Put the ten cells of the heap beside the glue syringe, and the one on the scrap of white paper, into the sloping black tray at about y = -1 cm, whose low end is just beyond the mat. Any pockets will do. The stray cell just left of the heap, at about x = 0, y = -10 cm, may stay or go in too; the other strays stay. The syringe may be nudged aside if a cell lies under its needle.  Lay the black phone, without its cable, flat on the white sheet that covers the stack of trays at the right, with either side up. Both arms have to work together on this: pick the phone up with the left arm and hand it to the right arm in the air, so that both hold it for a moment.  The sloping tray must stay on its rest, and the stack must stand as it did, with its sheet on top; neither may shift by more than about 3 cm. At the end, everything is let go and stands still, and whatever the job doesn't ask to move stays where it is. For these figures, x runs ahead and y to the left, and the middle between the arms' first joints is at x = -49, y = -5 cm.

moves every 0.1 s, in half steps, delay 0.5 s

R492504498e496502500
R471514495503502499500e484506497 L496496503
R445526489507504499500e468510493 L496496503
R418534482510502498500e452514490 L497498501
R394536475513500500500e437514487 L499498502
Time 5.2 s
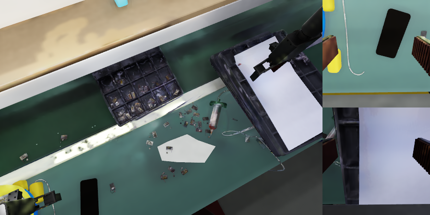C570 R597655342499600503591500542087e646624321 L405667227500600503591499542088e398640181

R376532466518498504500e429512485
R364526455523496507500e425508481
R361516447524494510500e423504480
R364504442525490512500e426498479
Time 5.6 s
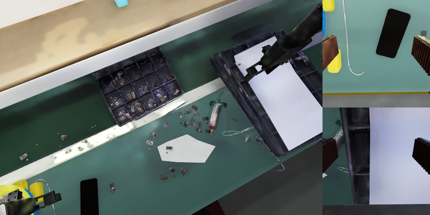C570 R590658341500600506592497538087e642625320 L405667227500600503591499542087e398640181

R376496439523488516500e434496481
R393492441520488514500e444494482
R419492451514490512500e458494486
R452496467510492507500e475496492
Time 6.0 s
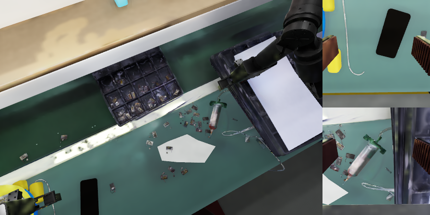C570 R565664334497598521593495536087e628627317 L405667227500600503591499542087e398640181

R483500485504496502500e493500496
R498502495
R501504498
R501504498
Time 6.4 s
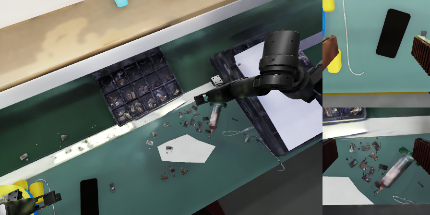C570 R541663324485592536591499541087e615626314 L405667227500600503591499542087e398640181

R501504498
hold
R497508501497500501500e503502499
R486522502492502498500e497504496
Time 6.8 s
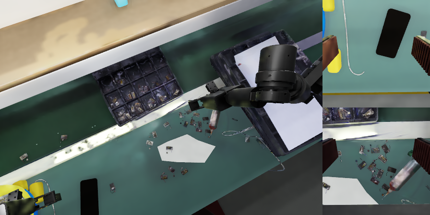C570 R537662321482590539590499543087e612625313 L405667227500600503591499542087e398640181

R471538504486506497500e487504491
R464560505480510495500e483508485
R460578505476514495500e478510482
R461592503472516493500e475512479
R466604501473516491500e473512478
R473612496474518489500e474510476
R484612492476518490500e474510476
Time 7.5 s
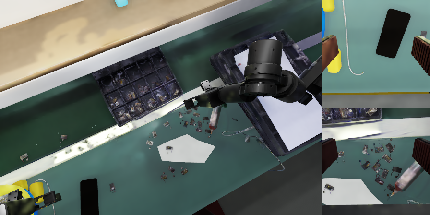C570 R533667322484593533592501540087e611626312 L405667227500600503591499542087e398640181

R492604489478516491500e478508478
R499592488482514491500e480506481
R504572488487510494500e485504486
R502542492493506496500e491502491
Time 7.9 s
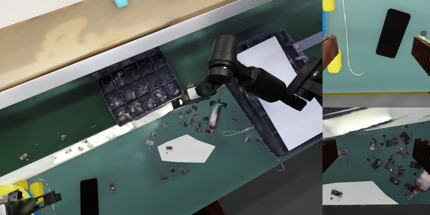C570 R525687323492598516596503529087e606629307 L405667227500600503591499542087e398640181

R502518496e496500496
R501504498
hold
hold
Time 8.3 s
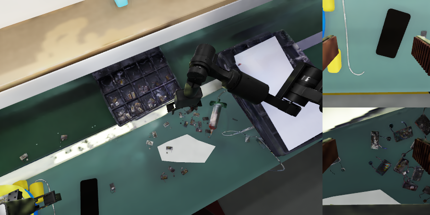C570 R524707321499600503598500518087e602630304 L405667227500600503591499542087e398640181

hold
R500506500500498500492
R498508499500498500492
R498508499500500500484
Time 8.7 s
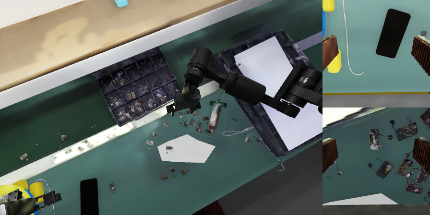C570 R524711321500600501599500516087e601631303 L405667227500600503591499542087e398640181

R500508500500500500484
R500508500500500500484
R500508500500498500484
R500504500500498500484
R500504500500500500484
R500506500500500500484
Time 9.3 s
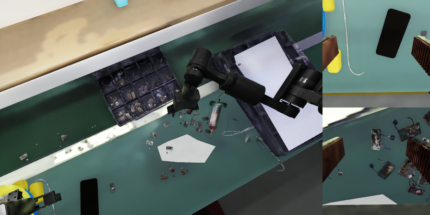C570 R523712320500600501599500517070e601631302 L405667227500600503591499542087e398640181

R498506499500500500484
R500506500498500499489
R500506500
hold
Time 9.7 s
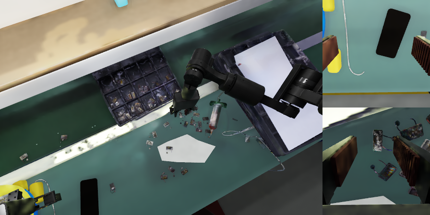C570 R523712321499600501598501518043e601631302 L405667227500600503591499542087e398640181

hold
R500504500
R500506500
R500506500
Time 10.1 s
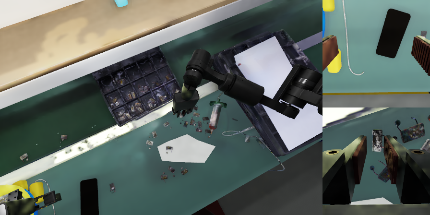C570 R523714320500600500598500518022e601631302 L405667227500600503591499542087e398640181

R500506500
R500504500
R500504500
hold
hold
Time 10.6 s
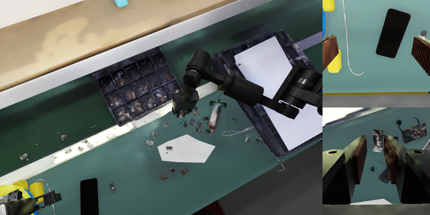C570 R523715320500600500598500518022e601631302 L405667227500600503591499542087e398640181

hold
hold
R502502501
R502504501
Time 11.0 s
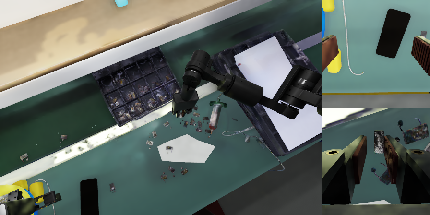C570 R523715320500600500598500518022e601631302 L405667227500600503591499542087e398640181

R502504501
R503504504
R503504504
R505504503
R504504502
R504504502
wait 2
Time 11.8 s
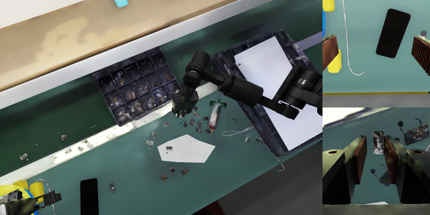C570 R523716320499600500598501518022e601631301 L405667227500600503591499542087e398640181

hold
hold
hold
hold
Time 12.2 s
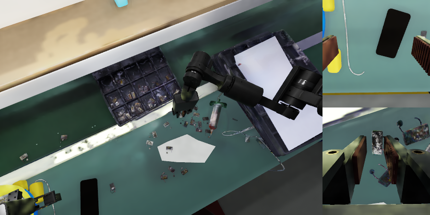C570 R523717320499600500598501518022e601632301 L405667227500600503591499542087e398640181

R500498500
R500500500500500500495
R500500500500500500495
R500500500500500500493
R500500500502500501493
R499500502502500501493
R497500501500498500494
R497500501500500500495
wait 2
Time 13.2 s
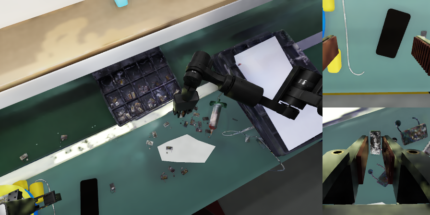C570 R524717321500600500598500518016e601632302 L405667227500600503591499542087e398640181

R499490502500500500506
R499478502
R499474502504500502500
R502476501
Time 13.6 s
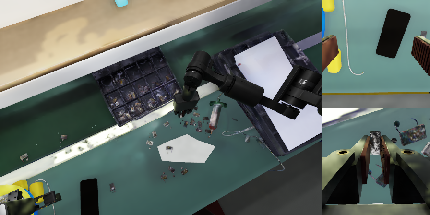C570 R524717321500600500598500518012e602632302 L405667227500600503591499542087e398640181

R500474500504498502500
R500474500505500503500
R499474502
R499474502504500502500
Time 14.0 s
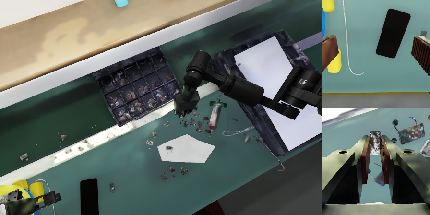C570 R524716320500600500598500518012e602632302 L405667227500600503591499542087e398640181

R500474500505500503500
R500474500
R500484500
R500494500
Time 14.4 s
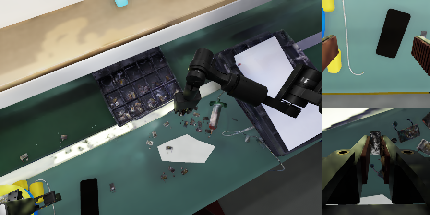C570 R523710321498600504598501518012e603631303 L405667227500600503591499542087e398640181

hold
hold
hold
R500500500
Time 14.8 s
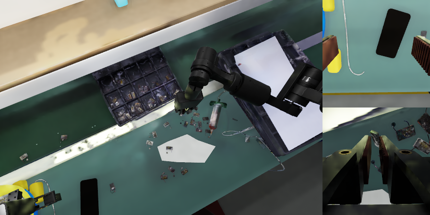C570 R523705321497600506598502518008e604631304 L405667227500600503591499542087e398640181

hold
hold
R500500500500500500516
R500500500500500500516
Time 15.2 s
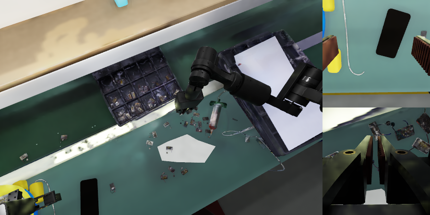C570 R523705321497600506598502518006e604631304 L405667227500600503591499542087e398640181

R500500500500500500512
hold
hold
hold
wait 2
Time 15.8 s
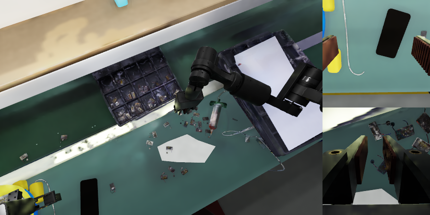C570 R524705320497600506598502518020e604631304 L405667227500600503591499542087e398640181

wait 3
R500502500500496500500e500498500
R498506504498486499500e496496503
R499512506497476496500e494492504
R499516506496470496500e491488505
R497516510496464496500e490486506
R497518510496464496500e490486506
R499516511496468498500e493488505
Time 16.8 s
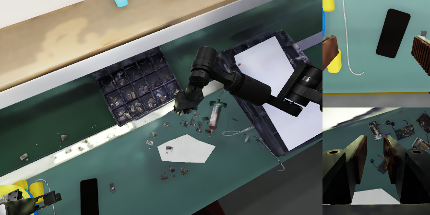C570 R524705320497600506598502521021e604631304 L405667227500600503591499542087e398640181

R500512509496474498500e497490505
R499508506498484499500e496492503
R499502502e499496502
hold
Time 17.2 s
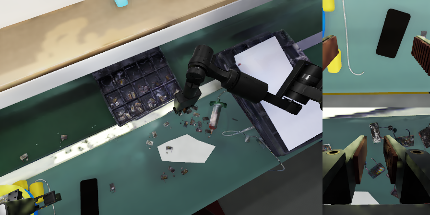C570 R524709322499600502590499544021e602629305 L405667227500600503591499542087e398640181

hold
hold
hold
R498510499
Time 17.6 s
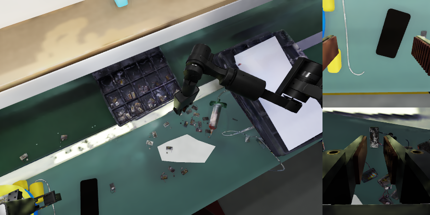C570 R524711323500600500582499558021e601627306 L405667227500600503591499542087e398640181

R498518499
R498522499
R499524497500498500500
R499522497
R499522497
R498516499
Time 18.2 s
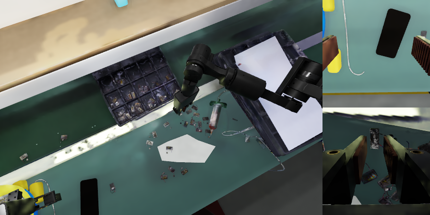C570 R523712324500600501581500558021e601627306 L405667227500600503591499542087e398640181

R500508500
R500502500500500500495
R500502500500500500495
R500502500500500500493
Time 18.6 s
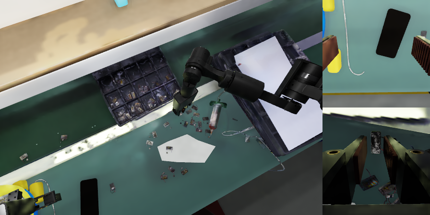C570 R523715324499600501581500559021e601628305 L405667227500600503591499542087e398640181

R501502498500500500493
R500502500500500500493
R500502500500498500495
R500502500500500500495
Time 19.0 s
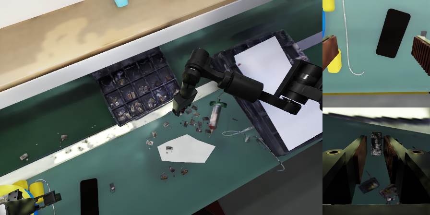C570 R523717324500600501581500559019e601628304 L405667227500600503591499542087e398640181

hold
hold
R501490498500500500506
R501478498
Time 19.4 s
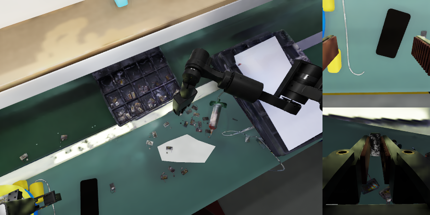C570 R523717324499600501581500559012e601628304 L405667227500600503591499542087e398640181

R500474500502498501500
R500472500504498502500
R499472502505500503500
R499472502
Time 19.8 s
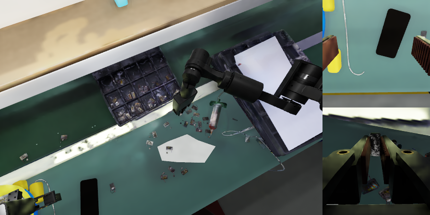C570 R523717324499600501581500559012e601628304 L405667227500600503591499542087e398640181

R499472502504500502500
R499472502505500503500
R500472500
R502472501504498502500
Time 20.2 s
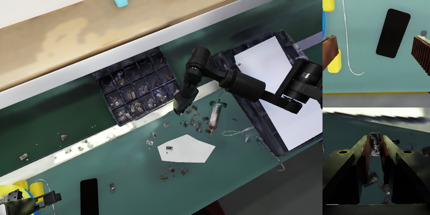C570 R523712323499600502581500559012e602628305 L405667227500600503591499542087e398640181

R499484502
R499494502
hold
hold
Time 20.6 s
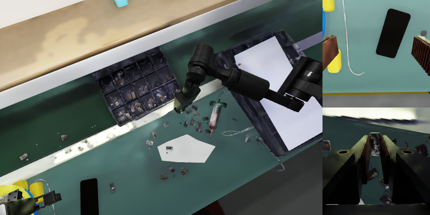C570 R523707323497600505581499559012e603627307 L405667227500600503591499542087e398640181

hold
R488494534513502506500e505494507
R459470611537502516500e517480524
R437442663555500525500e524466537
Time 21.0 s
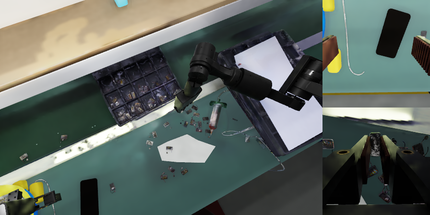C570 R523704323496600507581499559012e604626308 L405667227500600503591499542087e398640181

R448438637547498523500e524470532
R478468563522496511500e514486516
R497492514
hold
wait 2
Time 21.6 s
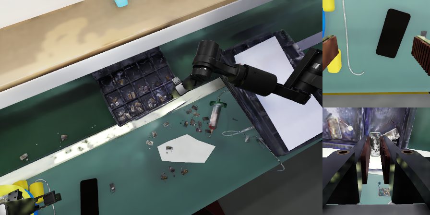C570 R515697345485594531582494557012e607623312 L405667227500600503591499542087e398640181

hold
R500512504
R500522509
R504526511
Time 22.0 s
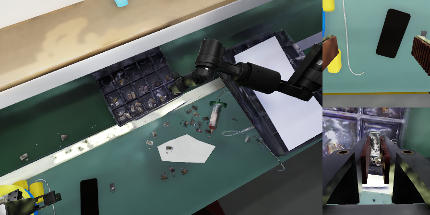C570 R513695350482591536582493558012e609621313 L405667227500600503591499542087e398640181

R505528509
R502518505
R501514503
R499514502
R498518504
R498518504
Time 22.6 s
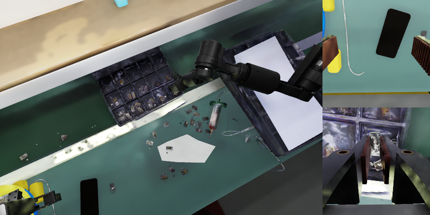C570 R512697352481591537581493558012e609622313 L405667227500600503591499542087e398640181

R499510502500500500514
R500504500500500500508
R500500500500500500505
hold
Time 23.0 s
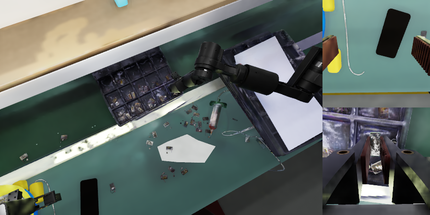C570 R513700353481591537581493558012e610623313 L405667227500600503591499542087e398640181

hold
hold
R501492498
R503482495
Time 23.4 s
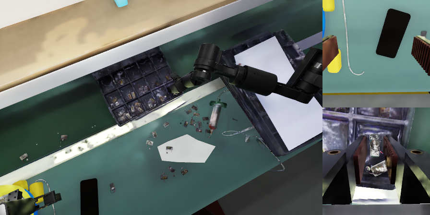C570 R512702353481591537581493558021e609624312 L405667227500600503591499542087e398640181

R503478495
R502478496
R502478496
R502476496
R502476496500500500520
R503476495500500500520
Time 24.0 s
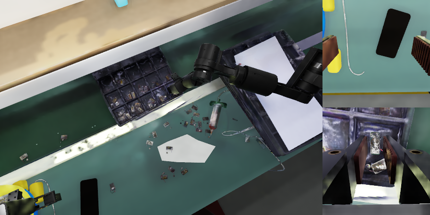C570 R513701352482591537581493558020e609623312 L405667227500600503591499542087e398640181

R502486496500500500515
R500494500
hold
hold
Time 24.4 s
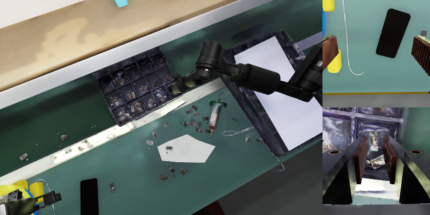C570 R514697351482591537581492558022e610622313 L405667227500600503591499542087e398640181

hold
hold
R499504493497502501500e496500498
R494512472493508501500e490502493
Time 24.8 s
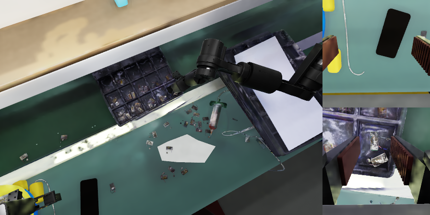C570 R514695351482591537581493558039e610622314 L405667227500600503591499542087e398640181

R487522445487514503500e479504488
R480532414482520505500e471506481
R480538392477524502500e463508475
R480540374475528501500e457508470
R480540363474532498500e454508466
R486538357475530497500e453508464
R489530354476532495500e456506463
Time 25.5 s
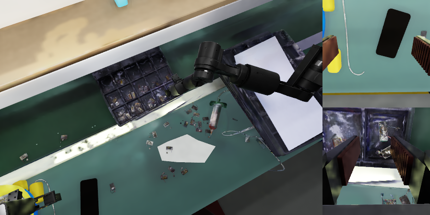C570 R512697344483593533586498551039e607622312 L405667227500600503591499542087e398640181

R496526360478530494500e459504462
R501520371481528493500e462504464
R504516388485526490500e465502467
R504510406488520492500e469500469
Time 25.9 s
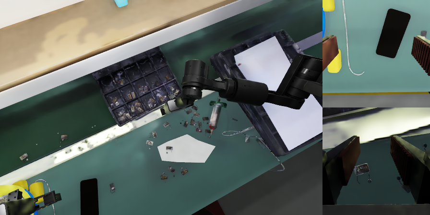C570 R509705318488598519596506528039e599623306 L405667227500600503591499542087e398640181

R505506431492514494500e479500479
R504504460496508496500e488500488
R502502483e494500495
R500500496
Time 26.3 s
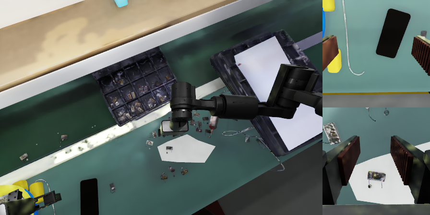C570 R508710291495600506600504503039e592624300 L405667227500600503591499542087e398640181

hold
hold
hold
R501508498
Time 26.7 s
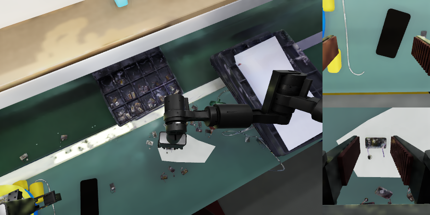C570 R509712279499600501600501493039e588624295 L405667227500600503591499542087e398640181

R501516498
R501520498
R501520498
R501512498
R502510501
R499512502
R500512500
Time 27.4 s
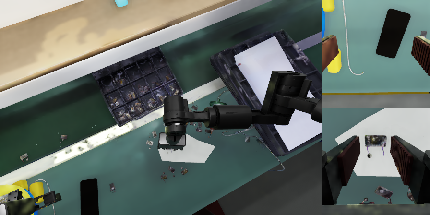C570 R509713279500600501600500493039e588625295 L405667227500600503591499542087e398640181

R500508500
R500506500
R500502500500500500495
R500502500500500500495
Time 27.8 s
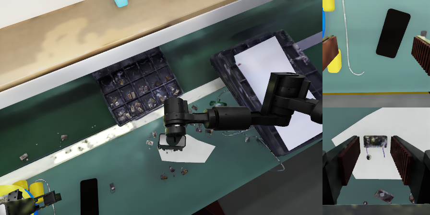C570 R509715278500600500600500493039e588625294 L405667227500600503591499542087e398640181

R500502500500500500495
R500500500500500500493
R500502500500500500495
R499502502500500500493
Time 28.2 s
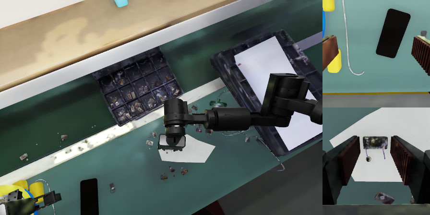C570 R509717278500600500600500493039e588626294 L405667227500600503591499542087e398640181

R499502502500500500493
R500502500500500500495
R500502500500500500494
R500502500500500500495
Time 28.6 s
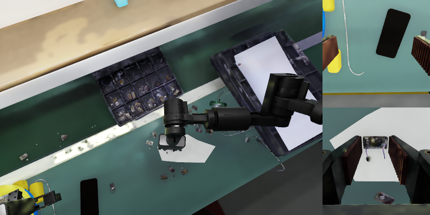C570 R509717278500600500600500493032e588626294 L405667227500600503591499542087e398640181

R500502500500500500495
R501490503502500501506
R499478502
R499474502507500504500
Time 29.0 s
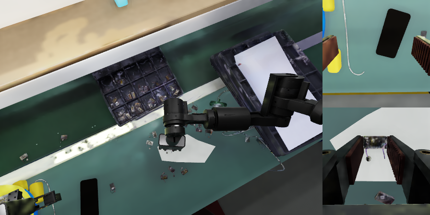C570 R509717278500600500600500493030e588626294 L405667227500600503591499542087e398640181

R499472502513500506500
R499482502509498504500
R502496501
R500500500
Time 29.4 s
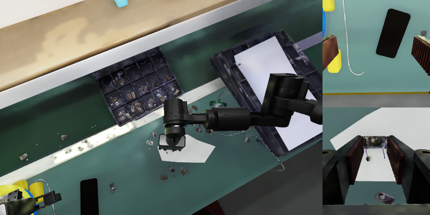C570 R509716278500600500600500493030e588626294 L405667227500600503591499542087e398640181

hold
hold
R480496532504504504500e497494505
R434482608511514514500e491474513
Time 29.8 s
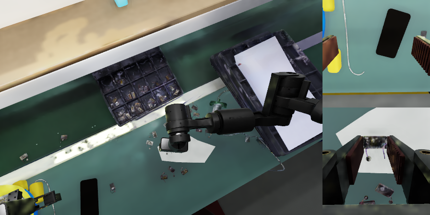C570 R509712277497600505600504494030e588625295 L405667227500600503591499542087e398640181

R392460697519524525500e483452525
R387436748526530528500e480440528
R412428738525528526500e481440524
R447444661516518517500e488458516
R482474569505508507500e495482506
R498494517
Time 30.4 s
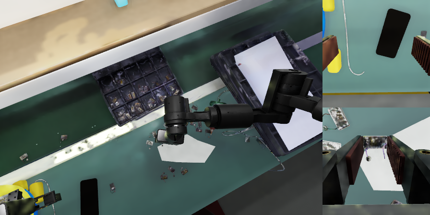C570 R500710292491599511599510488030e587622297 L405667227500600503591499542087e398640181

hold
hold
hold
R498508499
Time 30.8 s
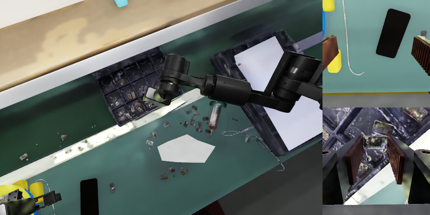C570 R485698332480594528593528475030e585613301 L405667227500600503591499542087e398640181

R497516501
R499518502
R499516502
R498516504
R498514504
R500514504
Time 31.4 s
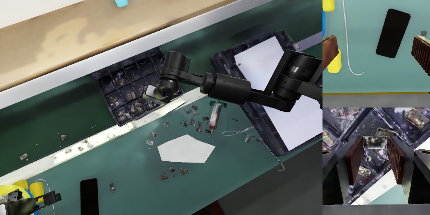C570 R485698333479594528593528475030e584612301 L405667227500600503591499542087e398640181

R499508502
R500504500500500500514
R500500500500500500508
R500500500500500500505
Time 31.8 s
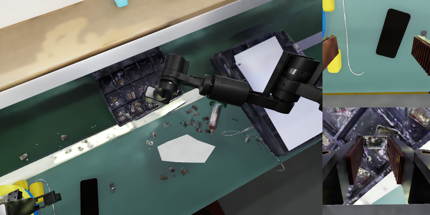C570 R484702333479594528593528475030e584613300 L405667227500600503591499542087e398640181

hold
hold
hold
R501488498
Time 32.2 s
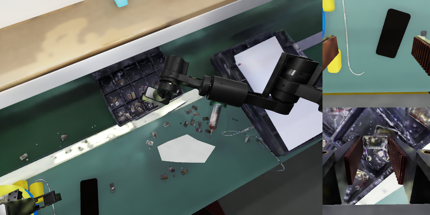C570 R484703334479594528593528475035e583613300 L405667227500600503591499542087e398640181

R503476495
R503472495502500501495
R504472496502500501495
R502484496500498500493
R500496500500500500495
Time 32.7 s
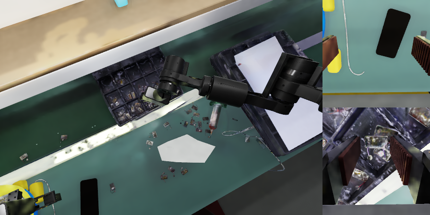C570 R484703334479594528593528475038e584613300 L405667227500600503591499542087e398640181

hold
hold
hold
hold
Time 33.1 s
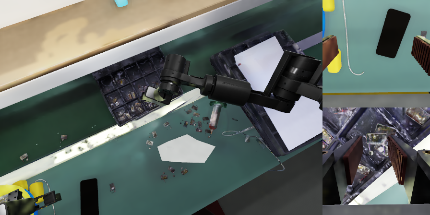C570 R485699332479594528593529475032e585613301 L405667227500600503591499542087e398640181

R507502499498498499500e503500504
R527506495495496497500e522508515
R554514491492494494500e543516530
R582522483488490492500e565522541
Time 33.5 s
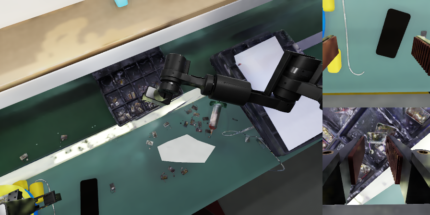C570 R485698332478594528593529475027e585613302 L405667227500600503591499542087e398640181

R609526473487486489500e585526549
R634530463485484486500e599526549
R649530451484480483500e605522545
R660528443485478481500e608516540
R660524438486478480500e599508533
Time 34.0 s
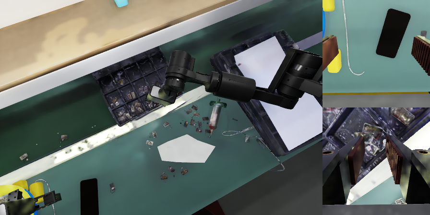C570 R492699330480595523594525478027e591615305 L405667227500600503591499542087e398640181

R647518441486480482500e588504525
R619512454489484486500e569500518
R577508471494490490500e542498510
R530502488498496495500e514500503
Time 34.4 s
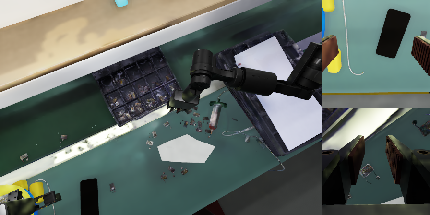C570 R518705321488599510598514489027e609619314 L405667227500600503591499542087e398640181

R505500498
hold
hold
hold
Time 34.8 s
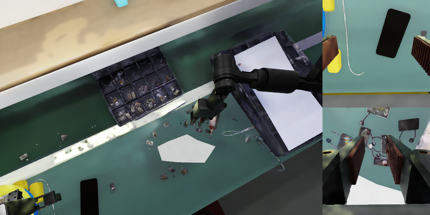C570 R545708310498600501600502501027e625620319 L405667227500600503591499542087e398640181

R501510498
R501518498
R501522498
R502522496500502500500
R502524496
R501524498
R501514498
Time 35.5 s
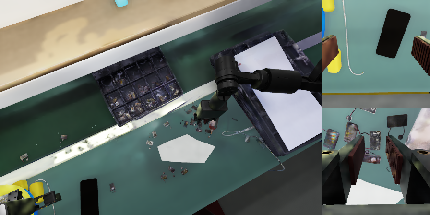C570 R548709309500600501600500502027e627620319 L405667227500600503591499542087e398640181

R501512498
R500516500
R500514500
R500508500
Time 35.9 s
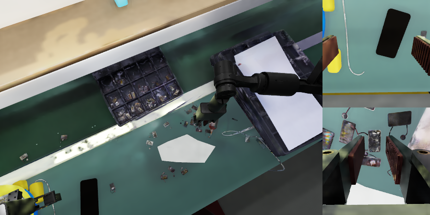C570 R548714309500600501600500502027e627622318 L405667227500600503591499542087e398640181

R500504500
R500502500500500500495
R500502500500502500495
R500502500500502500493
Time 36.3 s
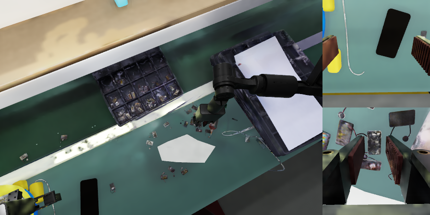C570 R548716308500600501600500502027e627623318 L405667227500600503591499542087e398640181

R500502500500500500493
R500502500500500500495
R503502499500500500493
R503498499500500500493
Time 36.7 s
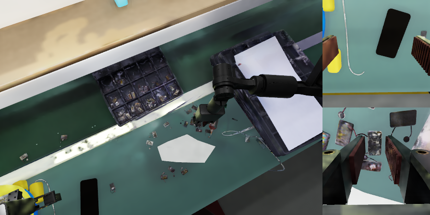C570 R548717309500600501600500502025e627624317 L405667227500600503591499542087e398640181

R503500499500500500495
R500502500500500500494
R500502500500500500506
hold
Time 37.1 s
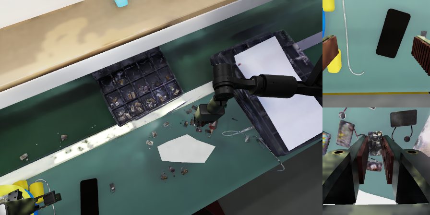C570 R547717309500600501600500502016e627624317 L405667227500600503591499542087e398640181

R500490500
R500480500
R500476500504500502500
R500476500507500504500
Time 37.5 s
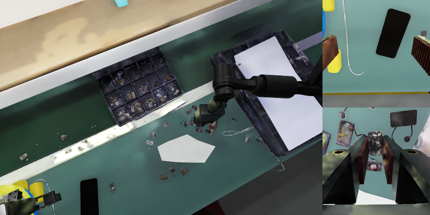C570 R547717309500600501600500502016e627624317 L405667227500600503591499542087e398640181

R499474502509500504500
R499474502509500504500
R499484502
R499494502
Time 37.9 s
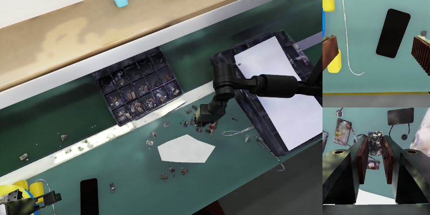C570 R548716308500600501600500501016e628623318 L405667227500600503591499542087e398640181

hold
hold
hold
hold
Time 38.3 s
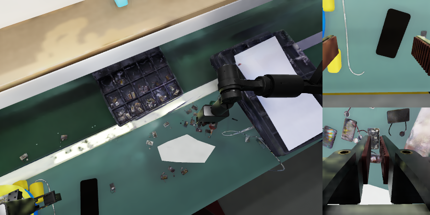C570 R548711307497600506600503501010e629622319 L405667227500600503591499542087e398640181

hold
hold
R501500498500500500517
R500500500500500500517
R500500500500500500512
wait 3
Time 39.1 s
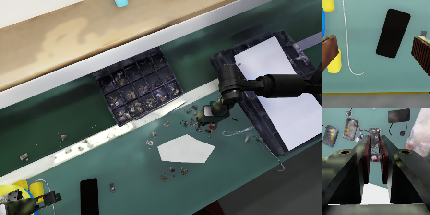C570 R548710307497600506600503501012e629622319 L405667227500600503591499542087e398640181

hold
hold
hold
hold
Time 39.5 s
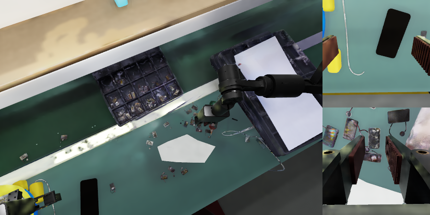C570 R548710307497600506600503501026e629622319 L405667227500600503591499542087e398640181

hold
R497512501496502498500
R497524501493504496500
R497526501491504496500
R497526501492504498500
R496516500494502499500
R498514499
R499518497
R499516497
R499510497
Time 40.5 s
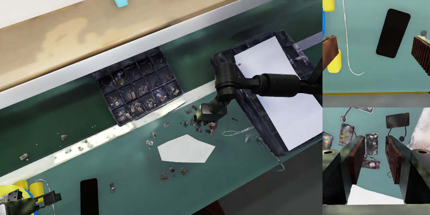C570 R548714309499600503600501499026e628623318 L405667227500600503591499542087e398640181

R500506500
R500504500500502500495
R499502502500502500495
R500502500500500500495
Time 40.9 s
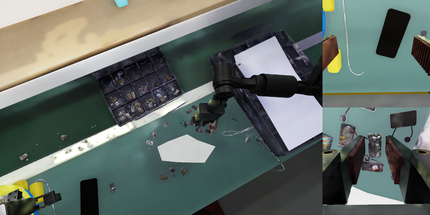C570 R547717309500600500600500499026e627624318 L405667227500600503591499542087e398640181

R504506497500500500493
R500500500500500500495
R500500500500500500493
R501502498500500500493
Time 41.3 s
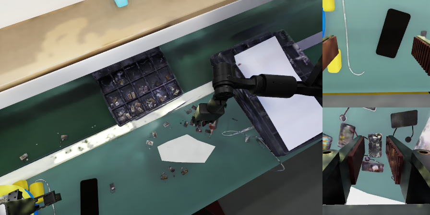C570 R547717309500600500600500498025e627624317 L405667227500600503591499542087e398640181

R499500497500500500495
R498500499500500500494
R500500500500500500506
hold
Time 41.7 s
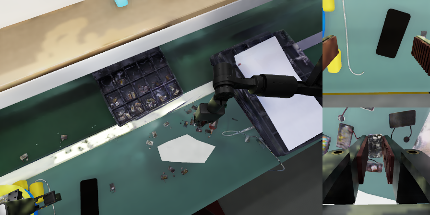C570 R547717309500600501600500498017e627624317 L405667227500600503591499542087e398640181

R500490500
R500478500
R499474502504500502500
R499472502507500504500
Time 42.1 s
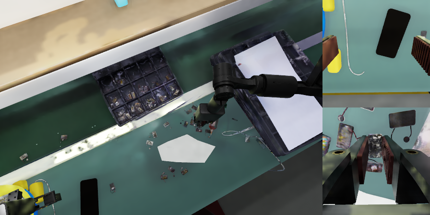C570 R547717309500600501600500498016e627624317 L405667227500600503591499542087e398640181

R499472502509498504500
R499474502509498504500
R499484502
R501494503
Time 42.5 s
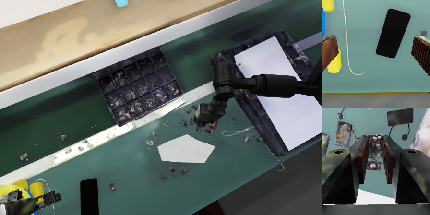C570 R548715308500600501600500498016e627623318 L405667227500600503591499542087e398640181

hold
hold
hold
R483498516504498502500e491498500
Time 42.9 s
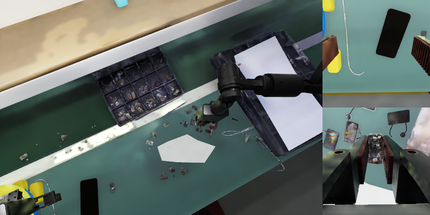C570 R547710308497600506600503498016e629622319 L405667227500600503591499542087e398640181

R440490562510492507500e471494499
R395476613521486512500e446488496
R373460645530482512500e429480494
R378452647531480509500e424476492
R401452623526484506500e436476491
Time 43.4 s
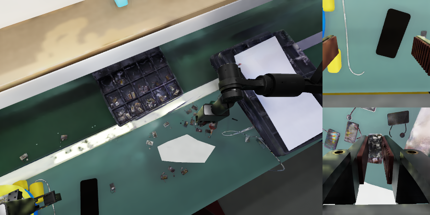C570 R547709309497600507600503499016e628621319 L405667227500600503591499542087e398640181

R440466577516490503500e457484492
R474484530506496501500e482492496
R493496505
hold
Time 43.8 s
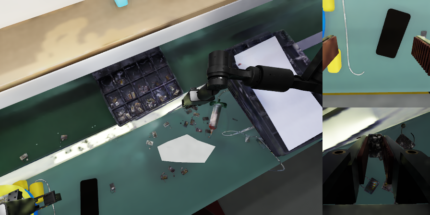C570 R528704333489597522599508513016e619618319 L405667227500600503591499542087e398640181

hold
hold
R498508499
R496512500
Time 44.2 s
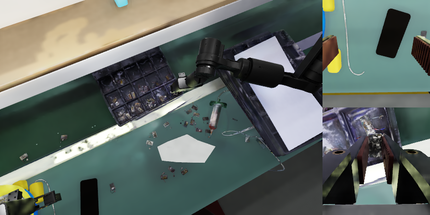C570 R517698347485594531598509520016e611616317 L405667227500600503591499542087e398640181

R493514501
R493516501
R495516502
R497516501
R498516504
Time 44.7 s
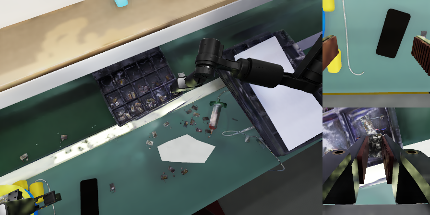C570 R516699347485594531598509520016e610616317 L405667227500600503591499542087e398640181

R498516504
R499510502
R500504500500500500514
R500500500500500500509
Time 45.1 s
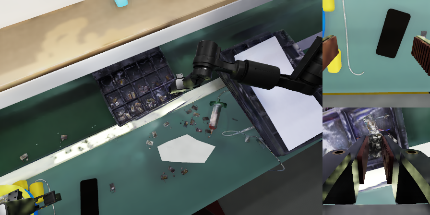C570 R515701348485594531598509520016e609617316 L405667227500600503591499542087e398640181

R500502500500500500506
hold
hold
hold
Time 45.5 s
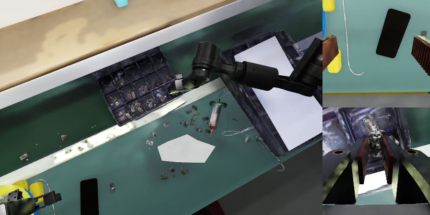C570 R514704348485594531598509520017e609617316 L405667227500600503591499542087e398640181

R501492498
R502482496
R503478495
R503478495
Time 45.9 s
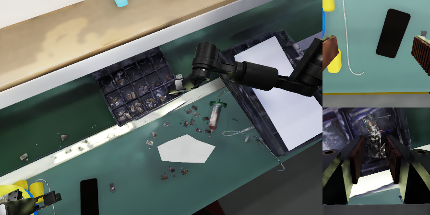C570 R514704348485594531598509520025e609617316 L405667227500600503591499542087e398640181

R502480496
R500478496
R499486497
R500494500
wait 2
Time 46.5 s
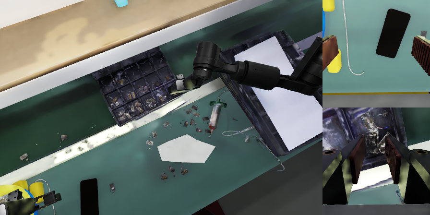C570 R516701347485594531598508520025e609617316 L405667227500600503591499542087e398640181

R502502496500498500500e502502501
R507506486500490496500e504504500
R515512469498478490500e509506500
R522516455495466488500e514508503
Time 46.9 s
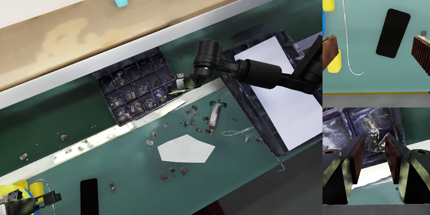C570 R516699346485594531598509520025e609616317 L405667227500600503591499542087e398640181

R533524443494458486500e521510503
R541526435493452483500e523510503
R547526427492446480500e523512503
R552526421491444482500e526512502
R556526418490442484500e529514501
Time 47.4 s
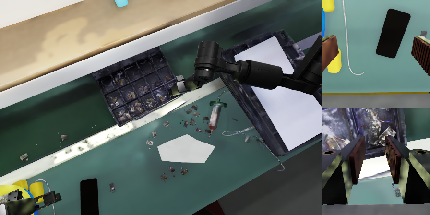C570 R517699342485595529595505532025e610616317 L405667227500600503591499542087e398640181

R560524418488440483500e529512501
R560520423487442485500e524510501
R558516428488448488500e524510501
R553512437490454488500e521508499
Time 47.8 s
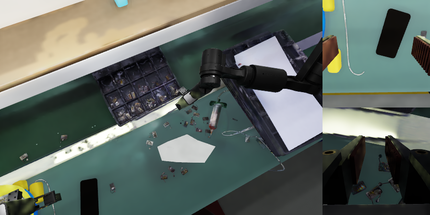C570 R525704328489598519576496565025e615618317 L405667227500600503591499542087e398640181

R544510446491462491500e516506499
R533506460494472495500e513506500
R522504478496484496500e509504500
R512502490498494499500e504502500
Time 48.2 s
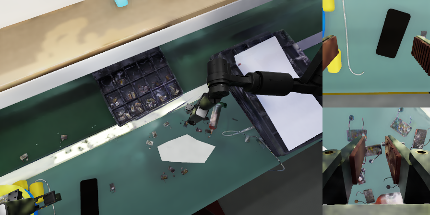C570 R537709312494600507539495592025e621621318 L405667227500600503591499542087e398640181

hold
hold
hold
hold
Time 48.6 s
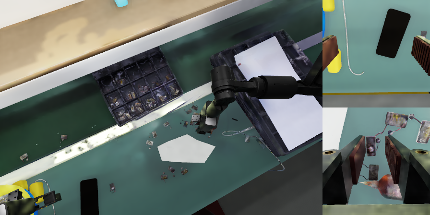C570 R545711302499600501515499599025e624622318 L405667227500600503591499542087e398640181

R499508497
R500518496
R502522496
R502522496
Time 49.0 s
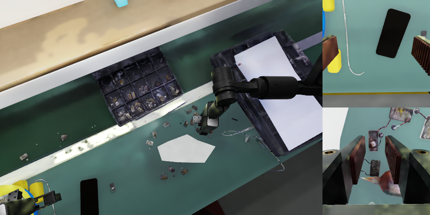C570 R546711302500600501513499599025e625622318 L405667227500600503591499542087e398640181

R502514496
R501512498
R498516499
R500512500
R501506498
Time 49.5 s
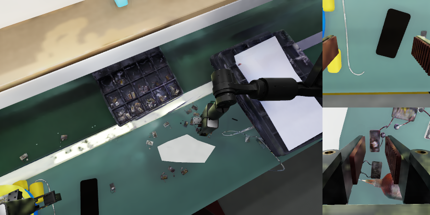C570 R546714301499600501513499599025e625623317 L405667227500600503591499542087e398640181

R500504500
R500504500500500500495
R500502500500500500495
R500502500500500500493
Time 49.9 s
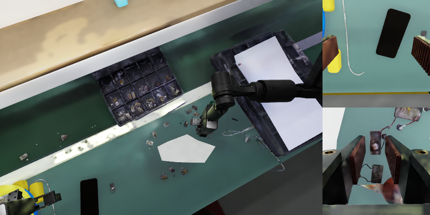C570 R547716301499600501513499599025e625625317 L405667227500600503591499542087e398640181

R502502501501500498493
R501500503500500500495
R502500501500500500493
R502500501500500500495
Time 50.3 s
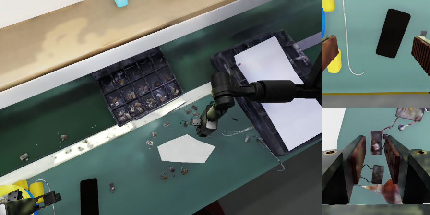C570 R546717301499600500512500599022e625625316 L405667227500600503591499542087e398640181

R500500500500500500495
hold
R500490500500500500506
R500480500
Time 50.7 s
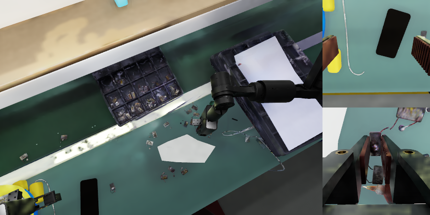C570 R546717300499600500512500599013e625625316 L405667227500600503591499542087e398640181

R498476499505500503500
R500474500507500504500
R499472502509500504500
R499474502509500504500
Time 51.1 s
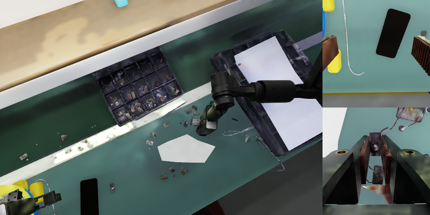C570 R546717300499600500512500599013e625625316 L405667227500600503591499542087e398640181

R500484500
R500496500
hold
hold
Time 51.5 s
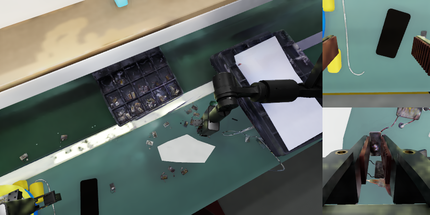C570 R547713300498600503514497599013e626624317 L405667227500600503591499542087e398640181

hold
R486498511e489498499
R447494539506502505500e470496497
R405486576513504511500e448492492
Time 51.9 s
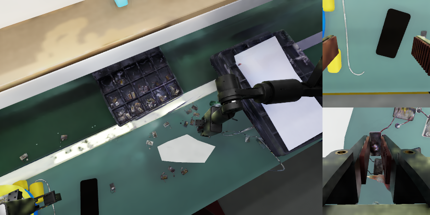C570 R547710300496600506513494599013e626623318 L405667227500600503591499542087e398640181

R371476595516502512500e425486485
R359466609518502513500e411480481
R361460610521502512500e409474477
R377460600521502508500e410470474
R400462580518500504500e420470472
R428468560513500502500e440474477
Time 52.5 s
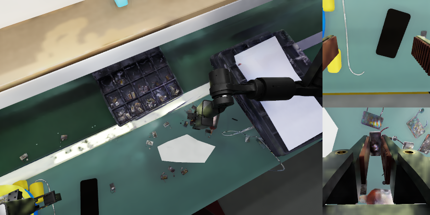C570 R534709311493599513514489598013e619621317 L405667227500600503591499542087e398640181

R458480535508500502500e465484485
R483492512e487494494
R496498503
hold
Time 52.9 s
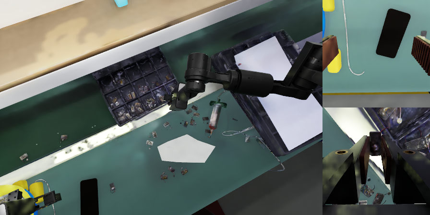C570 R509701333486595527515476596013e602617312 L405667227500600503591499542087e398640181

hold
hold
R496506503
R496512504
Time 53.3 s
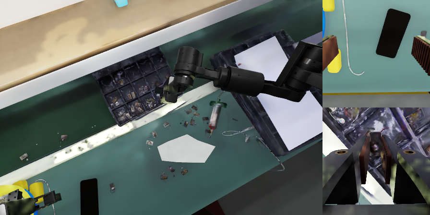C570 R501698339485594531516471594014e595613309 L405667227500600503591499542087e398640181

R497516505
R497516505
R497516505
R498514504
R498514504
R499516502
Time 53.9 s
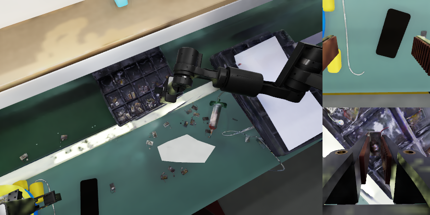C570 R500699340485594531516471594014e594614309 L405667227500600503591499542087e398640181

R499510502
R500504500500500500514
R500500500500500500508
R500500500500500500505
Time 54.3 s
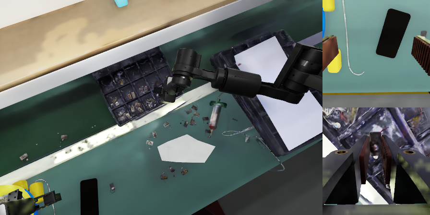C570 R499702341485594532516471594014e594614308 L405667227500600503591499542087e398640181

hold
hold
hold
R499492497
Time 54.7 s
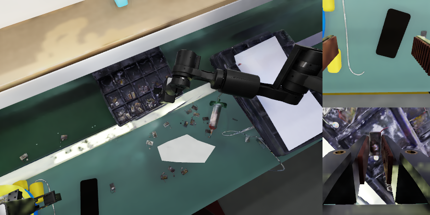C570 R499703342485594532516471594019e593615308 L405667227500600503591499542087e398640181

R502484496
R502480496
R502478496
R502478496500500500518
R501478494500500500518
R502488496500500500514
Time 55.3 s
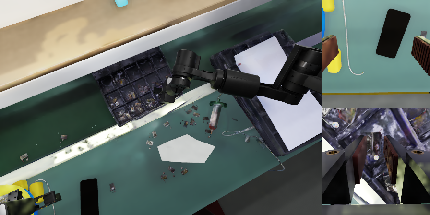C570 R500703341485594532516471594022e593615308 L405667227500600503591499542087e398640181

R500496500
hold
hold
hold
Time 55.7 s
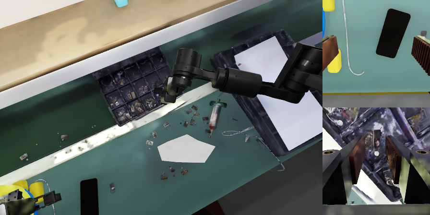C570 R500700340485594532516471594031e594614309 L405667227500600503591499542087e398640181

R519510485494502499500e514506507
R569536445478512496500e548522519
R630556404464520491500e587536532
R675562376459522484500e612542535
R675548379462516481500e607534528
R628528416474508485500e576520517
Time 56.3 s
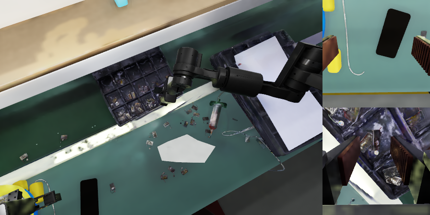C570 R500698339485594531516471594039e596614310 L405667227500600503591499542087e398640181

R560510465490504493500e532508507
R514502494
hold
hold
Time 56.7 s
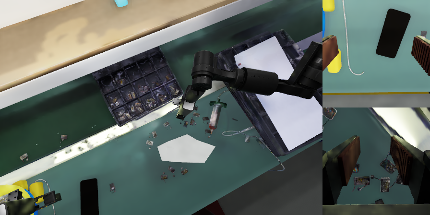C570 R526708319494599508528493596039e610619315 L405667227500600503591499542087e398640181

hold
R499510502
R496522503
R496526503
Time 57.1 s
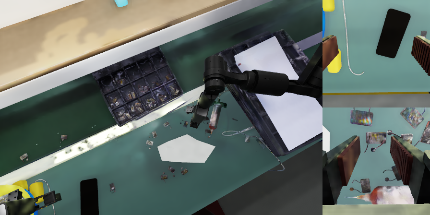C570 R539711311500600500531499595039e618622316 L405667227500600503591499542087e398640181

R497526501
R500526500
R500526500
R500516500
R501506498
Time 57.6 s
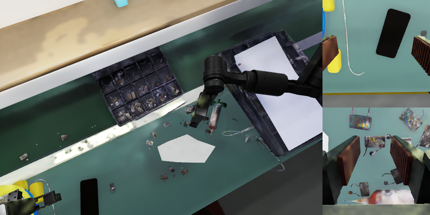C570 R538712312499600501531499595039e618622316 L405667227500600503591499542087e398640181

R501504498
R500504500500502500495
R500502500500502500495
R500502500500500500493
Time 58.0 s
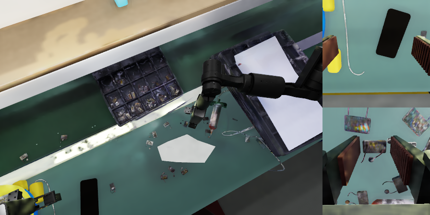C570 R538717312499600501531499595039e618624315 L405667227500600503591499542087e398640181

R502502501500500500493
R502502501500500500495
R505504498499500497493
R503498499501500498494
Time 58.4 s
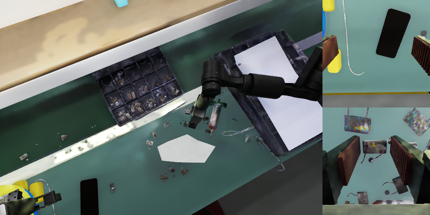C570 R538717312499600501531500595037e618624315 L405667227500600503591499542087e398640181

R502500501500500500495
R500502500500500500495
R500490500500500500506
R500480500
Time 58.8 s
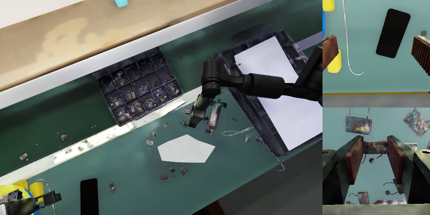C570 R537717312499600501531500595029e618624315 L405667227500600503591499542087e398640181

R500476500504500502500
R500476500
R500476500505500503500
R502476501507500504500
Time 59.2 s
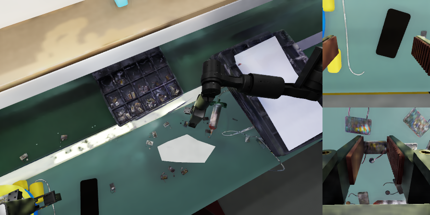C570 R537717312499600501531499595029e618624315 L405667227500600503591499542087e398640181

R500474500507498504500
R502474501
R500486500
R499496502
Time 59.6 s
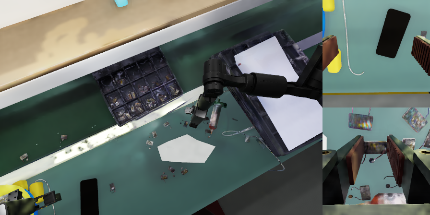C570 R538713311499600502532498595029e619623316 L405667227500600503591499542087e398640181

hold
hold
R479498516504510504500e490498497
R423490558513532513500e460492491
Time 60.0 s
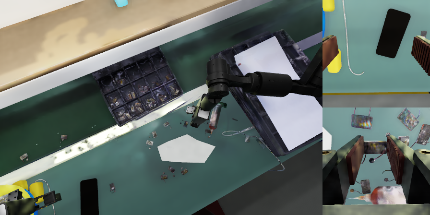C570 R538708311497600506532495595029e620622317 L405667227500600503591499542087e398640181

R365474603522552524500e422482482
R333458625525564530500e398472472
R341448624527564531500e394464466
R372446602523550527500e409464467
R421460561514528516500e441474475
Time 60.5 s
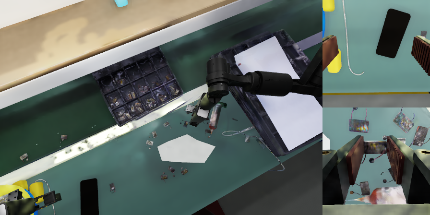C570 R535707315496600509538494592029e617621317 L405667227500600503591499542087e398640181

R468482524505512507500e475488488
R492496503
hold
hold
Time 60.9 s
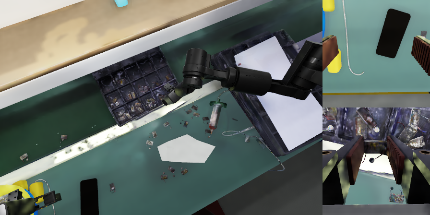C570 R505699339484594531576492564029e601616312 L405667227500600503591499542087e398640181

hold
R498508504
R497518505
R497522505
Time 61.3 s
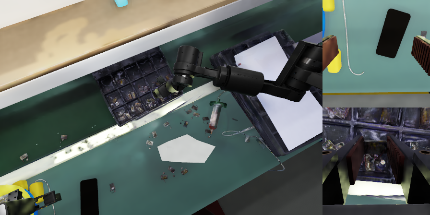C570 R498696345482591536582493557029e594613309 L405667227500600503591499542087e398640181

R497520505
R497520505
R498518504
R499516502
R498516504
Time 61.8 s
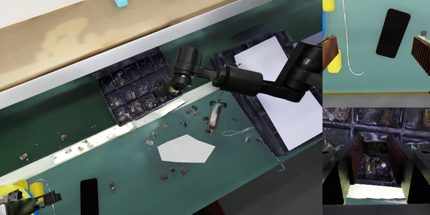C570 R497697346482591537582494557029e594613309 L405667227500600503591499542087e398640181

R499512502
R500504500501500498514
R498500499501500498511
R498500499500500500508
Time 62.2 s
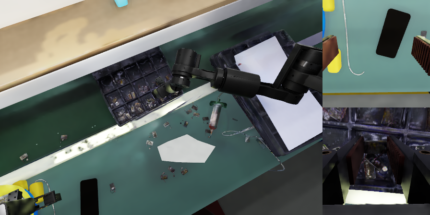C570 R496701347482591537582494556029e593614308 L405667227500600503591499542087e398640181

hold
hold
hold
R502490496
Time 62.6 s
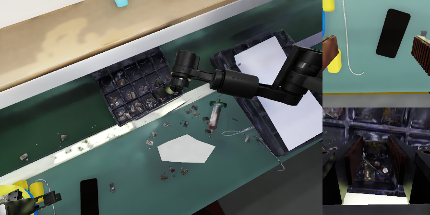C570 R496703347482591537582493556035e593615307 L405667227500600503591499542087e398640181

R503480495
R501476494
R502476496
R503474495500500500505
R503474495500500500505
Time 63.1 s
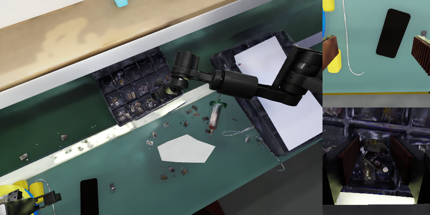C570 R496703347483591537582493556039e592615307 L405667227500600503591499542087e398640181

R501484498
R500496500
hold
hold
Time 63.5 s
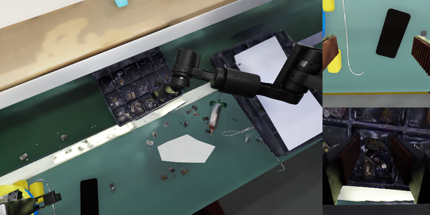C570 R497699346483591537582493556039e593614308 L405667227500600503591499542087e398640181

R512510484497494496500e509506504
R545532444487480487500e527518509
R584550397474462476500e546528516
R622562366466452470500e561536517
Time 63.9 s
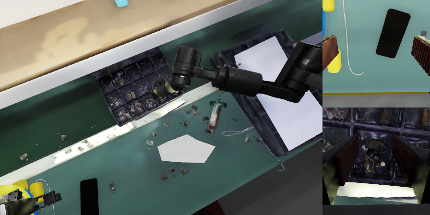C570 R497696345483591537582493557043e594613309 L405667227500600503591499542087e398640181

R632550358463448471500e564536516
R623534378468452475500e556530512
R582518420478468485500e537518507
R536508468490488493500e516508503
R510502494
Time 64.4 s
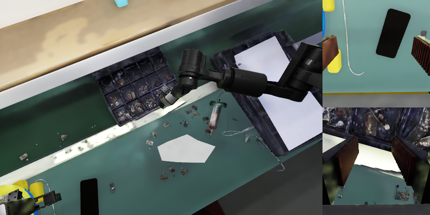C570 R509703330488597522567492573043e599616311 L405667227500600503591499542087e398640181

hold
hold
hold
R502510501
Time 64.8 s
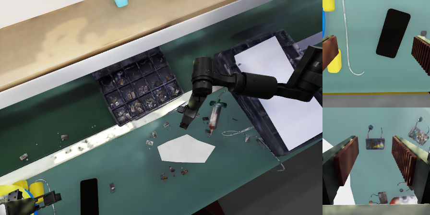C570 R529709309500600501543499590043e609622313 L405667227500600503591499542087e398640181

R503518499
R504522500
R504522500
R504522500
R504522500500502500500
R503522499
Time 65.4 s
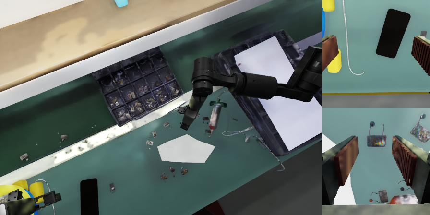C570 R530709308500600501542500591043e609622313 L405667227500600503591499542087e398640181

R503522499
R501514498
R500506500
R500504500
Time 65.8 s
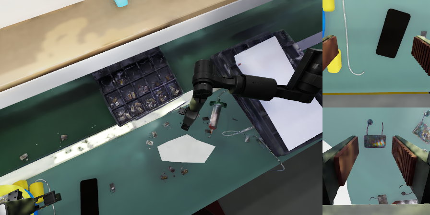C570 R531714309500600500543500590043e610624312 L405667227500600503591499542087e398640181

R500502500502500501495
R500502500500500500495
R502502501500500500493
R501500503500500500493
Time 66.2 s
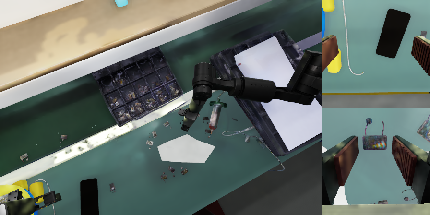C570 R531717309500600500543500590043e611625312 L405667227500600503591499542087e398640181

R500502500500500500493
R503502499500500500493
R500500500500500500493
R500500500500500500493
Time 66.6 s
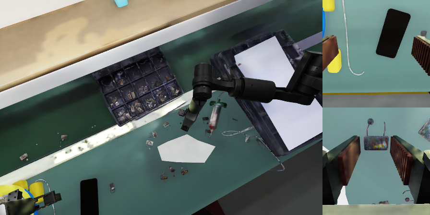C570 R531717308500600500543500590038e611625312 L405667227500600503591499542087e398640181

R502500501500500500493
R502502501500500500495
R500502500500500500495
R500490500502500501506
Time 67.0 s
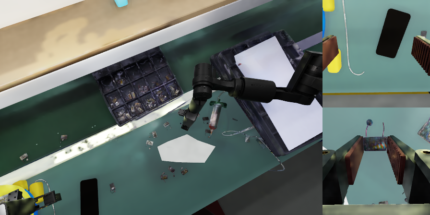C570 R530717309499600501543500590030e611625312 L405667227500600503591499542087e398640181

R502478501
R502472501504500502500
R499470502507500504500
R500470500509498504500
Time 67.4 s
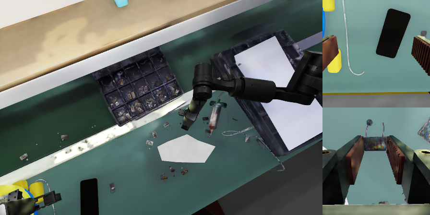C570 R530717309499600501543500590029e611625312 L405667227500600503591499542087e398640181

R500470500507498504500
R499482502
R499494502
hold
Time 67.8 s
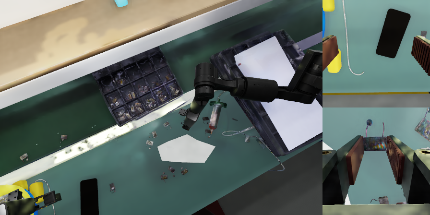C570 R531714308499600502544499590029e612624313 L405667227500600503591499542087e398640181

hold
R478496522505498503500e489496499
R425484570518490509500e461484494
R374466621531482515500e433470487
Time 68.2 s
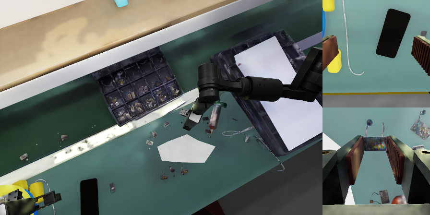C570 R531709308497600505543496590029e613623314 L405667227500600503591499542087e398640181

R351446643538476514500e418460480
R373438631538478510500e422458477
R416452584526486506500e448468483
R464478533511494501500e477486493
R492496507
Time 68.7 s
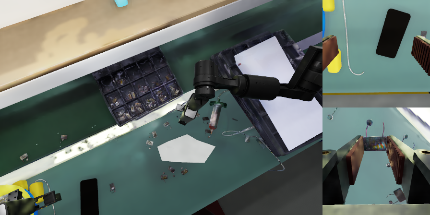C570 R522707319493599515538489592029e608621313 L405667227500600503591499542087e398640181

hold
hold
hold
R500508500
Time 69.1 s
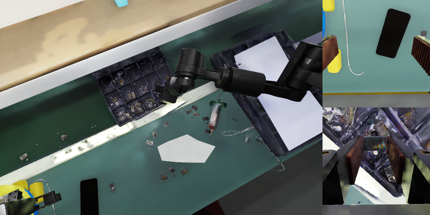C570 R500697341483593534527471592029e596614310 L405667227500600503591499542087e398640181

R499514502
R498516504
R499518502
R500512500
R500510500
R499512502
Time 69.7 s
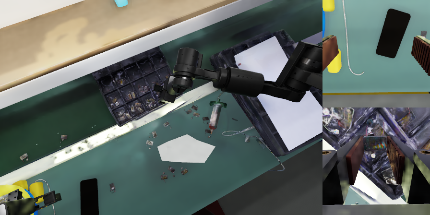C570 R499697341484593534526471592029e595614309 L405667227500600503591499542087e398640181

R499512502
R499506502500500500514
R500502500500500500507
R500500500500500500505
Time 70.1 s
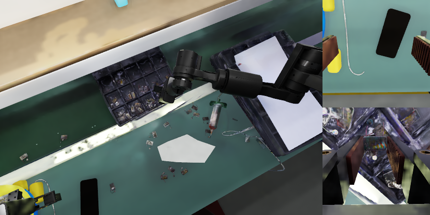C570 R499700342483593534526471592029e594615309 L405667227500600503591499542087e398640181

hold
hold
hold
R502490496
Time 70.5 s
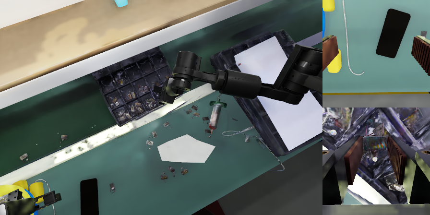C570 R499702342483593534526471592034e594615308 L405667227500600503591499542087e398640181

R503478495
R503474495500500500495
R503474495500500500495
R501484498500500500493
R500494500500500500494
R500498500500500500495
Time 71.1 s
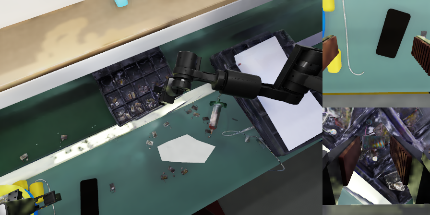C570 R499701342484593534526471592037e594615308 L405667227500600503591499542087e398640181

hold
hold
hold
R513504497498498499500e514504507
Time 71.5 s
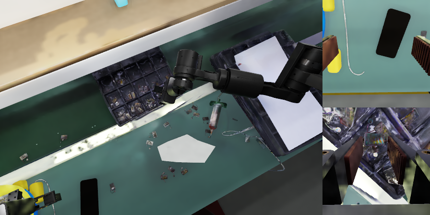C570 R500698340484593534526471592029e595614309 L405667227500600503591499542087e398640181

R547518485491492496500e540512522
R588528470482484491500e575516537
R636540455477480484500e605520545
R665538441474474480500e623516545
R679532426472470480500e630508539
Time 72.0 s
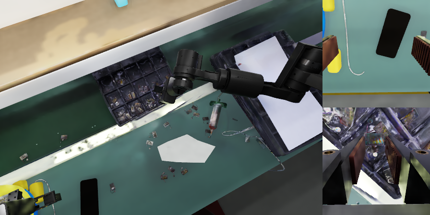C570 R500697341484593534526471592026e596614310 L405667227500600503591499542087e398640181

R678524423474472480500e623500531
R652512432479476483500e599494522
R598506455488484488500e561494512
R540502482496494496500e525496503
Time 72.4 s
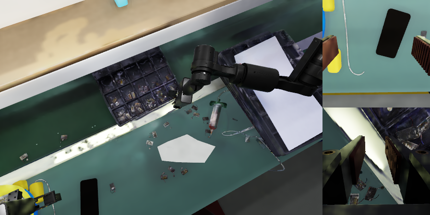C570 R520703332488597519511482598026e611617316 L405667227500600503591499542087e398640181

R510500498
hold
hold
hold
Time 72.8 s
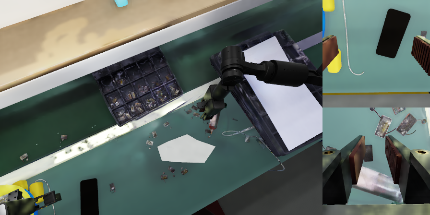C570 R552707318499600502490498600026e632617322 L405667227500600503591499542087e398640181

hold
R498510499
R496522498
R496526496
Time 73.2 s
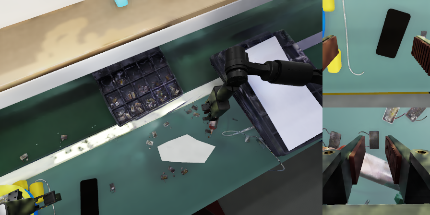C570 R555707317500600501489499599026e634617322 L405667227500600503591499542087e398640181

R497526496
R497526496500498500500
R496528498
R498526499
R501526498
R501516498
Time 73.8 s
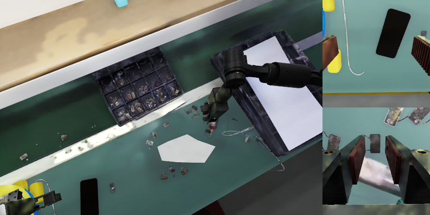C570 R554710316499600500488499599026e634618322 L405667227500600503591499542087e398640181

R501508498
R500502500500500500495
R500502500501500498495
R500502500501500498493
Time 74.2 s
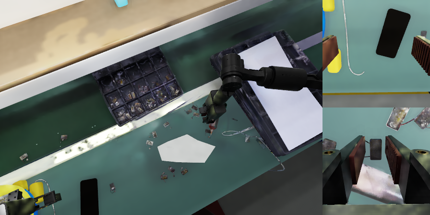C570 R553715316499600501488499599026e634620320 L405667227500600503591499542087e398640181

R501502498500498500493
R502500501500500500493
R501500503500500500493
R499502502500500500494
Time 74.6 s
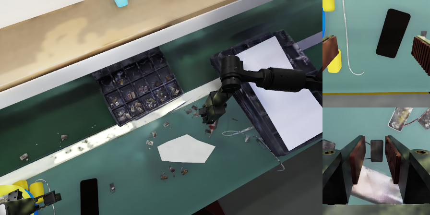C570 R553717315499600500487500599023e634621320 L405667227500600503591499542087e398640181

R500502500500500500495
R500500500500500500495
R501490503502500501506
R501480503
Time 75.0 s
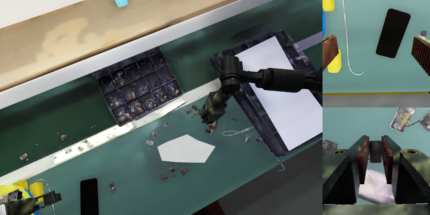C570 R553717315500600500487500599015e633621320 L405667227500600503591499542087e398640181

R501476503
R500474500502500501500
R499474502504500502500
R499474502504500502500
R500474500504500502500
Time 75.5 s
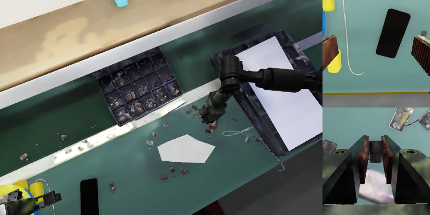C570 R553716315499600500487499599015e633621320 L405667227500600503591499542087e398640181

R500474500504500502500
R501474503504500502500
R501474503504500502500
R500474500504500502500
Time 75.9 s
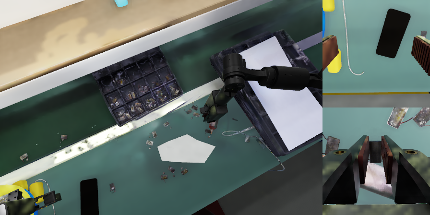C570 R554712315499600502487498599015e634619321 L405667227500600503591499542087e398640181

R500474500504500502500
R499484502
R499494502
hold
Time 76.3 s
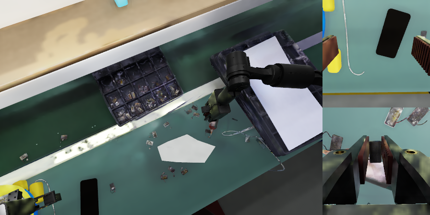C570 R554707315498600504488495599015e635617322 L405667227500600503591499542087e398640181

hold
R483500516505500503500e491500500
R436500558515504510500e470502497
R383496607527506518500e446504491
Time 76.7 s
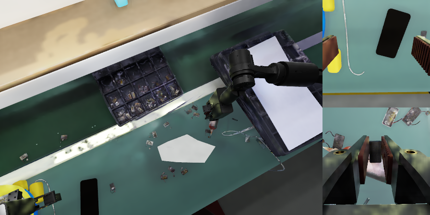C570 R554703315497600506488493599015e635615323 L405667227500600503591499542087e398640181

R346484645537504525500e427504486
R334468661545502527500e415498483
R344452659548502521500e410494478
R365442639546498516500e414490475
R393444603537496511500e433490478
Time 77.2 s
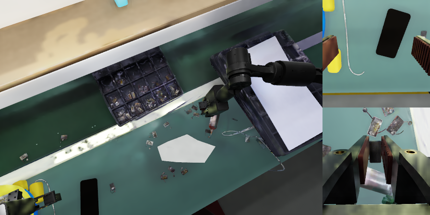C570 R546702324492599514490485598015e631615323 L405667227500600503591499542087e398640181

R436462562524496505500e458492486
R473484523510498503500e481496493
R494498504
hold
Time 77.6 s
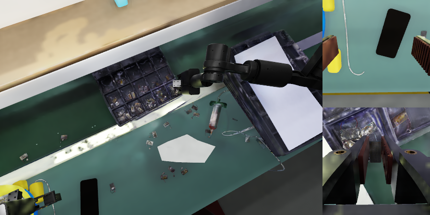C570 R514695357477587544496454589015e616615320 L405667227500600503591499542087e398640181

hold
hold
R499508502
R498516504
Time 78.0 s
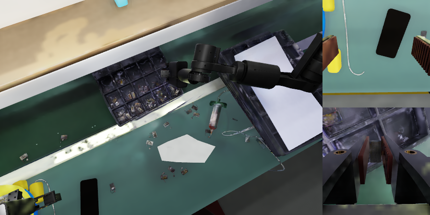C570 R503689368473579555497442581015e608613317 L405667227500600503591499542087e398640181

R498520504
R498520504
R498520504
R498520504
R498520504
R498522504
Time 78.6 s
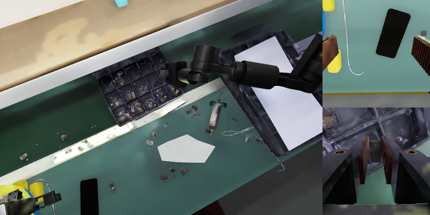C570 R502689369472578556497441581015e607614317 L405667227500600503591499542087e398640181

R498516504
R499506502500500500514
R500502500500500500510
R498500499500500500507
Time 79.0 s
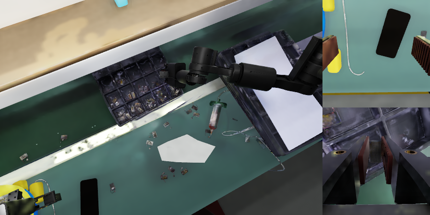C570 R501693369472578556497441581015e607615316 L405667227500600503591499542087e398640181

hold
hold
hold
R502488496
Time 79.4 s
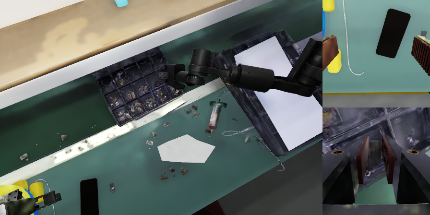C570 R501696370472578556497441581021e606616315 L405667227500600503591499542087e398640181

R503478495
R503474495
R504472496
R503470495500500500505
R503472495500500500505
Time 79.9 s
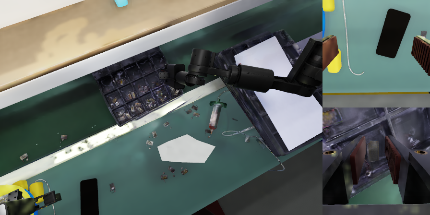C570 R501696370472578556497441581025e606616315 L405667227500600503591499542087e398640181

R500482496
R499494497
hold
hold
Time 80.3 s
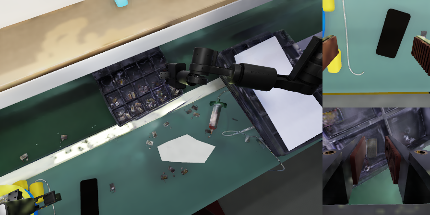C570 R502692369473579556496441581025e607615316 L405667227500600503591499542087e398640181

R509506491496498496500e500500500
R532528462487492485500e504504500
R559550426475486474500e511506501
R580558392463478466500e514510503
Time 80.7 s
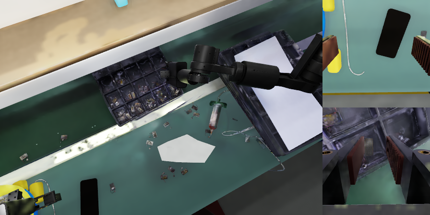C570 R502689368473578556496441581028e608614317 L405667227500600503591499542087e398640181

R592556367458470464500e519512503
R591540355454466466500e519512503
R585520364456466472500e517510502
R567506390465470481500e515508501
R543500432478480489500e511506501
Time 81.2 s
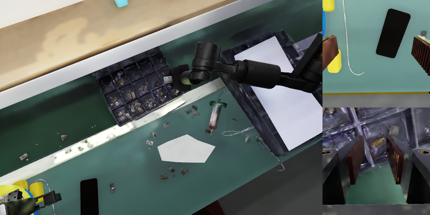C570 R510695357480588543481453586028e609614317 L405667227500600503591499542087e398640181

R518500473491494496500e504502500
R503500495
hold
hold
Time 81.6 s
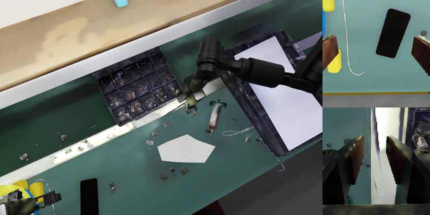C570 R528702329495599511452488587028e612616317 L405667227500600503591499542087e398640181

hold
R502510501
R504520502
R504524502498500499500
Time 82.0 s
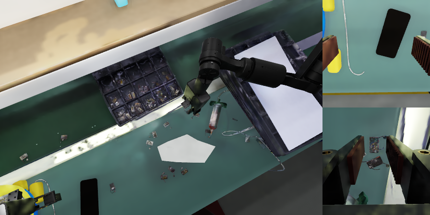C570 R532702323498600504446495584028e613617318 L405667227500600503591499542087e398640181

R504526502
R502526501496502498500
R502526501
R502526501
R504526502
R504526500498500499500
R504526502
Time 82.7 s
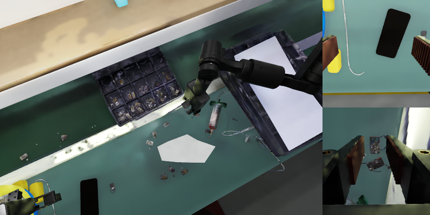C570 R533707324499600503447497585028e614618317 L405667227500600503591499542087e398640181

R502526501
R500526500
R500516500
R501508498
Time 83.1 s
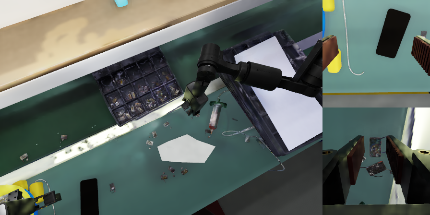C570 R533712324499600502447498585028e614620316 L405667227500600503591499542087e398640181

R500502500498500499495
R500502500498500499495
R500502500500502500495
R499502502500500500493
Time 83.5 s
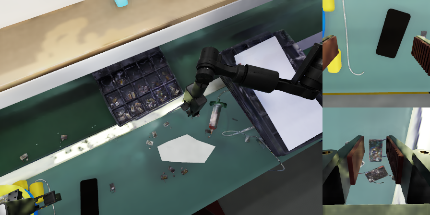C570 R533716324499600501447499585028e613622315 L405667227500600503591499542087e398640181

R500502500500500500495
R499502502502500501493
R505502498500500500493
R503498499500500500495
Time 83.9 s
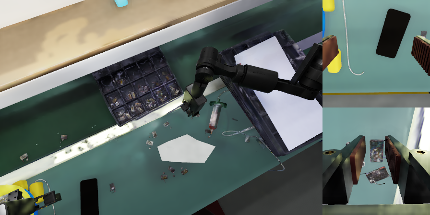C570 R533717324500600500447500585025e613622315 L405667227500600503591499542087e398640181

R500500500500500500493
R500500500500500500495
R500500500500500500495
R500490500500500500506
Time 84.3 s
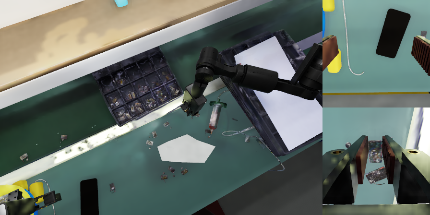C570 R533717324499600500447499585017e613622315 L405667227500600503591499542087e398640181

R500478500
R501472503504500502500
R500472500505500503500
R500472500505500503500
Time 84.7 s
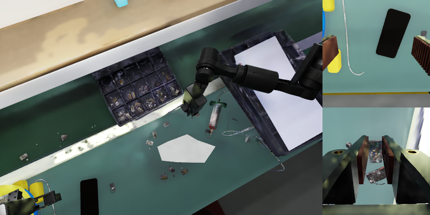C570 R533717324499600501447499585017e613622315 L405667227500600503591499542087e398640181

R500472500505500503500
R499472502505498503500
R499472502505498503500
R501482503
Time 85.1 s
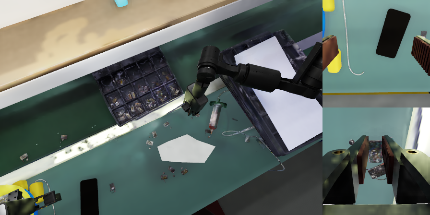C570 R534714324499600502448498585017e614621316 L405667227500600503591499542087e398640181

R501494503
hold
hold
hold
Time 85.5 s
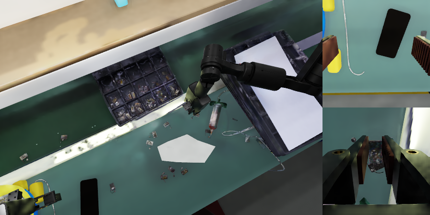C570 R534708324497600505448494585017e616620317 L405667227500600503591499542087e398640181

R474492530511502505500e489496499
R419472592532502516500e468484498
R379446637549500522500e453474495
R396442612541498520500e460476496
R450468547520498510500e481490497
R488492510
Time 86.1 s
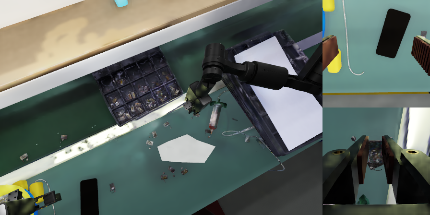C570 R533706325496600507448492585017e616618318 L405667227500600503591499542087e398640181

hold
hold
hold
R501508503
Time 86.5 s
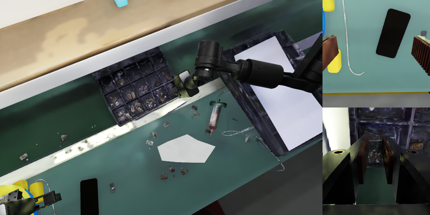C570 R514696346483593533451463579016e610615317 L405667227500600503591499542087e398640181

R497518505
R497522505
R498522504
R499514502
R499512502
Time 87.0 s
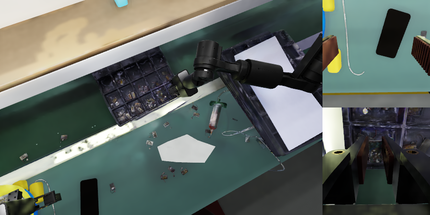C570 R513696347483592534451462578016e609615317 L405667227500600503591499542087e398640181

R498514504
R498512504
R499506502500500500514
R500502500500500500508
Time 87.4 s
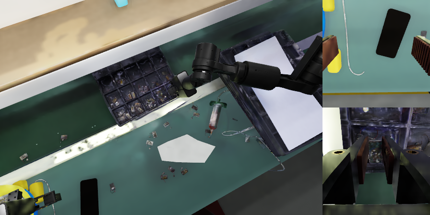C570 R513700348483592534451462579016e609616316 L405667227500600503591499542087e398640181

R500500500500500500505
hold
hold
hold
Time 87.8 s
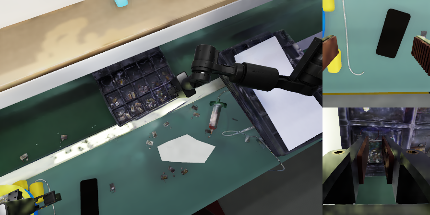C570 R513702348483592534451462579017e608617316 L405667227500600503591499542087e398640181

R501492498
R502484496
R503478495
R501478494
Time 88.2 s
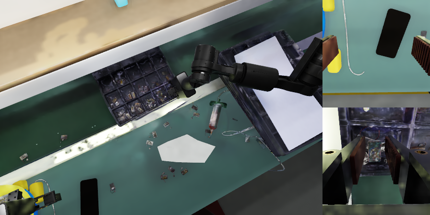C570 R513702349483592534451462579025e608617316 L405667227500600503591499542087e398640181

R502478496500500500520
R502478496500500500520
R502486496500500500515
R501496498
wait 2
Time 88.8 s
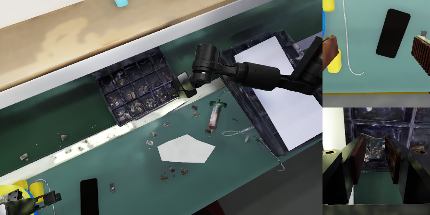C570 R514699347484593534451462578027e609616316 L405667227500600503591499542087e398640181

R509506495497496496500e505502503
R531520477491488491500e518506504
R560536456484478483500e532512507
R586548440479468479500e545516509
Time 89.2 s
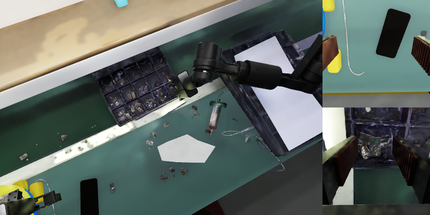C570 R514697347484592534451462578044e609615317 L405667227500600503591499542087e398640181

R599550426474462476500e554518509
R602542423473460478500e554518509
R593532428475464483500e550514507
R577522440478472487500e542510505
R550512462486484493500e526506502
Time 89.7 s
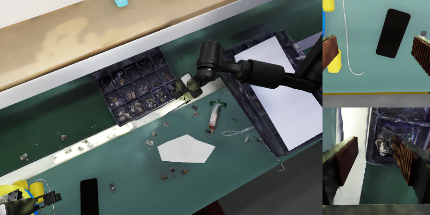C570 R522701340488596525438473573044e613616318 L405667227500600503591499542087e398640181

R520504486495494497500e513504502
R505502498
hold
hold
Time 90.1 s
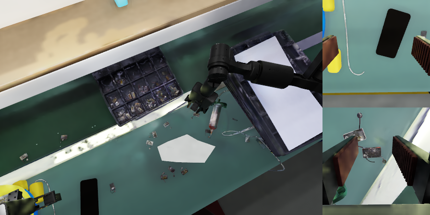C570 R541709325498600505417495555044e622619319 L405667227500600503591499542087e398640181

hold
R498510499500486500500
R496520498500472500500
R496524498500470500500
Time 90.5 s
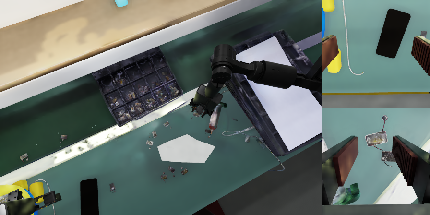C570 R545710322500600501414499551044e625620319 L405667227500600503591499542087e398640181

R499526497500470500500
R499524497500482500500
R500524500
R500516500
R501508498
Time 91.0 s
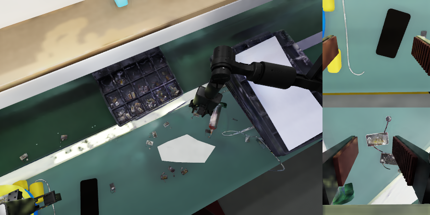C570 R545712322500600501408500538044e625620319 L405667227500600503591499542087e398640181

R500504500500500500495
R500502500500500500495
R500500500500502500495
R499500502500502500493
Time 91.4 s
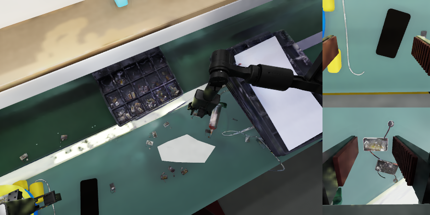C570 R544717322499600501404499528044e624621319 L405667227500600503591499542087e398640181

R499500502500500500495
R500500500500500500493
R502500501500500500493
R500500500500500500495
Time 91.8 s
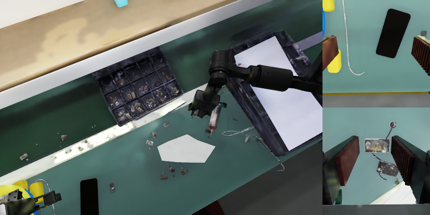C570 R545717321500600501404500527041e624621319 L405667227500600503591499542087e398640181

R500500500500500500493
R500500500500500500494
R500500500500500500495
R499500502500500500495
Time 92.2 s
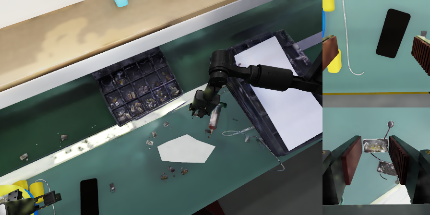C570 R545717321500600500404500528033e624621319 L405667227500600503591499542087e398640181

R500490500500500500506
R500480500
R500474500502500501500
R502474501504500502500
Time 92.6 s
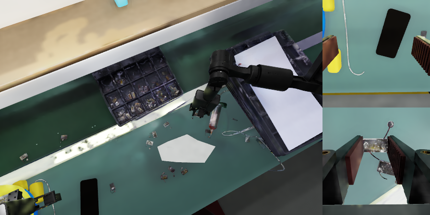C570 R545717321500600500404500528030e624621319 L405667227500600503591499542087e398640181

R499474502
R500474500504500502500
R500472500
R502472501504498502500
R501474503
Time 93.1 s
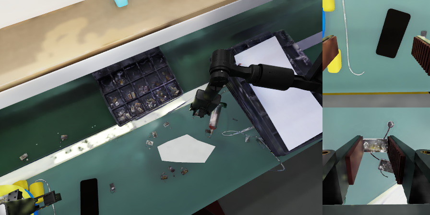C570 R545715321500600501404500528030e625620319 L405667227500600503591499542087e398640181

R500474500504500502500
R500472500
R500472500504500502500
R499484502
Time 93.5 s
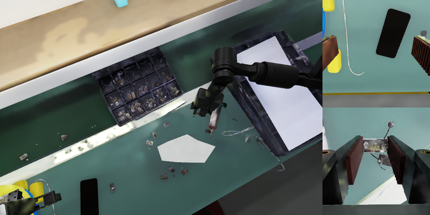C570 R545709321499600503404498528030e626618320 L405667227500600503591499542087e398640181

R500494500
hold
hold
hold
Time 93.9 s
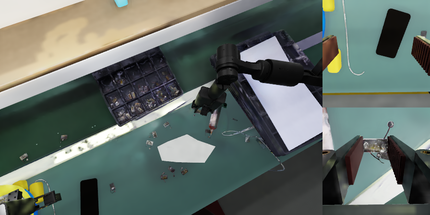C570 R545704321498600506404496529030e627616322 L405667227500600503591499542087e398640181

R487500513504502502500e496500500
R453500550513508509500e483498498
R415494592525514517500e467498495
R385484624535518524500e452496490
R371470639540518527500e442494487
R373454640542516527500e439492483
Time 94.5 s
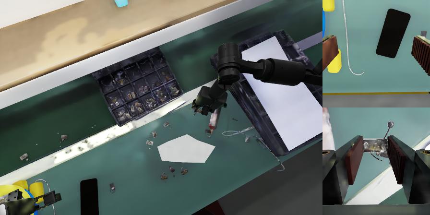C570 R545703322497600507404495529030e626616322 L405667227500600503591499542087e398640181

R388446623539512524500e445490484
R414450594531506518500e455490487
R444464555519502512500e471494490
R477484520507500504500e488498496
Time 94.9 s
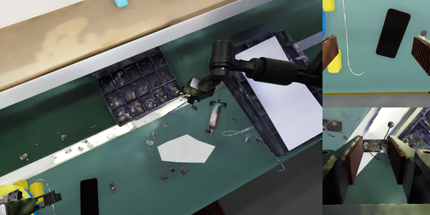C570 R527700343486595527410476536030e620615321 L405667227500600503591499542087e398640181

R495496502
R500500500
hold
hold
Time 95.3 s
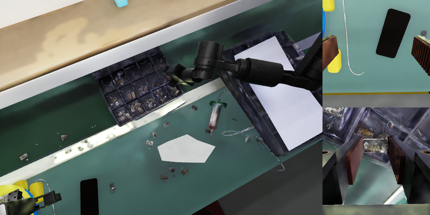C570 R506691366475582551418454534030e610613318 L405667227500600503591499542087e398640181

R499508502
R498516504
R498520504
R498520504
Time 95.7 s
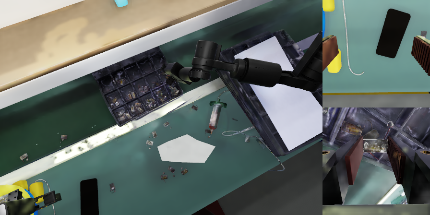C570 R505689367474581553419452534030e608613318 L405667227500600503591499542087e398640181

R498522504
R498522504
R499512502
R499508502
R499510502
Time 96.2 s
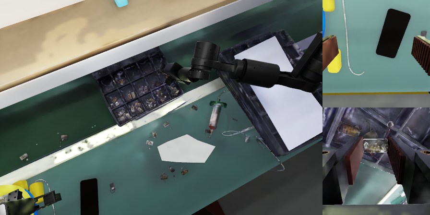C570 R504691368474581553419452533030e608613317 L405667227500600503591499542087e398640181

R499508502500500500514
R500504500500500500510
R500500500500500500507
hold
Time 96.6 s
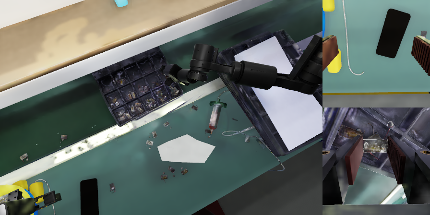C570 R503694369474581553419452533030e607615316 L405667227500600503591499542087e398640181

hold
hold
R501492498
R503482495
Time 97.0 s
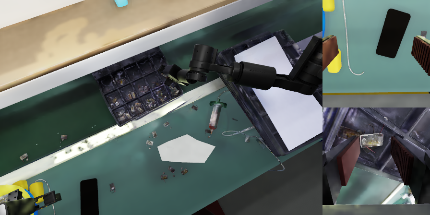C570 R503695369474581553419452533040e607615316 L405667227500600503591499542087e398640181

R503476495
R504476497
R502476496
R503476495
R502486496
R500494500
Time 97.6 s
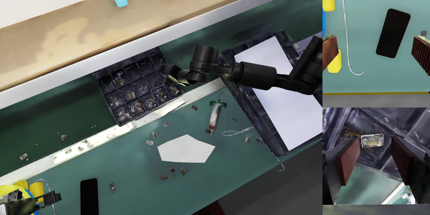C570 R504695368474581553419452533040e607615316 L405667227500600503591499542087e398640181

hold
hold
hold
hold
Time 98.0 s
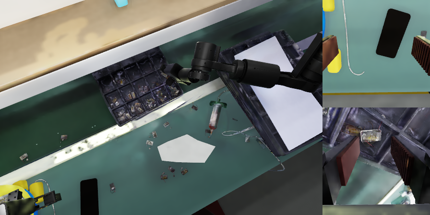C570 R504690367474581553419452533040e608613317 L405667227500600503591499542087e398640181

R511508492496502498500e506502501
R540528468485506495500e515504505
R575548439470508488500e530508511
R602556410460508482500e541510511
R616552388452508479500e547510512
R618538378452504479500e549508513
R608520384456502481500e547506512
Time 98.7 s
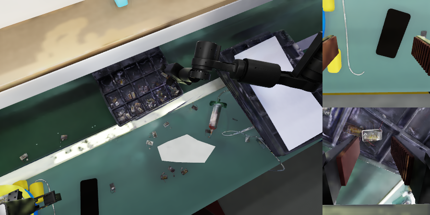C570 R506691366475582551419454535040e609613318 L405667227500600503591499542087e398640181

R588506407465500485500e539504508
R555500442478500491500e526502506
R524500478491500496500e513502502
R504500496
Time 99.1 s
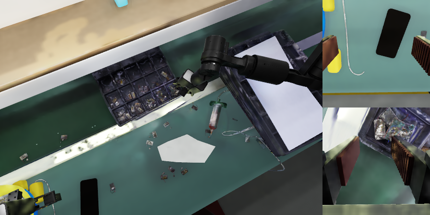C570 R526701346489596525417477550040e616615320 L405667227500600503591499542087e398640181

hold
hold
hold
R502510501
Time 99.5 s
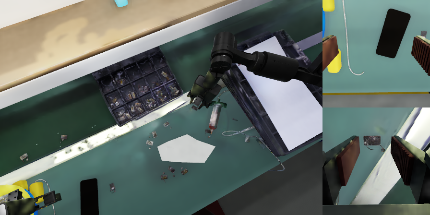C570 R541702329498600504415496553040e623615321 L405667227500600503591499542087e398640181

R500520500
R500526500
R500526500498500499500
R501526498
R501526498496500498500
R503526499
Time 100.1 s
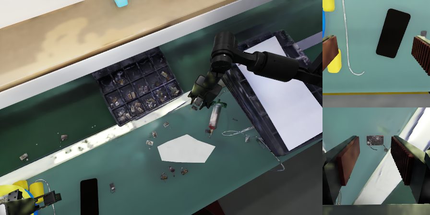C570 R542703329498600504415497553040e623616321 L405667227500600503591499542087e398640181

R500526500
R500526500
R501526498498502499500
R501526498
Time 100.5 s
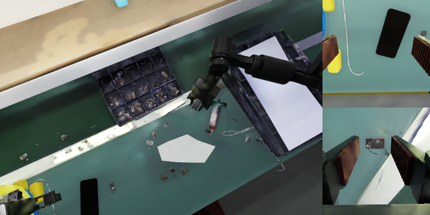C570 R542708329499600503415498553040e622618320 L405667227500600503591499542087e398640181

R500524500
R500516500
R500508500
R500504500500500500495
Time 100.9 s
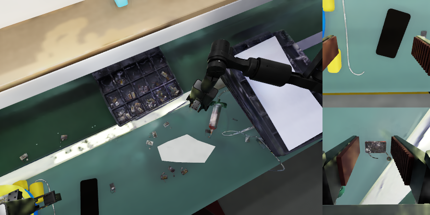C570 R542713329499600501415499553040e622620319 L405667227500600503591499542087e398640181

R500502500500500500495
R500500500500500500493
R500502500500500500493
R498502499500500500493
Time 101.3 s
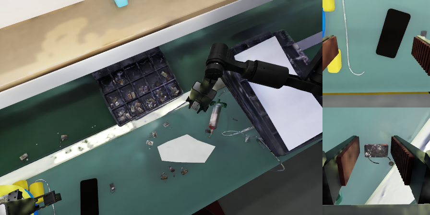C570 R542717329499600501416499554040e621621318 L405667227500600503591499542087e398640181

R503502499500500500493
R503500499500500500493
R500500500500500500495
R500502500500500500495
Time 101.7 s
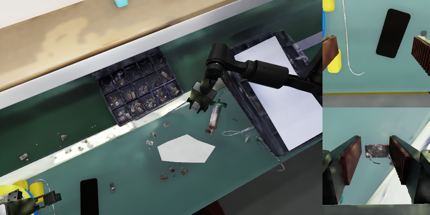C570 R542717329500600500416500554034e621621318 L405667227500600503591499542087e398640181

R500490500500500500506
R500478500
R499472502502500501500
R500472500
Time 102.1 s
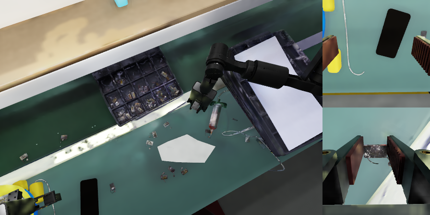C570 R542717329500600500416500553030e621621318 L405667227500600503591499542087e398640181

R500472500504498502500
R497472501
R499472502504500502500
R499470502
R500470500504500502500
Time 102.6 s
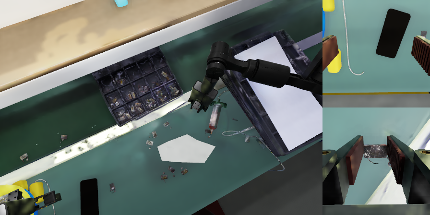C570 R543714328500600501416500554030e622620319 L405667227500600503591499542087e398640181

R500472500
R500472500504498502500
R499472502
R497470501504500502500
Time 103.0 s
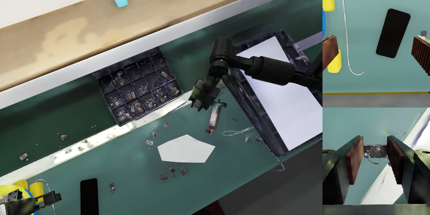C570 R543708329499600503416498554030e623618320 L405667227500600503591499542087e398640181

R500470500
R500482500
R499494502
hold
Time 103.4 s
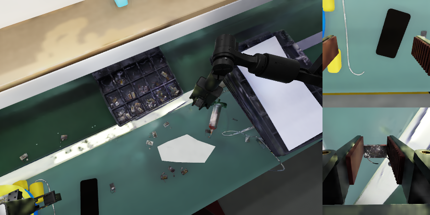C570 R543703328498600505416496553030e624616321 L405667227500600503591499542087e398640181

hold
R491502505503504504500e498502499
R465504521508512506500e485502495
R433504541514524512500e461502490
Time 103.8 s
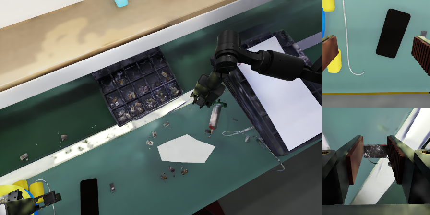C570 R543698329497600507416494553030e624614322 L405667227500600503591499542087e398640181

R403502557519534516500e444502483
R385498566523538520500e431500477
R374490570528538525500e426496473
R371480568529536528500e424494469
R374470561526532528500e425490467
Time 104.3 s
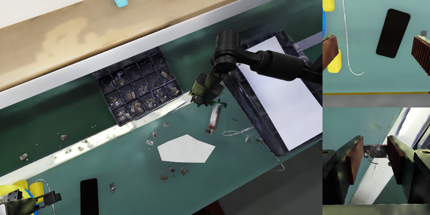C570 R538698332495599511420489559030e622614322 L405667227500600503591499542087e398640181

R386462551524526528500e430488466
R402460541522520524500e440488468
R424466527518514518500e453490473
R453478515512508512500e470492483
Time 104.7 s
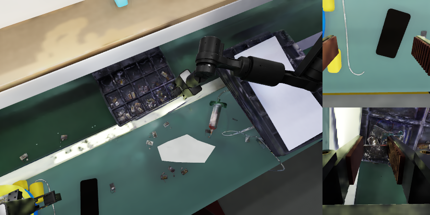C570 R515697346485594531444466576030e609614317 L405667227500600503591499542087e398640181

R480492504504502504500e489496495
hold
hold
hold
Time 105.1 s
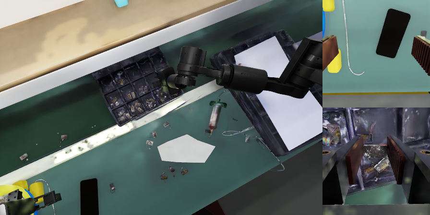C570 R493690357476583550468445577030e596612311 L405667227500600503591499542087e398640181

hold
R499510502
R499518506
R499524506
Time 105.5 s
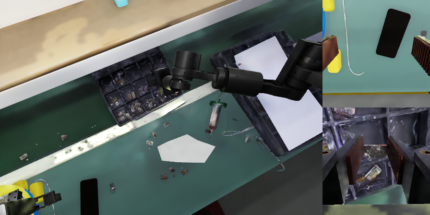C570 R489688358474581553472441576030e593611310 L405667227500600503591499542087e398640181

R500526504
R500526504
R499524506
R498516504
R499510502
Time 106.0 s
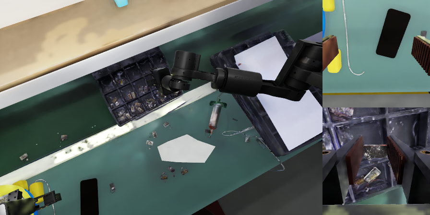C570 R488689359474580553472441576030e593611309 L405667227500600503591499542087e398640181

R499510502
R500508500500500500514
R500504500500500500508
R500500500500500500505
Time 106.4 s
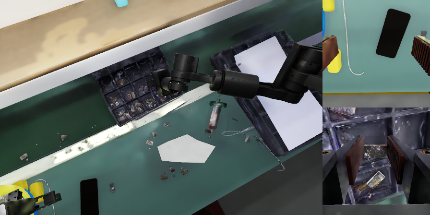C570 R488694360474580553472441576030e592613308 L405667227500600503591499542087e398640181

hold
hold
hold
R501488498
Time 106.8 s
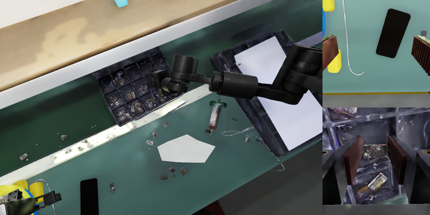C570 R488695360474580553472441576035e592613307 L405667227500600503591499542087e398640181

R503478495
R504472493
R504472496
R503472495500500500495
R503472495500500500495
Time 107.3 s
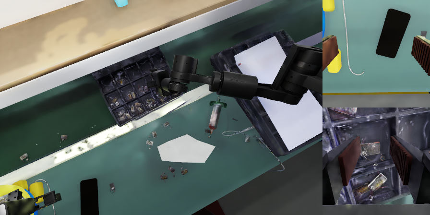C570 R488695360474581553472441576038e592613307 L405667227500600503591499542087e398640181

R502482496500500500493
R500494500500500500494
R500500500500500500495
hold
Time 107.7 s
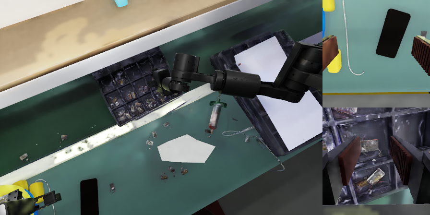C570 R489691359474581553471441576037e593612309 L405667227500600503591499542087e398640181

hold
hold
R512508493495504502500e511502505
R545526476482514505500e535508519
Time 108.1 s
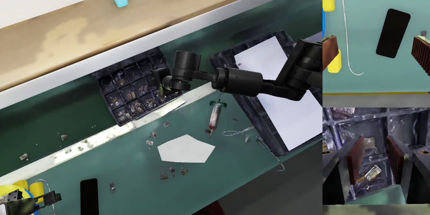C570 R489688358474581553471441576027e593611310 L405667227500600503591499542087e398640181

R590548453466526506500e565516534
R636564429454536504500e594518544
R668564404447542499500e615516548
R693554385449542490500e624508543
R699538377452538485500e623500536
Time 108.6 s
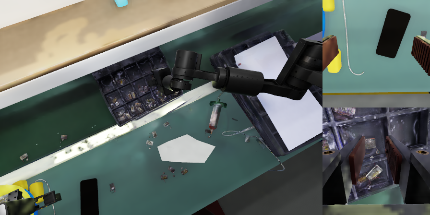C570 R491689357474582551475443578026e596611311 L405667227500600503591499542087e398640181

R690522382459530480500e612494526
R658508402469522481500e588490516
R602500439482512487500e556492510
R543500476494504495500e525496503
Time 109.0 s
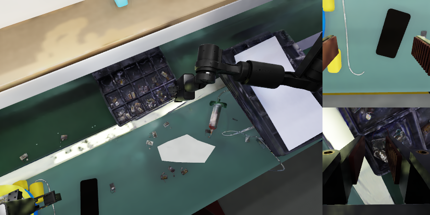C570 R519701339483595527501473596026e614614319 L405667227500600503591499542087e398640181

R509500495
hold
hold
hold
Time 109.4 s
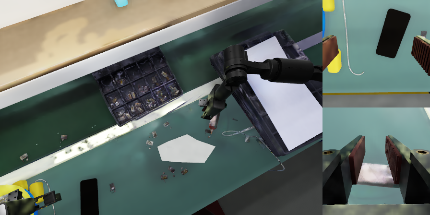C570 R553705317498600502520498598026e633613324 L405667227500600503591499542087e398640181

R500512500
R500524500
R501528498
R501528498
R500528500
R502530501
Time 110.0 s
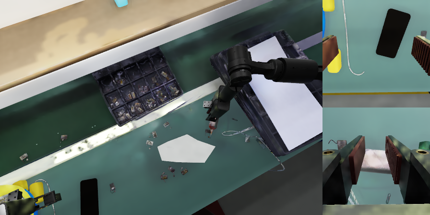C570 R556705315500600501521499598026e636613324 L405667227500600503591499542087e398640181

R505526498
R509522495
R512512493
R518506491
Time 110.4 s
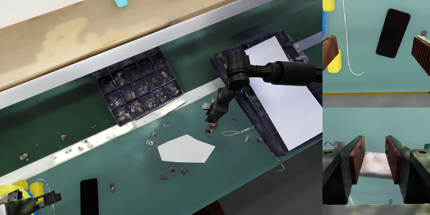C570 R556710315500600501521499598026e636615323 L405667227500600503591499542087e398640181

R521502490
R521500490
R507498486
R496498480
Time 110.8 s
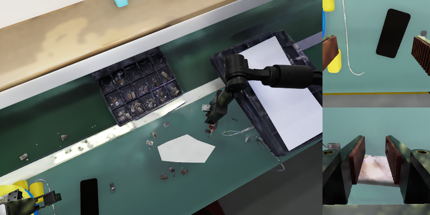C570 R557714315500600501521499598026e637617322 L405667227500600503591499542087e398640181

R491496478
R489496477
R494498486
R493496488
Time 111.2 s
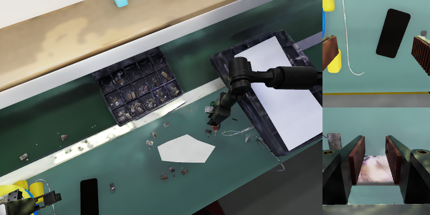C570 R560715313500600501521499598026e639617322 L405667227500600503591499542087e398640181

R494496486
R495496484
R495496487
R497496487
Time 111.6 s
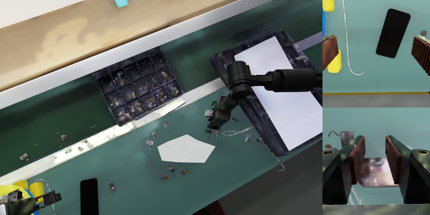C570 R560715309500600500522500598026e638618322 L405667227500600503591499542087e398640181

R497498487
R496498489
R498498495
R498498495
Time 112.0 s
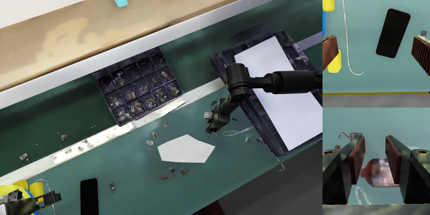C570 R559714306500600500522500598026e637618322 L405667227500600503591499542087e398640181

R497498492
R497498492
R497498492
R498498495
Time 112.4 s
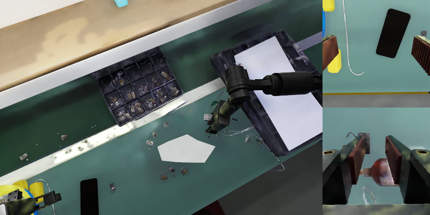C570 R558713304500600500522500598026e636619321 L405667227500600503591499542087e398640181

R498498495
R498498495
R499500497
R498492495
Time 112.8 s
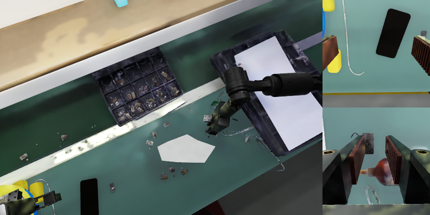C570 R558713302500600500522500598026e635619321 L405667227500600503591499542087e398640181

R498484490
R496488494
R498496499
hold
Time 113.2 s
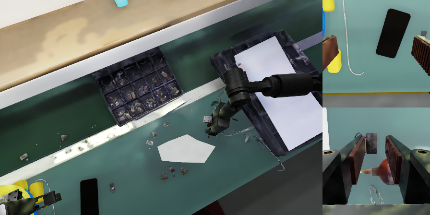C570 R557713301500600500522500598026e635619321 L405667227500600503591499542087e398640181

hold
R499510497
R496518496
R496522496
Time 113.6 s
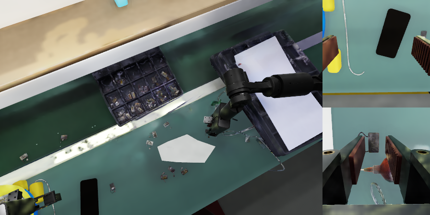C570 R557711301500600501521499598026e634619321 L405667227500600503591499542087e398640181

R496524496
R499524497
R500524500
R500516500
R501508498
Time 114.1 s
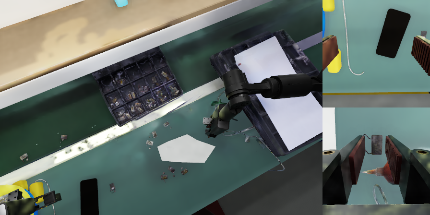C570 R556712300500600501521499598026e633620321 L405667227500600503591499542087e398640181

R500502500500500500495
R500502500500500500495
R500502500500500500493
R499502502500500500493
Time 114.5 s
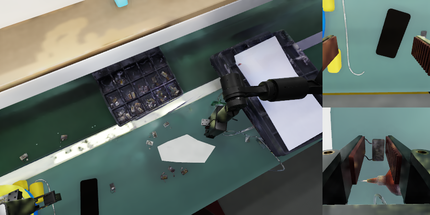C570 R556716299500600501521499598026e633622319 L405667227500600503591499542087e398640181

R499502502500500500493
R501502503500500500493
R503500499500500500494
R502498501500500500495
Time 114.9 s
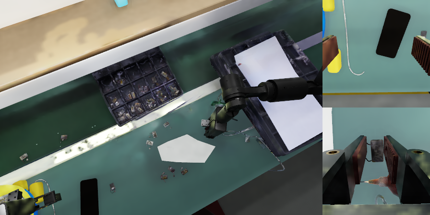C570 R555717299500600500520500598021e633622319 L405667227500600503591499542087e398640181

R500500500500500500495
R500490500500500500506
R500480500
R500476500502500501500
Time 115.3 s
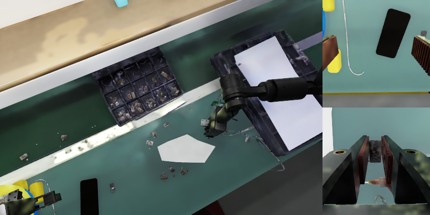C570 R555717299500600500520500598015e633622319 L405667227500600503591499542087e398640181

R499474502504500502500
R499474502
R499474502504500502500
R499474502
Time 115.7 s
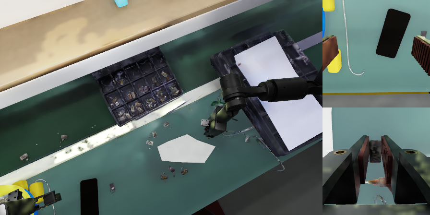C570 R556716299500600500521500598015e633622319 L405667227500600503591499542087e398640181

R500474500504500502500
R499474502505500503500
R499474502e498476513
R499474502504500502500e496472512
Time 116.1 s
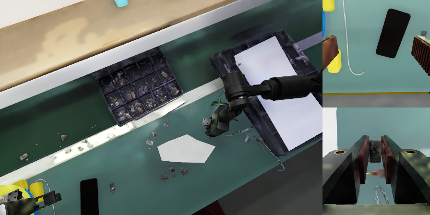C570 R556711299499600502521498598015e633620321 L405667227500600503591499542087e398640181

R501474503
R500484500
R500494500
hold
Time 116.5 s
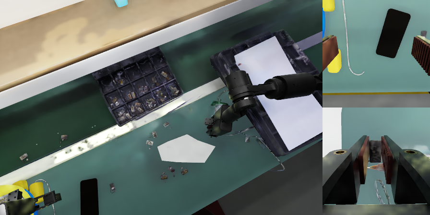C570 R556706299498600504521496598015e633617322 L405667227500600503591499542087e398640181

hold
hold
R488500505502500501500e496502500
R459500520504502506500e482504496
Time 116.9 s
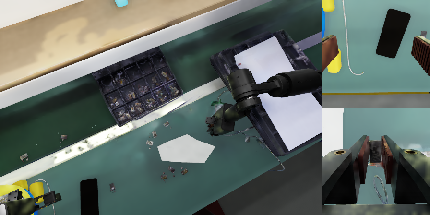C570 R556702299497600506521495598015e632614323 L405667227500600503591499542087e398640181

R422496537505504512500e463504493
R386492551506504514500e442506487
R360488563510504516500e425506481
R347484567512504517500e412502475
R345482566513504515500e404498468
R350478564513504513500e400494462
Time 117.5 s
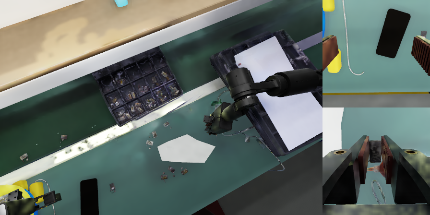C570 R551702302495600508522494597015e629614323 L405667227500600503591499542087e398640181

R363480557513502511500e402490459
R378482549513500506500e408484455
R396484538513500504500e414482453
R416488526512498504500e428482456
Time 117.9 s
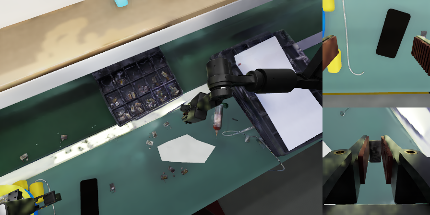C570 R523700315484598515525489596015e615615319 L405667227500600503591499542087e398640181

R437492518509498500500e442484460
R456494512507498499500e454486466
R474496503e472490480
R489498499e488496492
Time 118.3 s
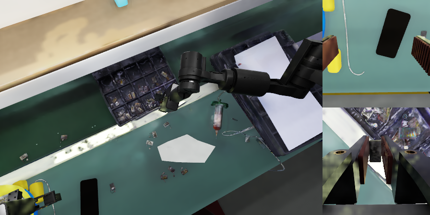C570 R496696328478594525527481594015e597613311 L405667227500600503591499542087e398640181

hold
hold
hold
hold
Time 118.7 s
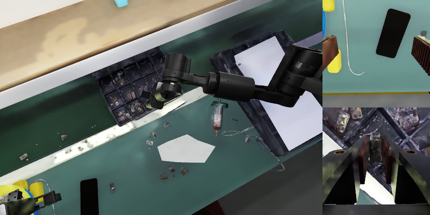C570 R485695332478593530526476594015e586610304 L405667227500600503591499542087e398640181

R498508504
R497518505
R497520505
R498520504
R497520505
R497520505
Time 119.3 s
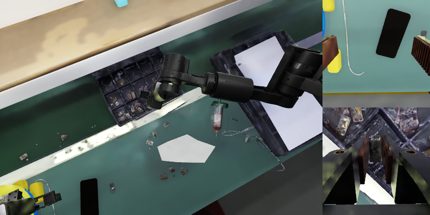C570 R484695332478593530526475593015e585609303 L405667227500600503591499542087e398640181

R497520505
R498520504
R500512500
R500504500501500498514
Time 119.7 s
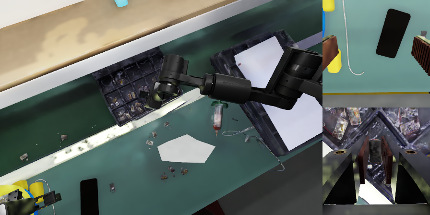C570 R483697333477592531525475593015e584610302 L405667227500600503591499542087e398640181

R500500500501500498508
R501500498500500500505
hold
hold
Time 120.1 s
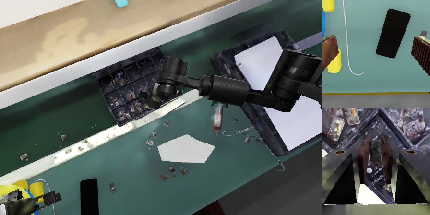C570 R482701334477592531526475593015e583611301 L405667227500600503591499542087e398640181

hold
R501490498
R503480495
R503474495
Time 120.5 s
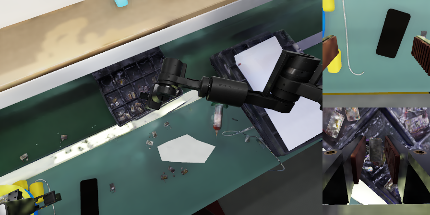C570 R483702334478593531525475593024e583611300 L405667227500600503591499542087e398640181

R503474495
R503474495500500500540
R503474495500500500540
R502484496500500500540
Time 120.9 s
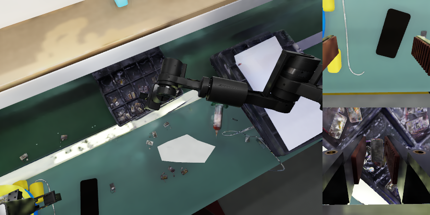C570 R483701333478593531525475593023e583611300 L405667227500600503591499542087e398640181

R501494498500500500533
R500500500500500500520
R500500500500500500511
hold
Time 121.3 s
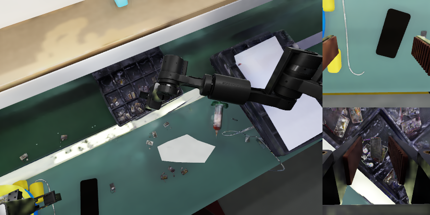C570 R483696332478593531525475593043e584610302 L405667227500600503591499542087e398640181

hold
hold
R499490488497502501500e503500504
R494464448490506506500e505494509
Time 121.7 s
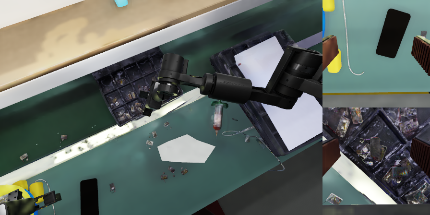C570 R483695332478593531525475593083e584609302 L405667227500600503591499542087e398640181

R496428400482510509500e506484514
R507400363476512508500e505476516
R532386344473512505500e506472519
R562386343476508499500e510470521
R585396359482504496500e510470521
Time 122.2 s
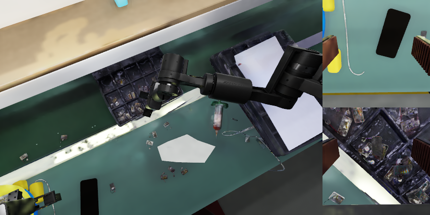C570 R483693329478593529527477593084e584609303 L405667227500600503591499542087e398640181

R597414389489502495500e511474519
R589438423496502494500e508478515
R558464459e503486508
R523486485e501494503
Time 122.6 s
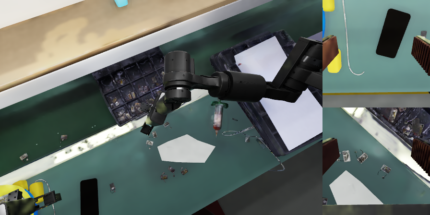C570 R488673301476596515538495592084e585604306 L405667227500600503591499542087e398640181

R505498498
hold
hold
hold
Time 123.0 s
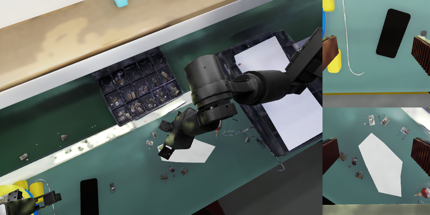C570 R505658280480598509541500591084e587600309 L405667227500600503591499542087e398640181

L507518508498502499500e505506498
L527564531494510495500e520520492
L550624552489520490500e538536485
L558672549484526492500e551546478
L556692532483528498500e557546475
L545674513486526502500e552538476
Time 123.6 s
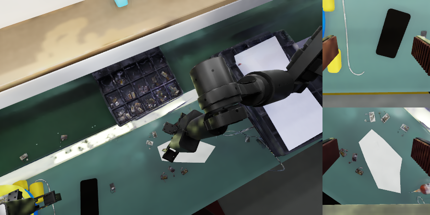C570 R507656279480598509541500591084e587599310 L405667228500600503591499542087e399641180

L529618501490518502500e536524482
L513550497496506500500e515510492
L504510497
hold
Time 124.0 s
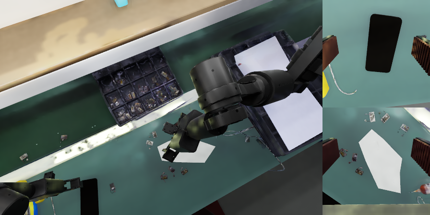C570 R507656279480598509541500591084e587599310 L414693238504600496596498527087e406647177

hold
hold
L499508497
L499516493
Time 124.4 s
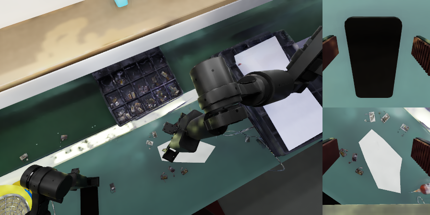C570 R507656279480598509541500591084e587599310 L419714238503599488599499517087e412652174

L499520493
L499520493
L499512497
L499512497
L500514500
L501514498
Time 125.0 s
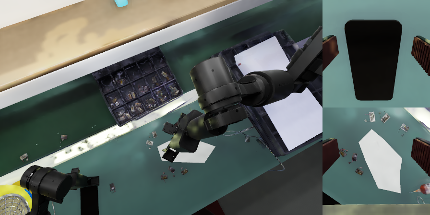C570 R507656279480598509541500591084e587599310 L419715238503599490599499517087e412652173

L501508498
L500506500
L500504500500502500492
L498502499500502500492
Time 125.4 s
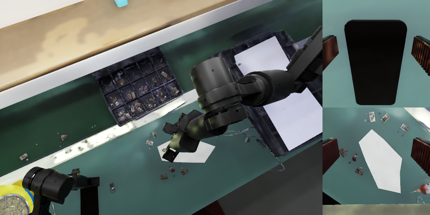C570 R507656279480598509541500591084e587599310 L419718238502599490599499517087e412653172

L500500500500500500484
L500500500500500500484
L500500500500500500484
L500500500500500500484
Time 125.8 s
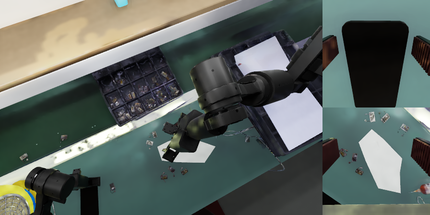C570 R507656279480598509541500591084e587599310 L419719238502599490599499517087e412653171

L500500500500500500492
L500502500500500500492
L500490500500500500492
L500476500
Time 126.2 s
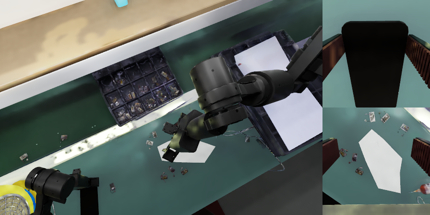C570 R507656279480598509541500591084e587599310 L418719238502599490599500517074e412653171

L501470498
L501472498
L501482503
L499494502
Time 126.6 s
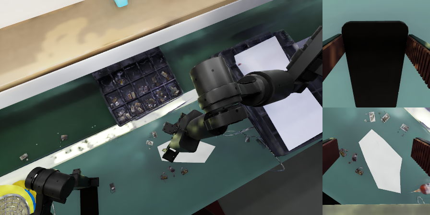C570 R507656279480598509541500591084e587599310 L418719238502599490599500517074e412653171

hold
hold
L504498504e501500503
L515496514500498500490e501496512
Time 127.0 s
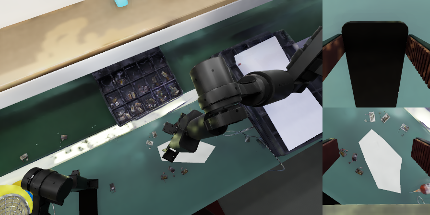C570 R507656279480598509541500591084e587599310 L419715236503599489599499516074e412652172

L530492530501494498490e501494525
L545486544502492496490e503490539
L559478556503490495490e506484552
L570472566503486495490e508478562
L578466572503484495490e509472571
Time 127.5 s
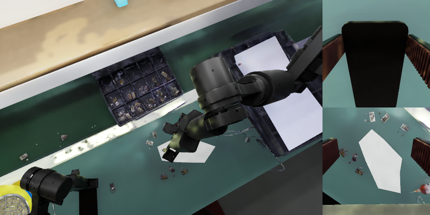C570 R507656279480598509541500591084e587599310 L420714237503599489599499517074e412652174

L585458573502482496490e511464577
L587450572502480496490e513458582
L590446571499480497490e517450584
L587442567499476497490e520442586
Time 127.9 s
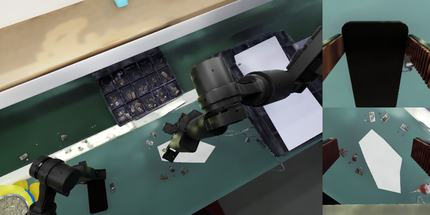C570 R507656279480598509541500591084e587599310 L430711246506599490597497525074e413649182

L584436564498474499490e520436581
L580432559497472501490e523430580
L575430555498470504490e525426575
L569430550498468504490e527424567
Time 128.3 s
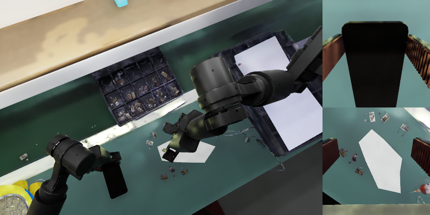C570 R507656279480598509541500591084e587599310 L447703261510599492591494540074e415642198

L563428544498468504490e526424560
L556430541498468504490e525424553
L551434536500470504490e524426545
L542438532500470504490e523430538
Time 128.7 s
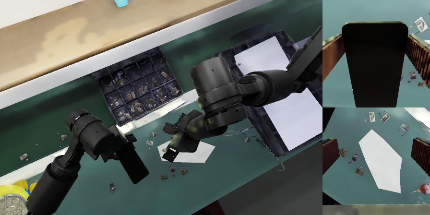C570 R507656279480598509541500591084e587599310 L464690273512599492580495560074e419629214

L536442527501472503490e523438531
L529450523501476503490e520446523
L524460519501482503490e518454518
L518470513499486502490e513466513
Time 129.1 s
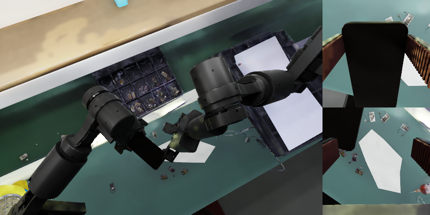C570 R507656279480598509541500591084e587599310 L476677281511599493562499578074e424614226

L509482509500492500490e508480506
L503492504e501492503
hold
hold
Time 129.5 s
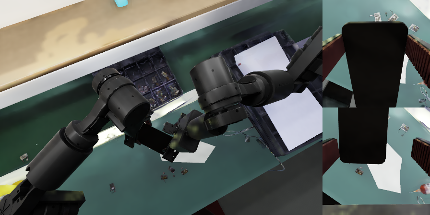C570 R507656279480598509541500591084e587599310 L483666286510599495545500589074e428603232

hold
hold
L501494503
L500488504500502500490
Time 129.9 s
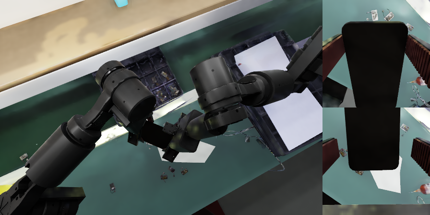C570 R507656279480598509541500591084e587599310 L485663287510599495541501591074e430599233

L500486504
L500490504
L498490504
L499490502500502500490
L499490502
L499492502
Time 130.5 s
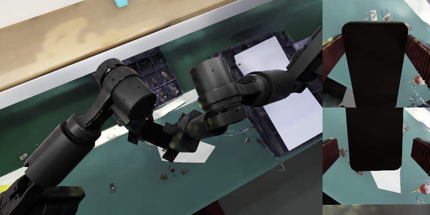C570 R507656279480598509541500591084e587599310 L485662288510599495540500591074e430598234

L499492502
L502492501
L500494500
L500496500
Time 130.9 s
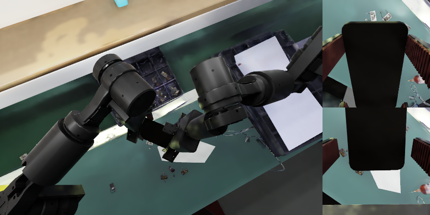C570 R507656279480598509541500591084e587599310 L485660289510599495541500591074e431596234

L500494500
L500494500
L500496500
L500496500
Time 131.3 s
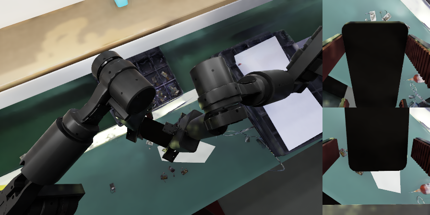C570 R507656279480598509541500591084e587599310 L485658289510599495541500591074e431595234

L500494500
L500494500
L500494500
L500494500
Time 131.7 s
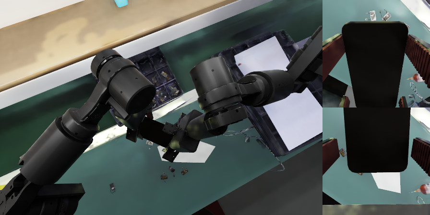C570 R507656279480598509541500591084e587599310 L485657289510599495541500591074e431594235

L500496500
L500496500
R500500500501500498492
R500500500501500498492
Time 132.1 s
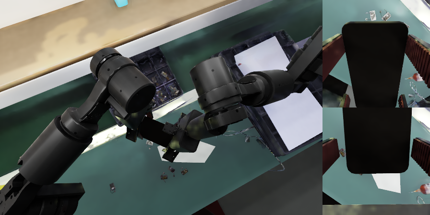C570 R507656279480598509541500591084e587599310 L485656289510599495541500591074e431594235

R500498500500500500484
R500500500500500500484
R500500500500500500484
R500500500500500500492
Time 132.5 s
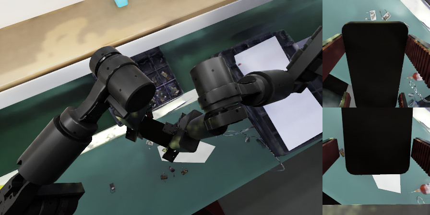C570 R507657279480598509541500591084e587599310 L485655289510599495541500591074e431593235

R500500500500500500492
R500500500500500500492
hold
hold
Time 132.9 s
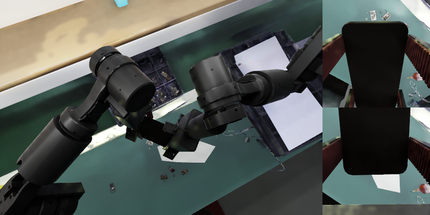C570 R507656279480598509541500591074e587599310 L485655289509599495542501591074e431593235

hold
L500500500500502500514
L500500500500502500513
L500500500500500500511
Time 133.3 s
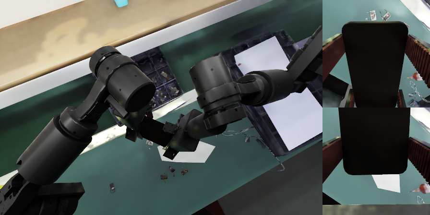C570 R507656279480598509541500591074e587599310 L485655289509599495542501591074e431593235

L500500500500500500505
hold
hold
hold
L497488501
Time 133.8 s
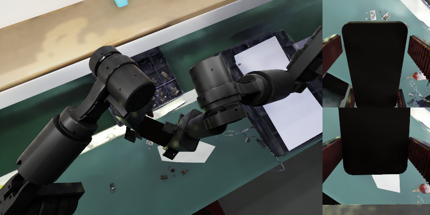C570 R507657279481598509541500591074e587599310 L485655289510599495542500591082e432593235

L497476501
L499482502
L499482502
L497476501
L499482502
L499482502
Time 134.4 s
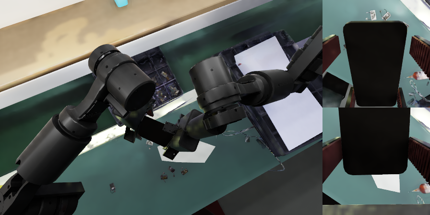C570 R507657279481598509541499591074e587599310 L485654289510599495542501591084e432593235

L497476501
L499482502
L500494500
hold
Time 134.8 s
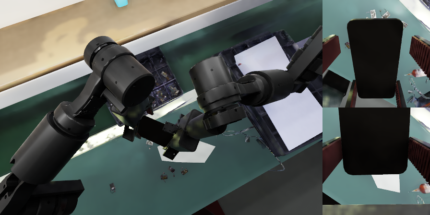C570 R507657279481598509541499591074e587599310 L485650289510599495542500591084e432590236

hold
hold
R503500508500502500490e504498504
R514506529501510498490e516492517
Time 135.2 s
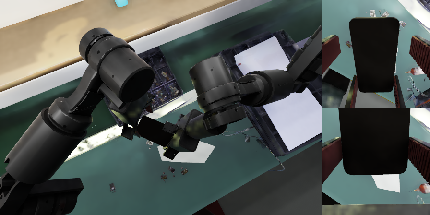C570 R507657279481598509541499591074e587599310 L485646290510599495542500591084e433588236

R530510562503522499490e535482533
R546514592504534497490e555472547
R568516616504542497490e573460556
R587514632505550498490e593452559
R608514642506558496490e608444557
R629512646506566496490e620438550
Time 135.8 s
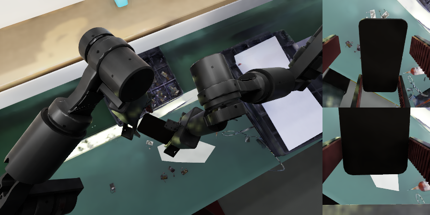C570 R510658283482598510546499589074e590597312 L485646290510599495542500591084e433588236

R648508642505570498490e634432541
R663504631503574499490e643430530
R673502619502576501490e645430513
R678498601502578501490e643430499
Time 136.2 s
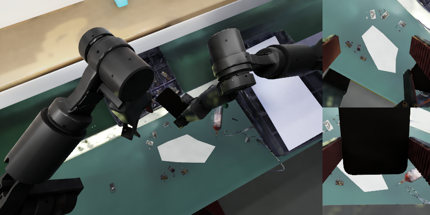C570 R524661306488598518573496568074e606589323 L485646290510599495542500591084e433588236

R678496579501576503490e637434485
R666494557501572503490e629442474
R652494539500568504490e612450466
R631494524500560504490e598458464
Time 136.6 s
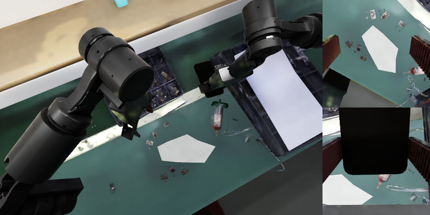C570 R554663333500597523598495521073e632576330 L485646290510599495542500591084e433588236

R607496513498548504490e578466465
R578496505498536504490e557476470
R546496502501522503490e534486481
R517498502500508500490e512494493
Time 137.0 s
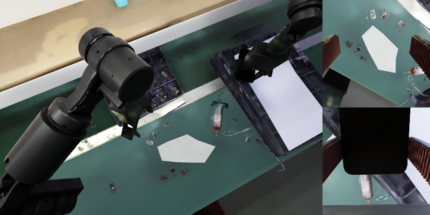C570 R589662348510597521594497466073e658564327 L485646290510599495542500591084e433588236

hold
hold
hold
hold
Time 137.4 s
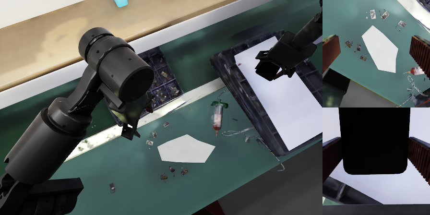C570 R608662350514598516579500438073e673557321 L485646290510599495542500591084e433588236

R500512500
R500524500
R501530498
R503530499
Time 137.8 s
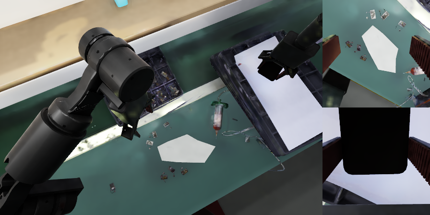C570 R610661350514598516577500437073e674557320 L485646290510599495542500591084e433588236

R502518501
R500508500
R500504500
R500504500500500500514
R500502500500500500513
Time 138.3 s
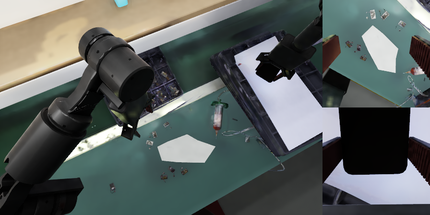C570 R609665350513598516578500437073e674557321 L485646290510599495542500591084e433588236

R500500500500500500511
hold
hold
hold
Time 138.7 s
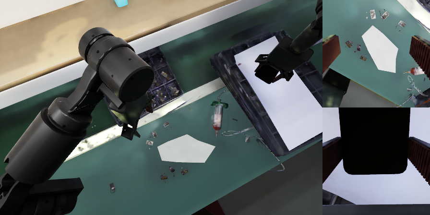C570 R609667350513598516578500437074e673558321 L485646290510599495542500591084e433588236

hold
R500488500
R500476500
R498470499
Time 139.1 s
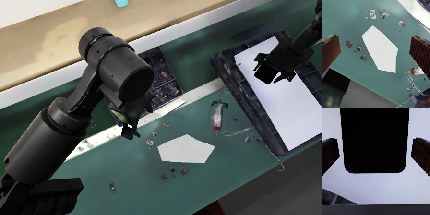C570 R609667350513598516578500437084e673558321 L485646290510599495542500591084e433588236

R498470499
R499470502
R499470502
R498470499
R500470500
R500482500
R499494502
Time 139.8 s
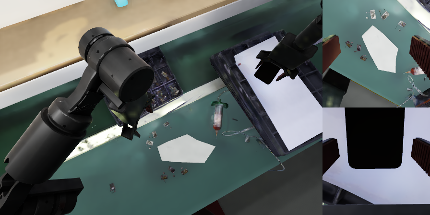C570 R609662350514598516578499437084e674557321 L485646290510599495542500591084e433588236

hold
hold
hold
hold
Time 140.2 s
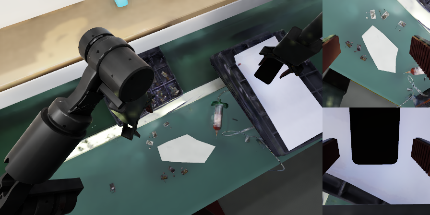C570 R609657350514598516578500437084e674556320 L485646290510599495542500591084e433588236

hold
hold
hold
hold
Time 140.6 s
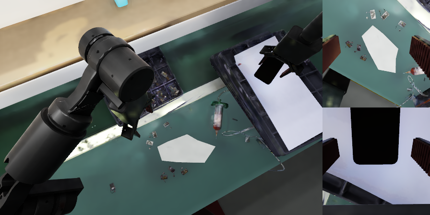C570 R609656350513598516578500437084e674556320 L485646290510599495542500591084e433588236

hold
hold
hold
hold
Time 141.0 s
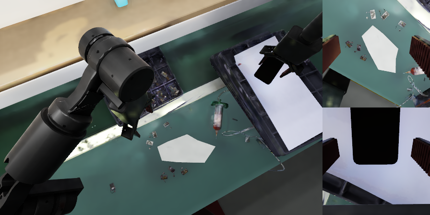C570 R609656350513598516578500437084e674556320 L485646290510599495542500591084e433588236

hold
hold
hold
hold
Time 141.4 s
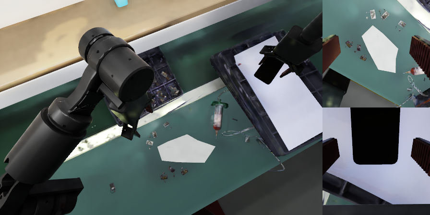C570 R609656350513598516578500437084e674556320 L485646290510599495542500591084e433588236

done
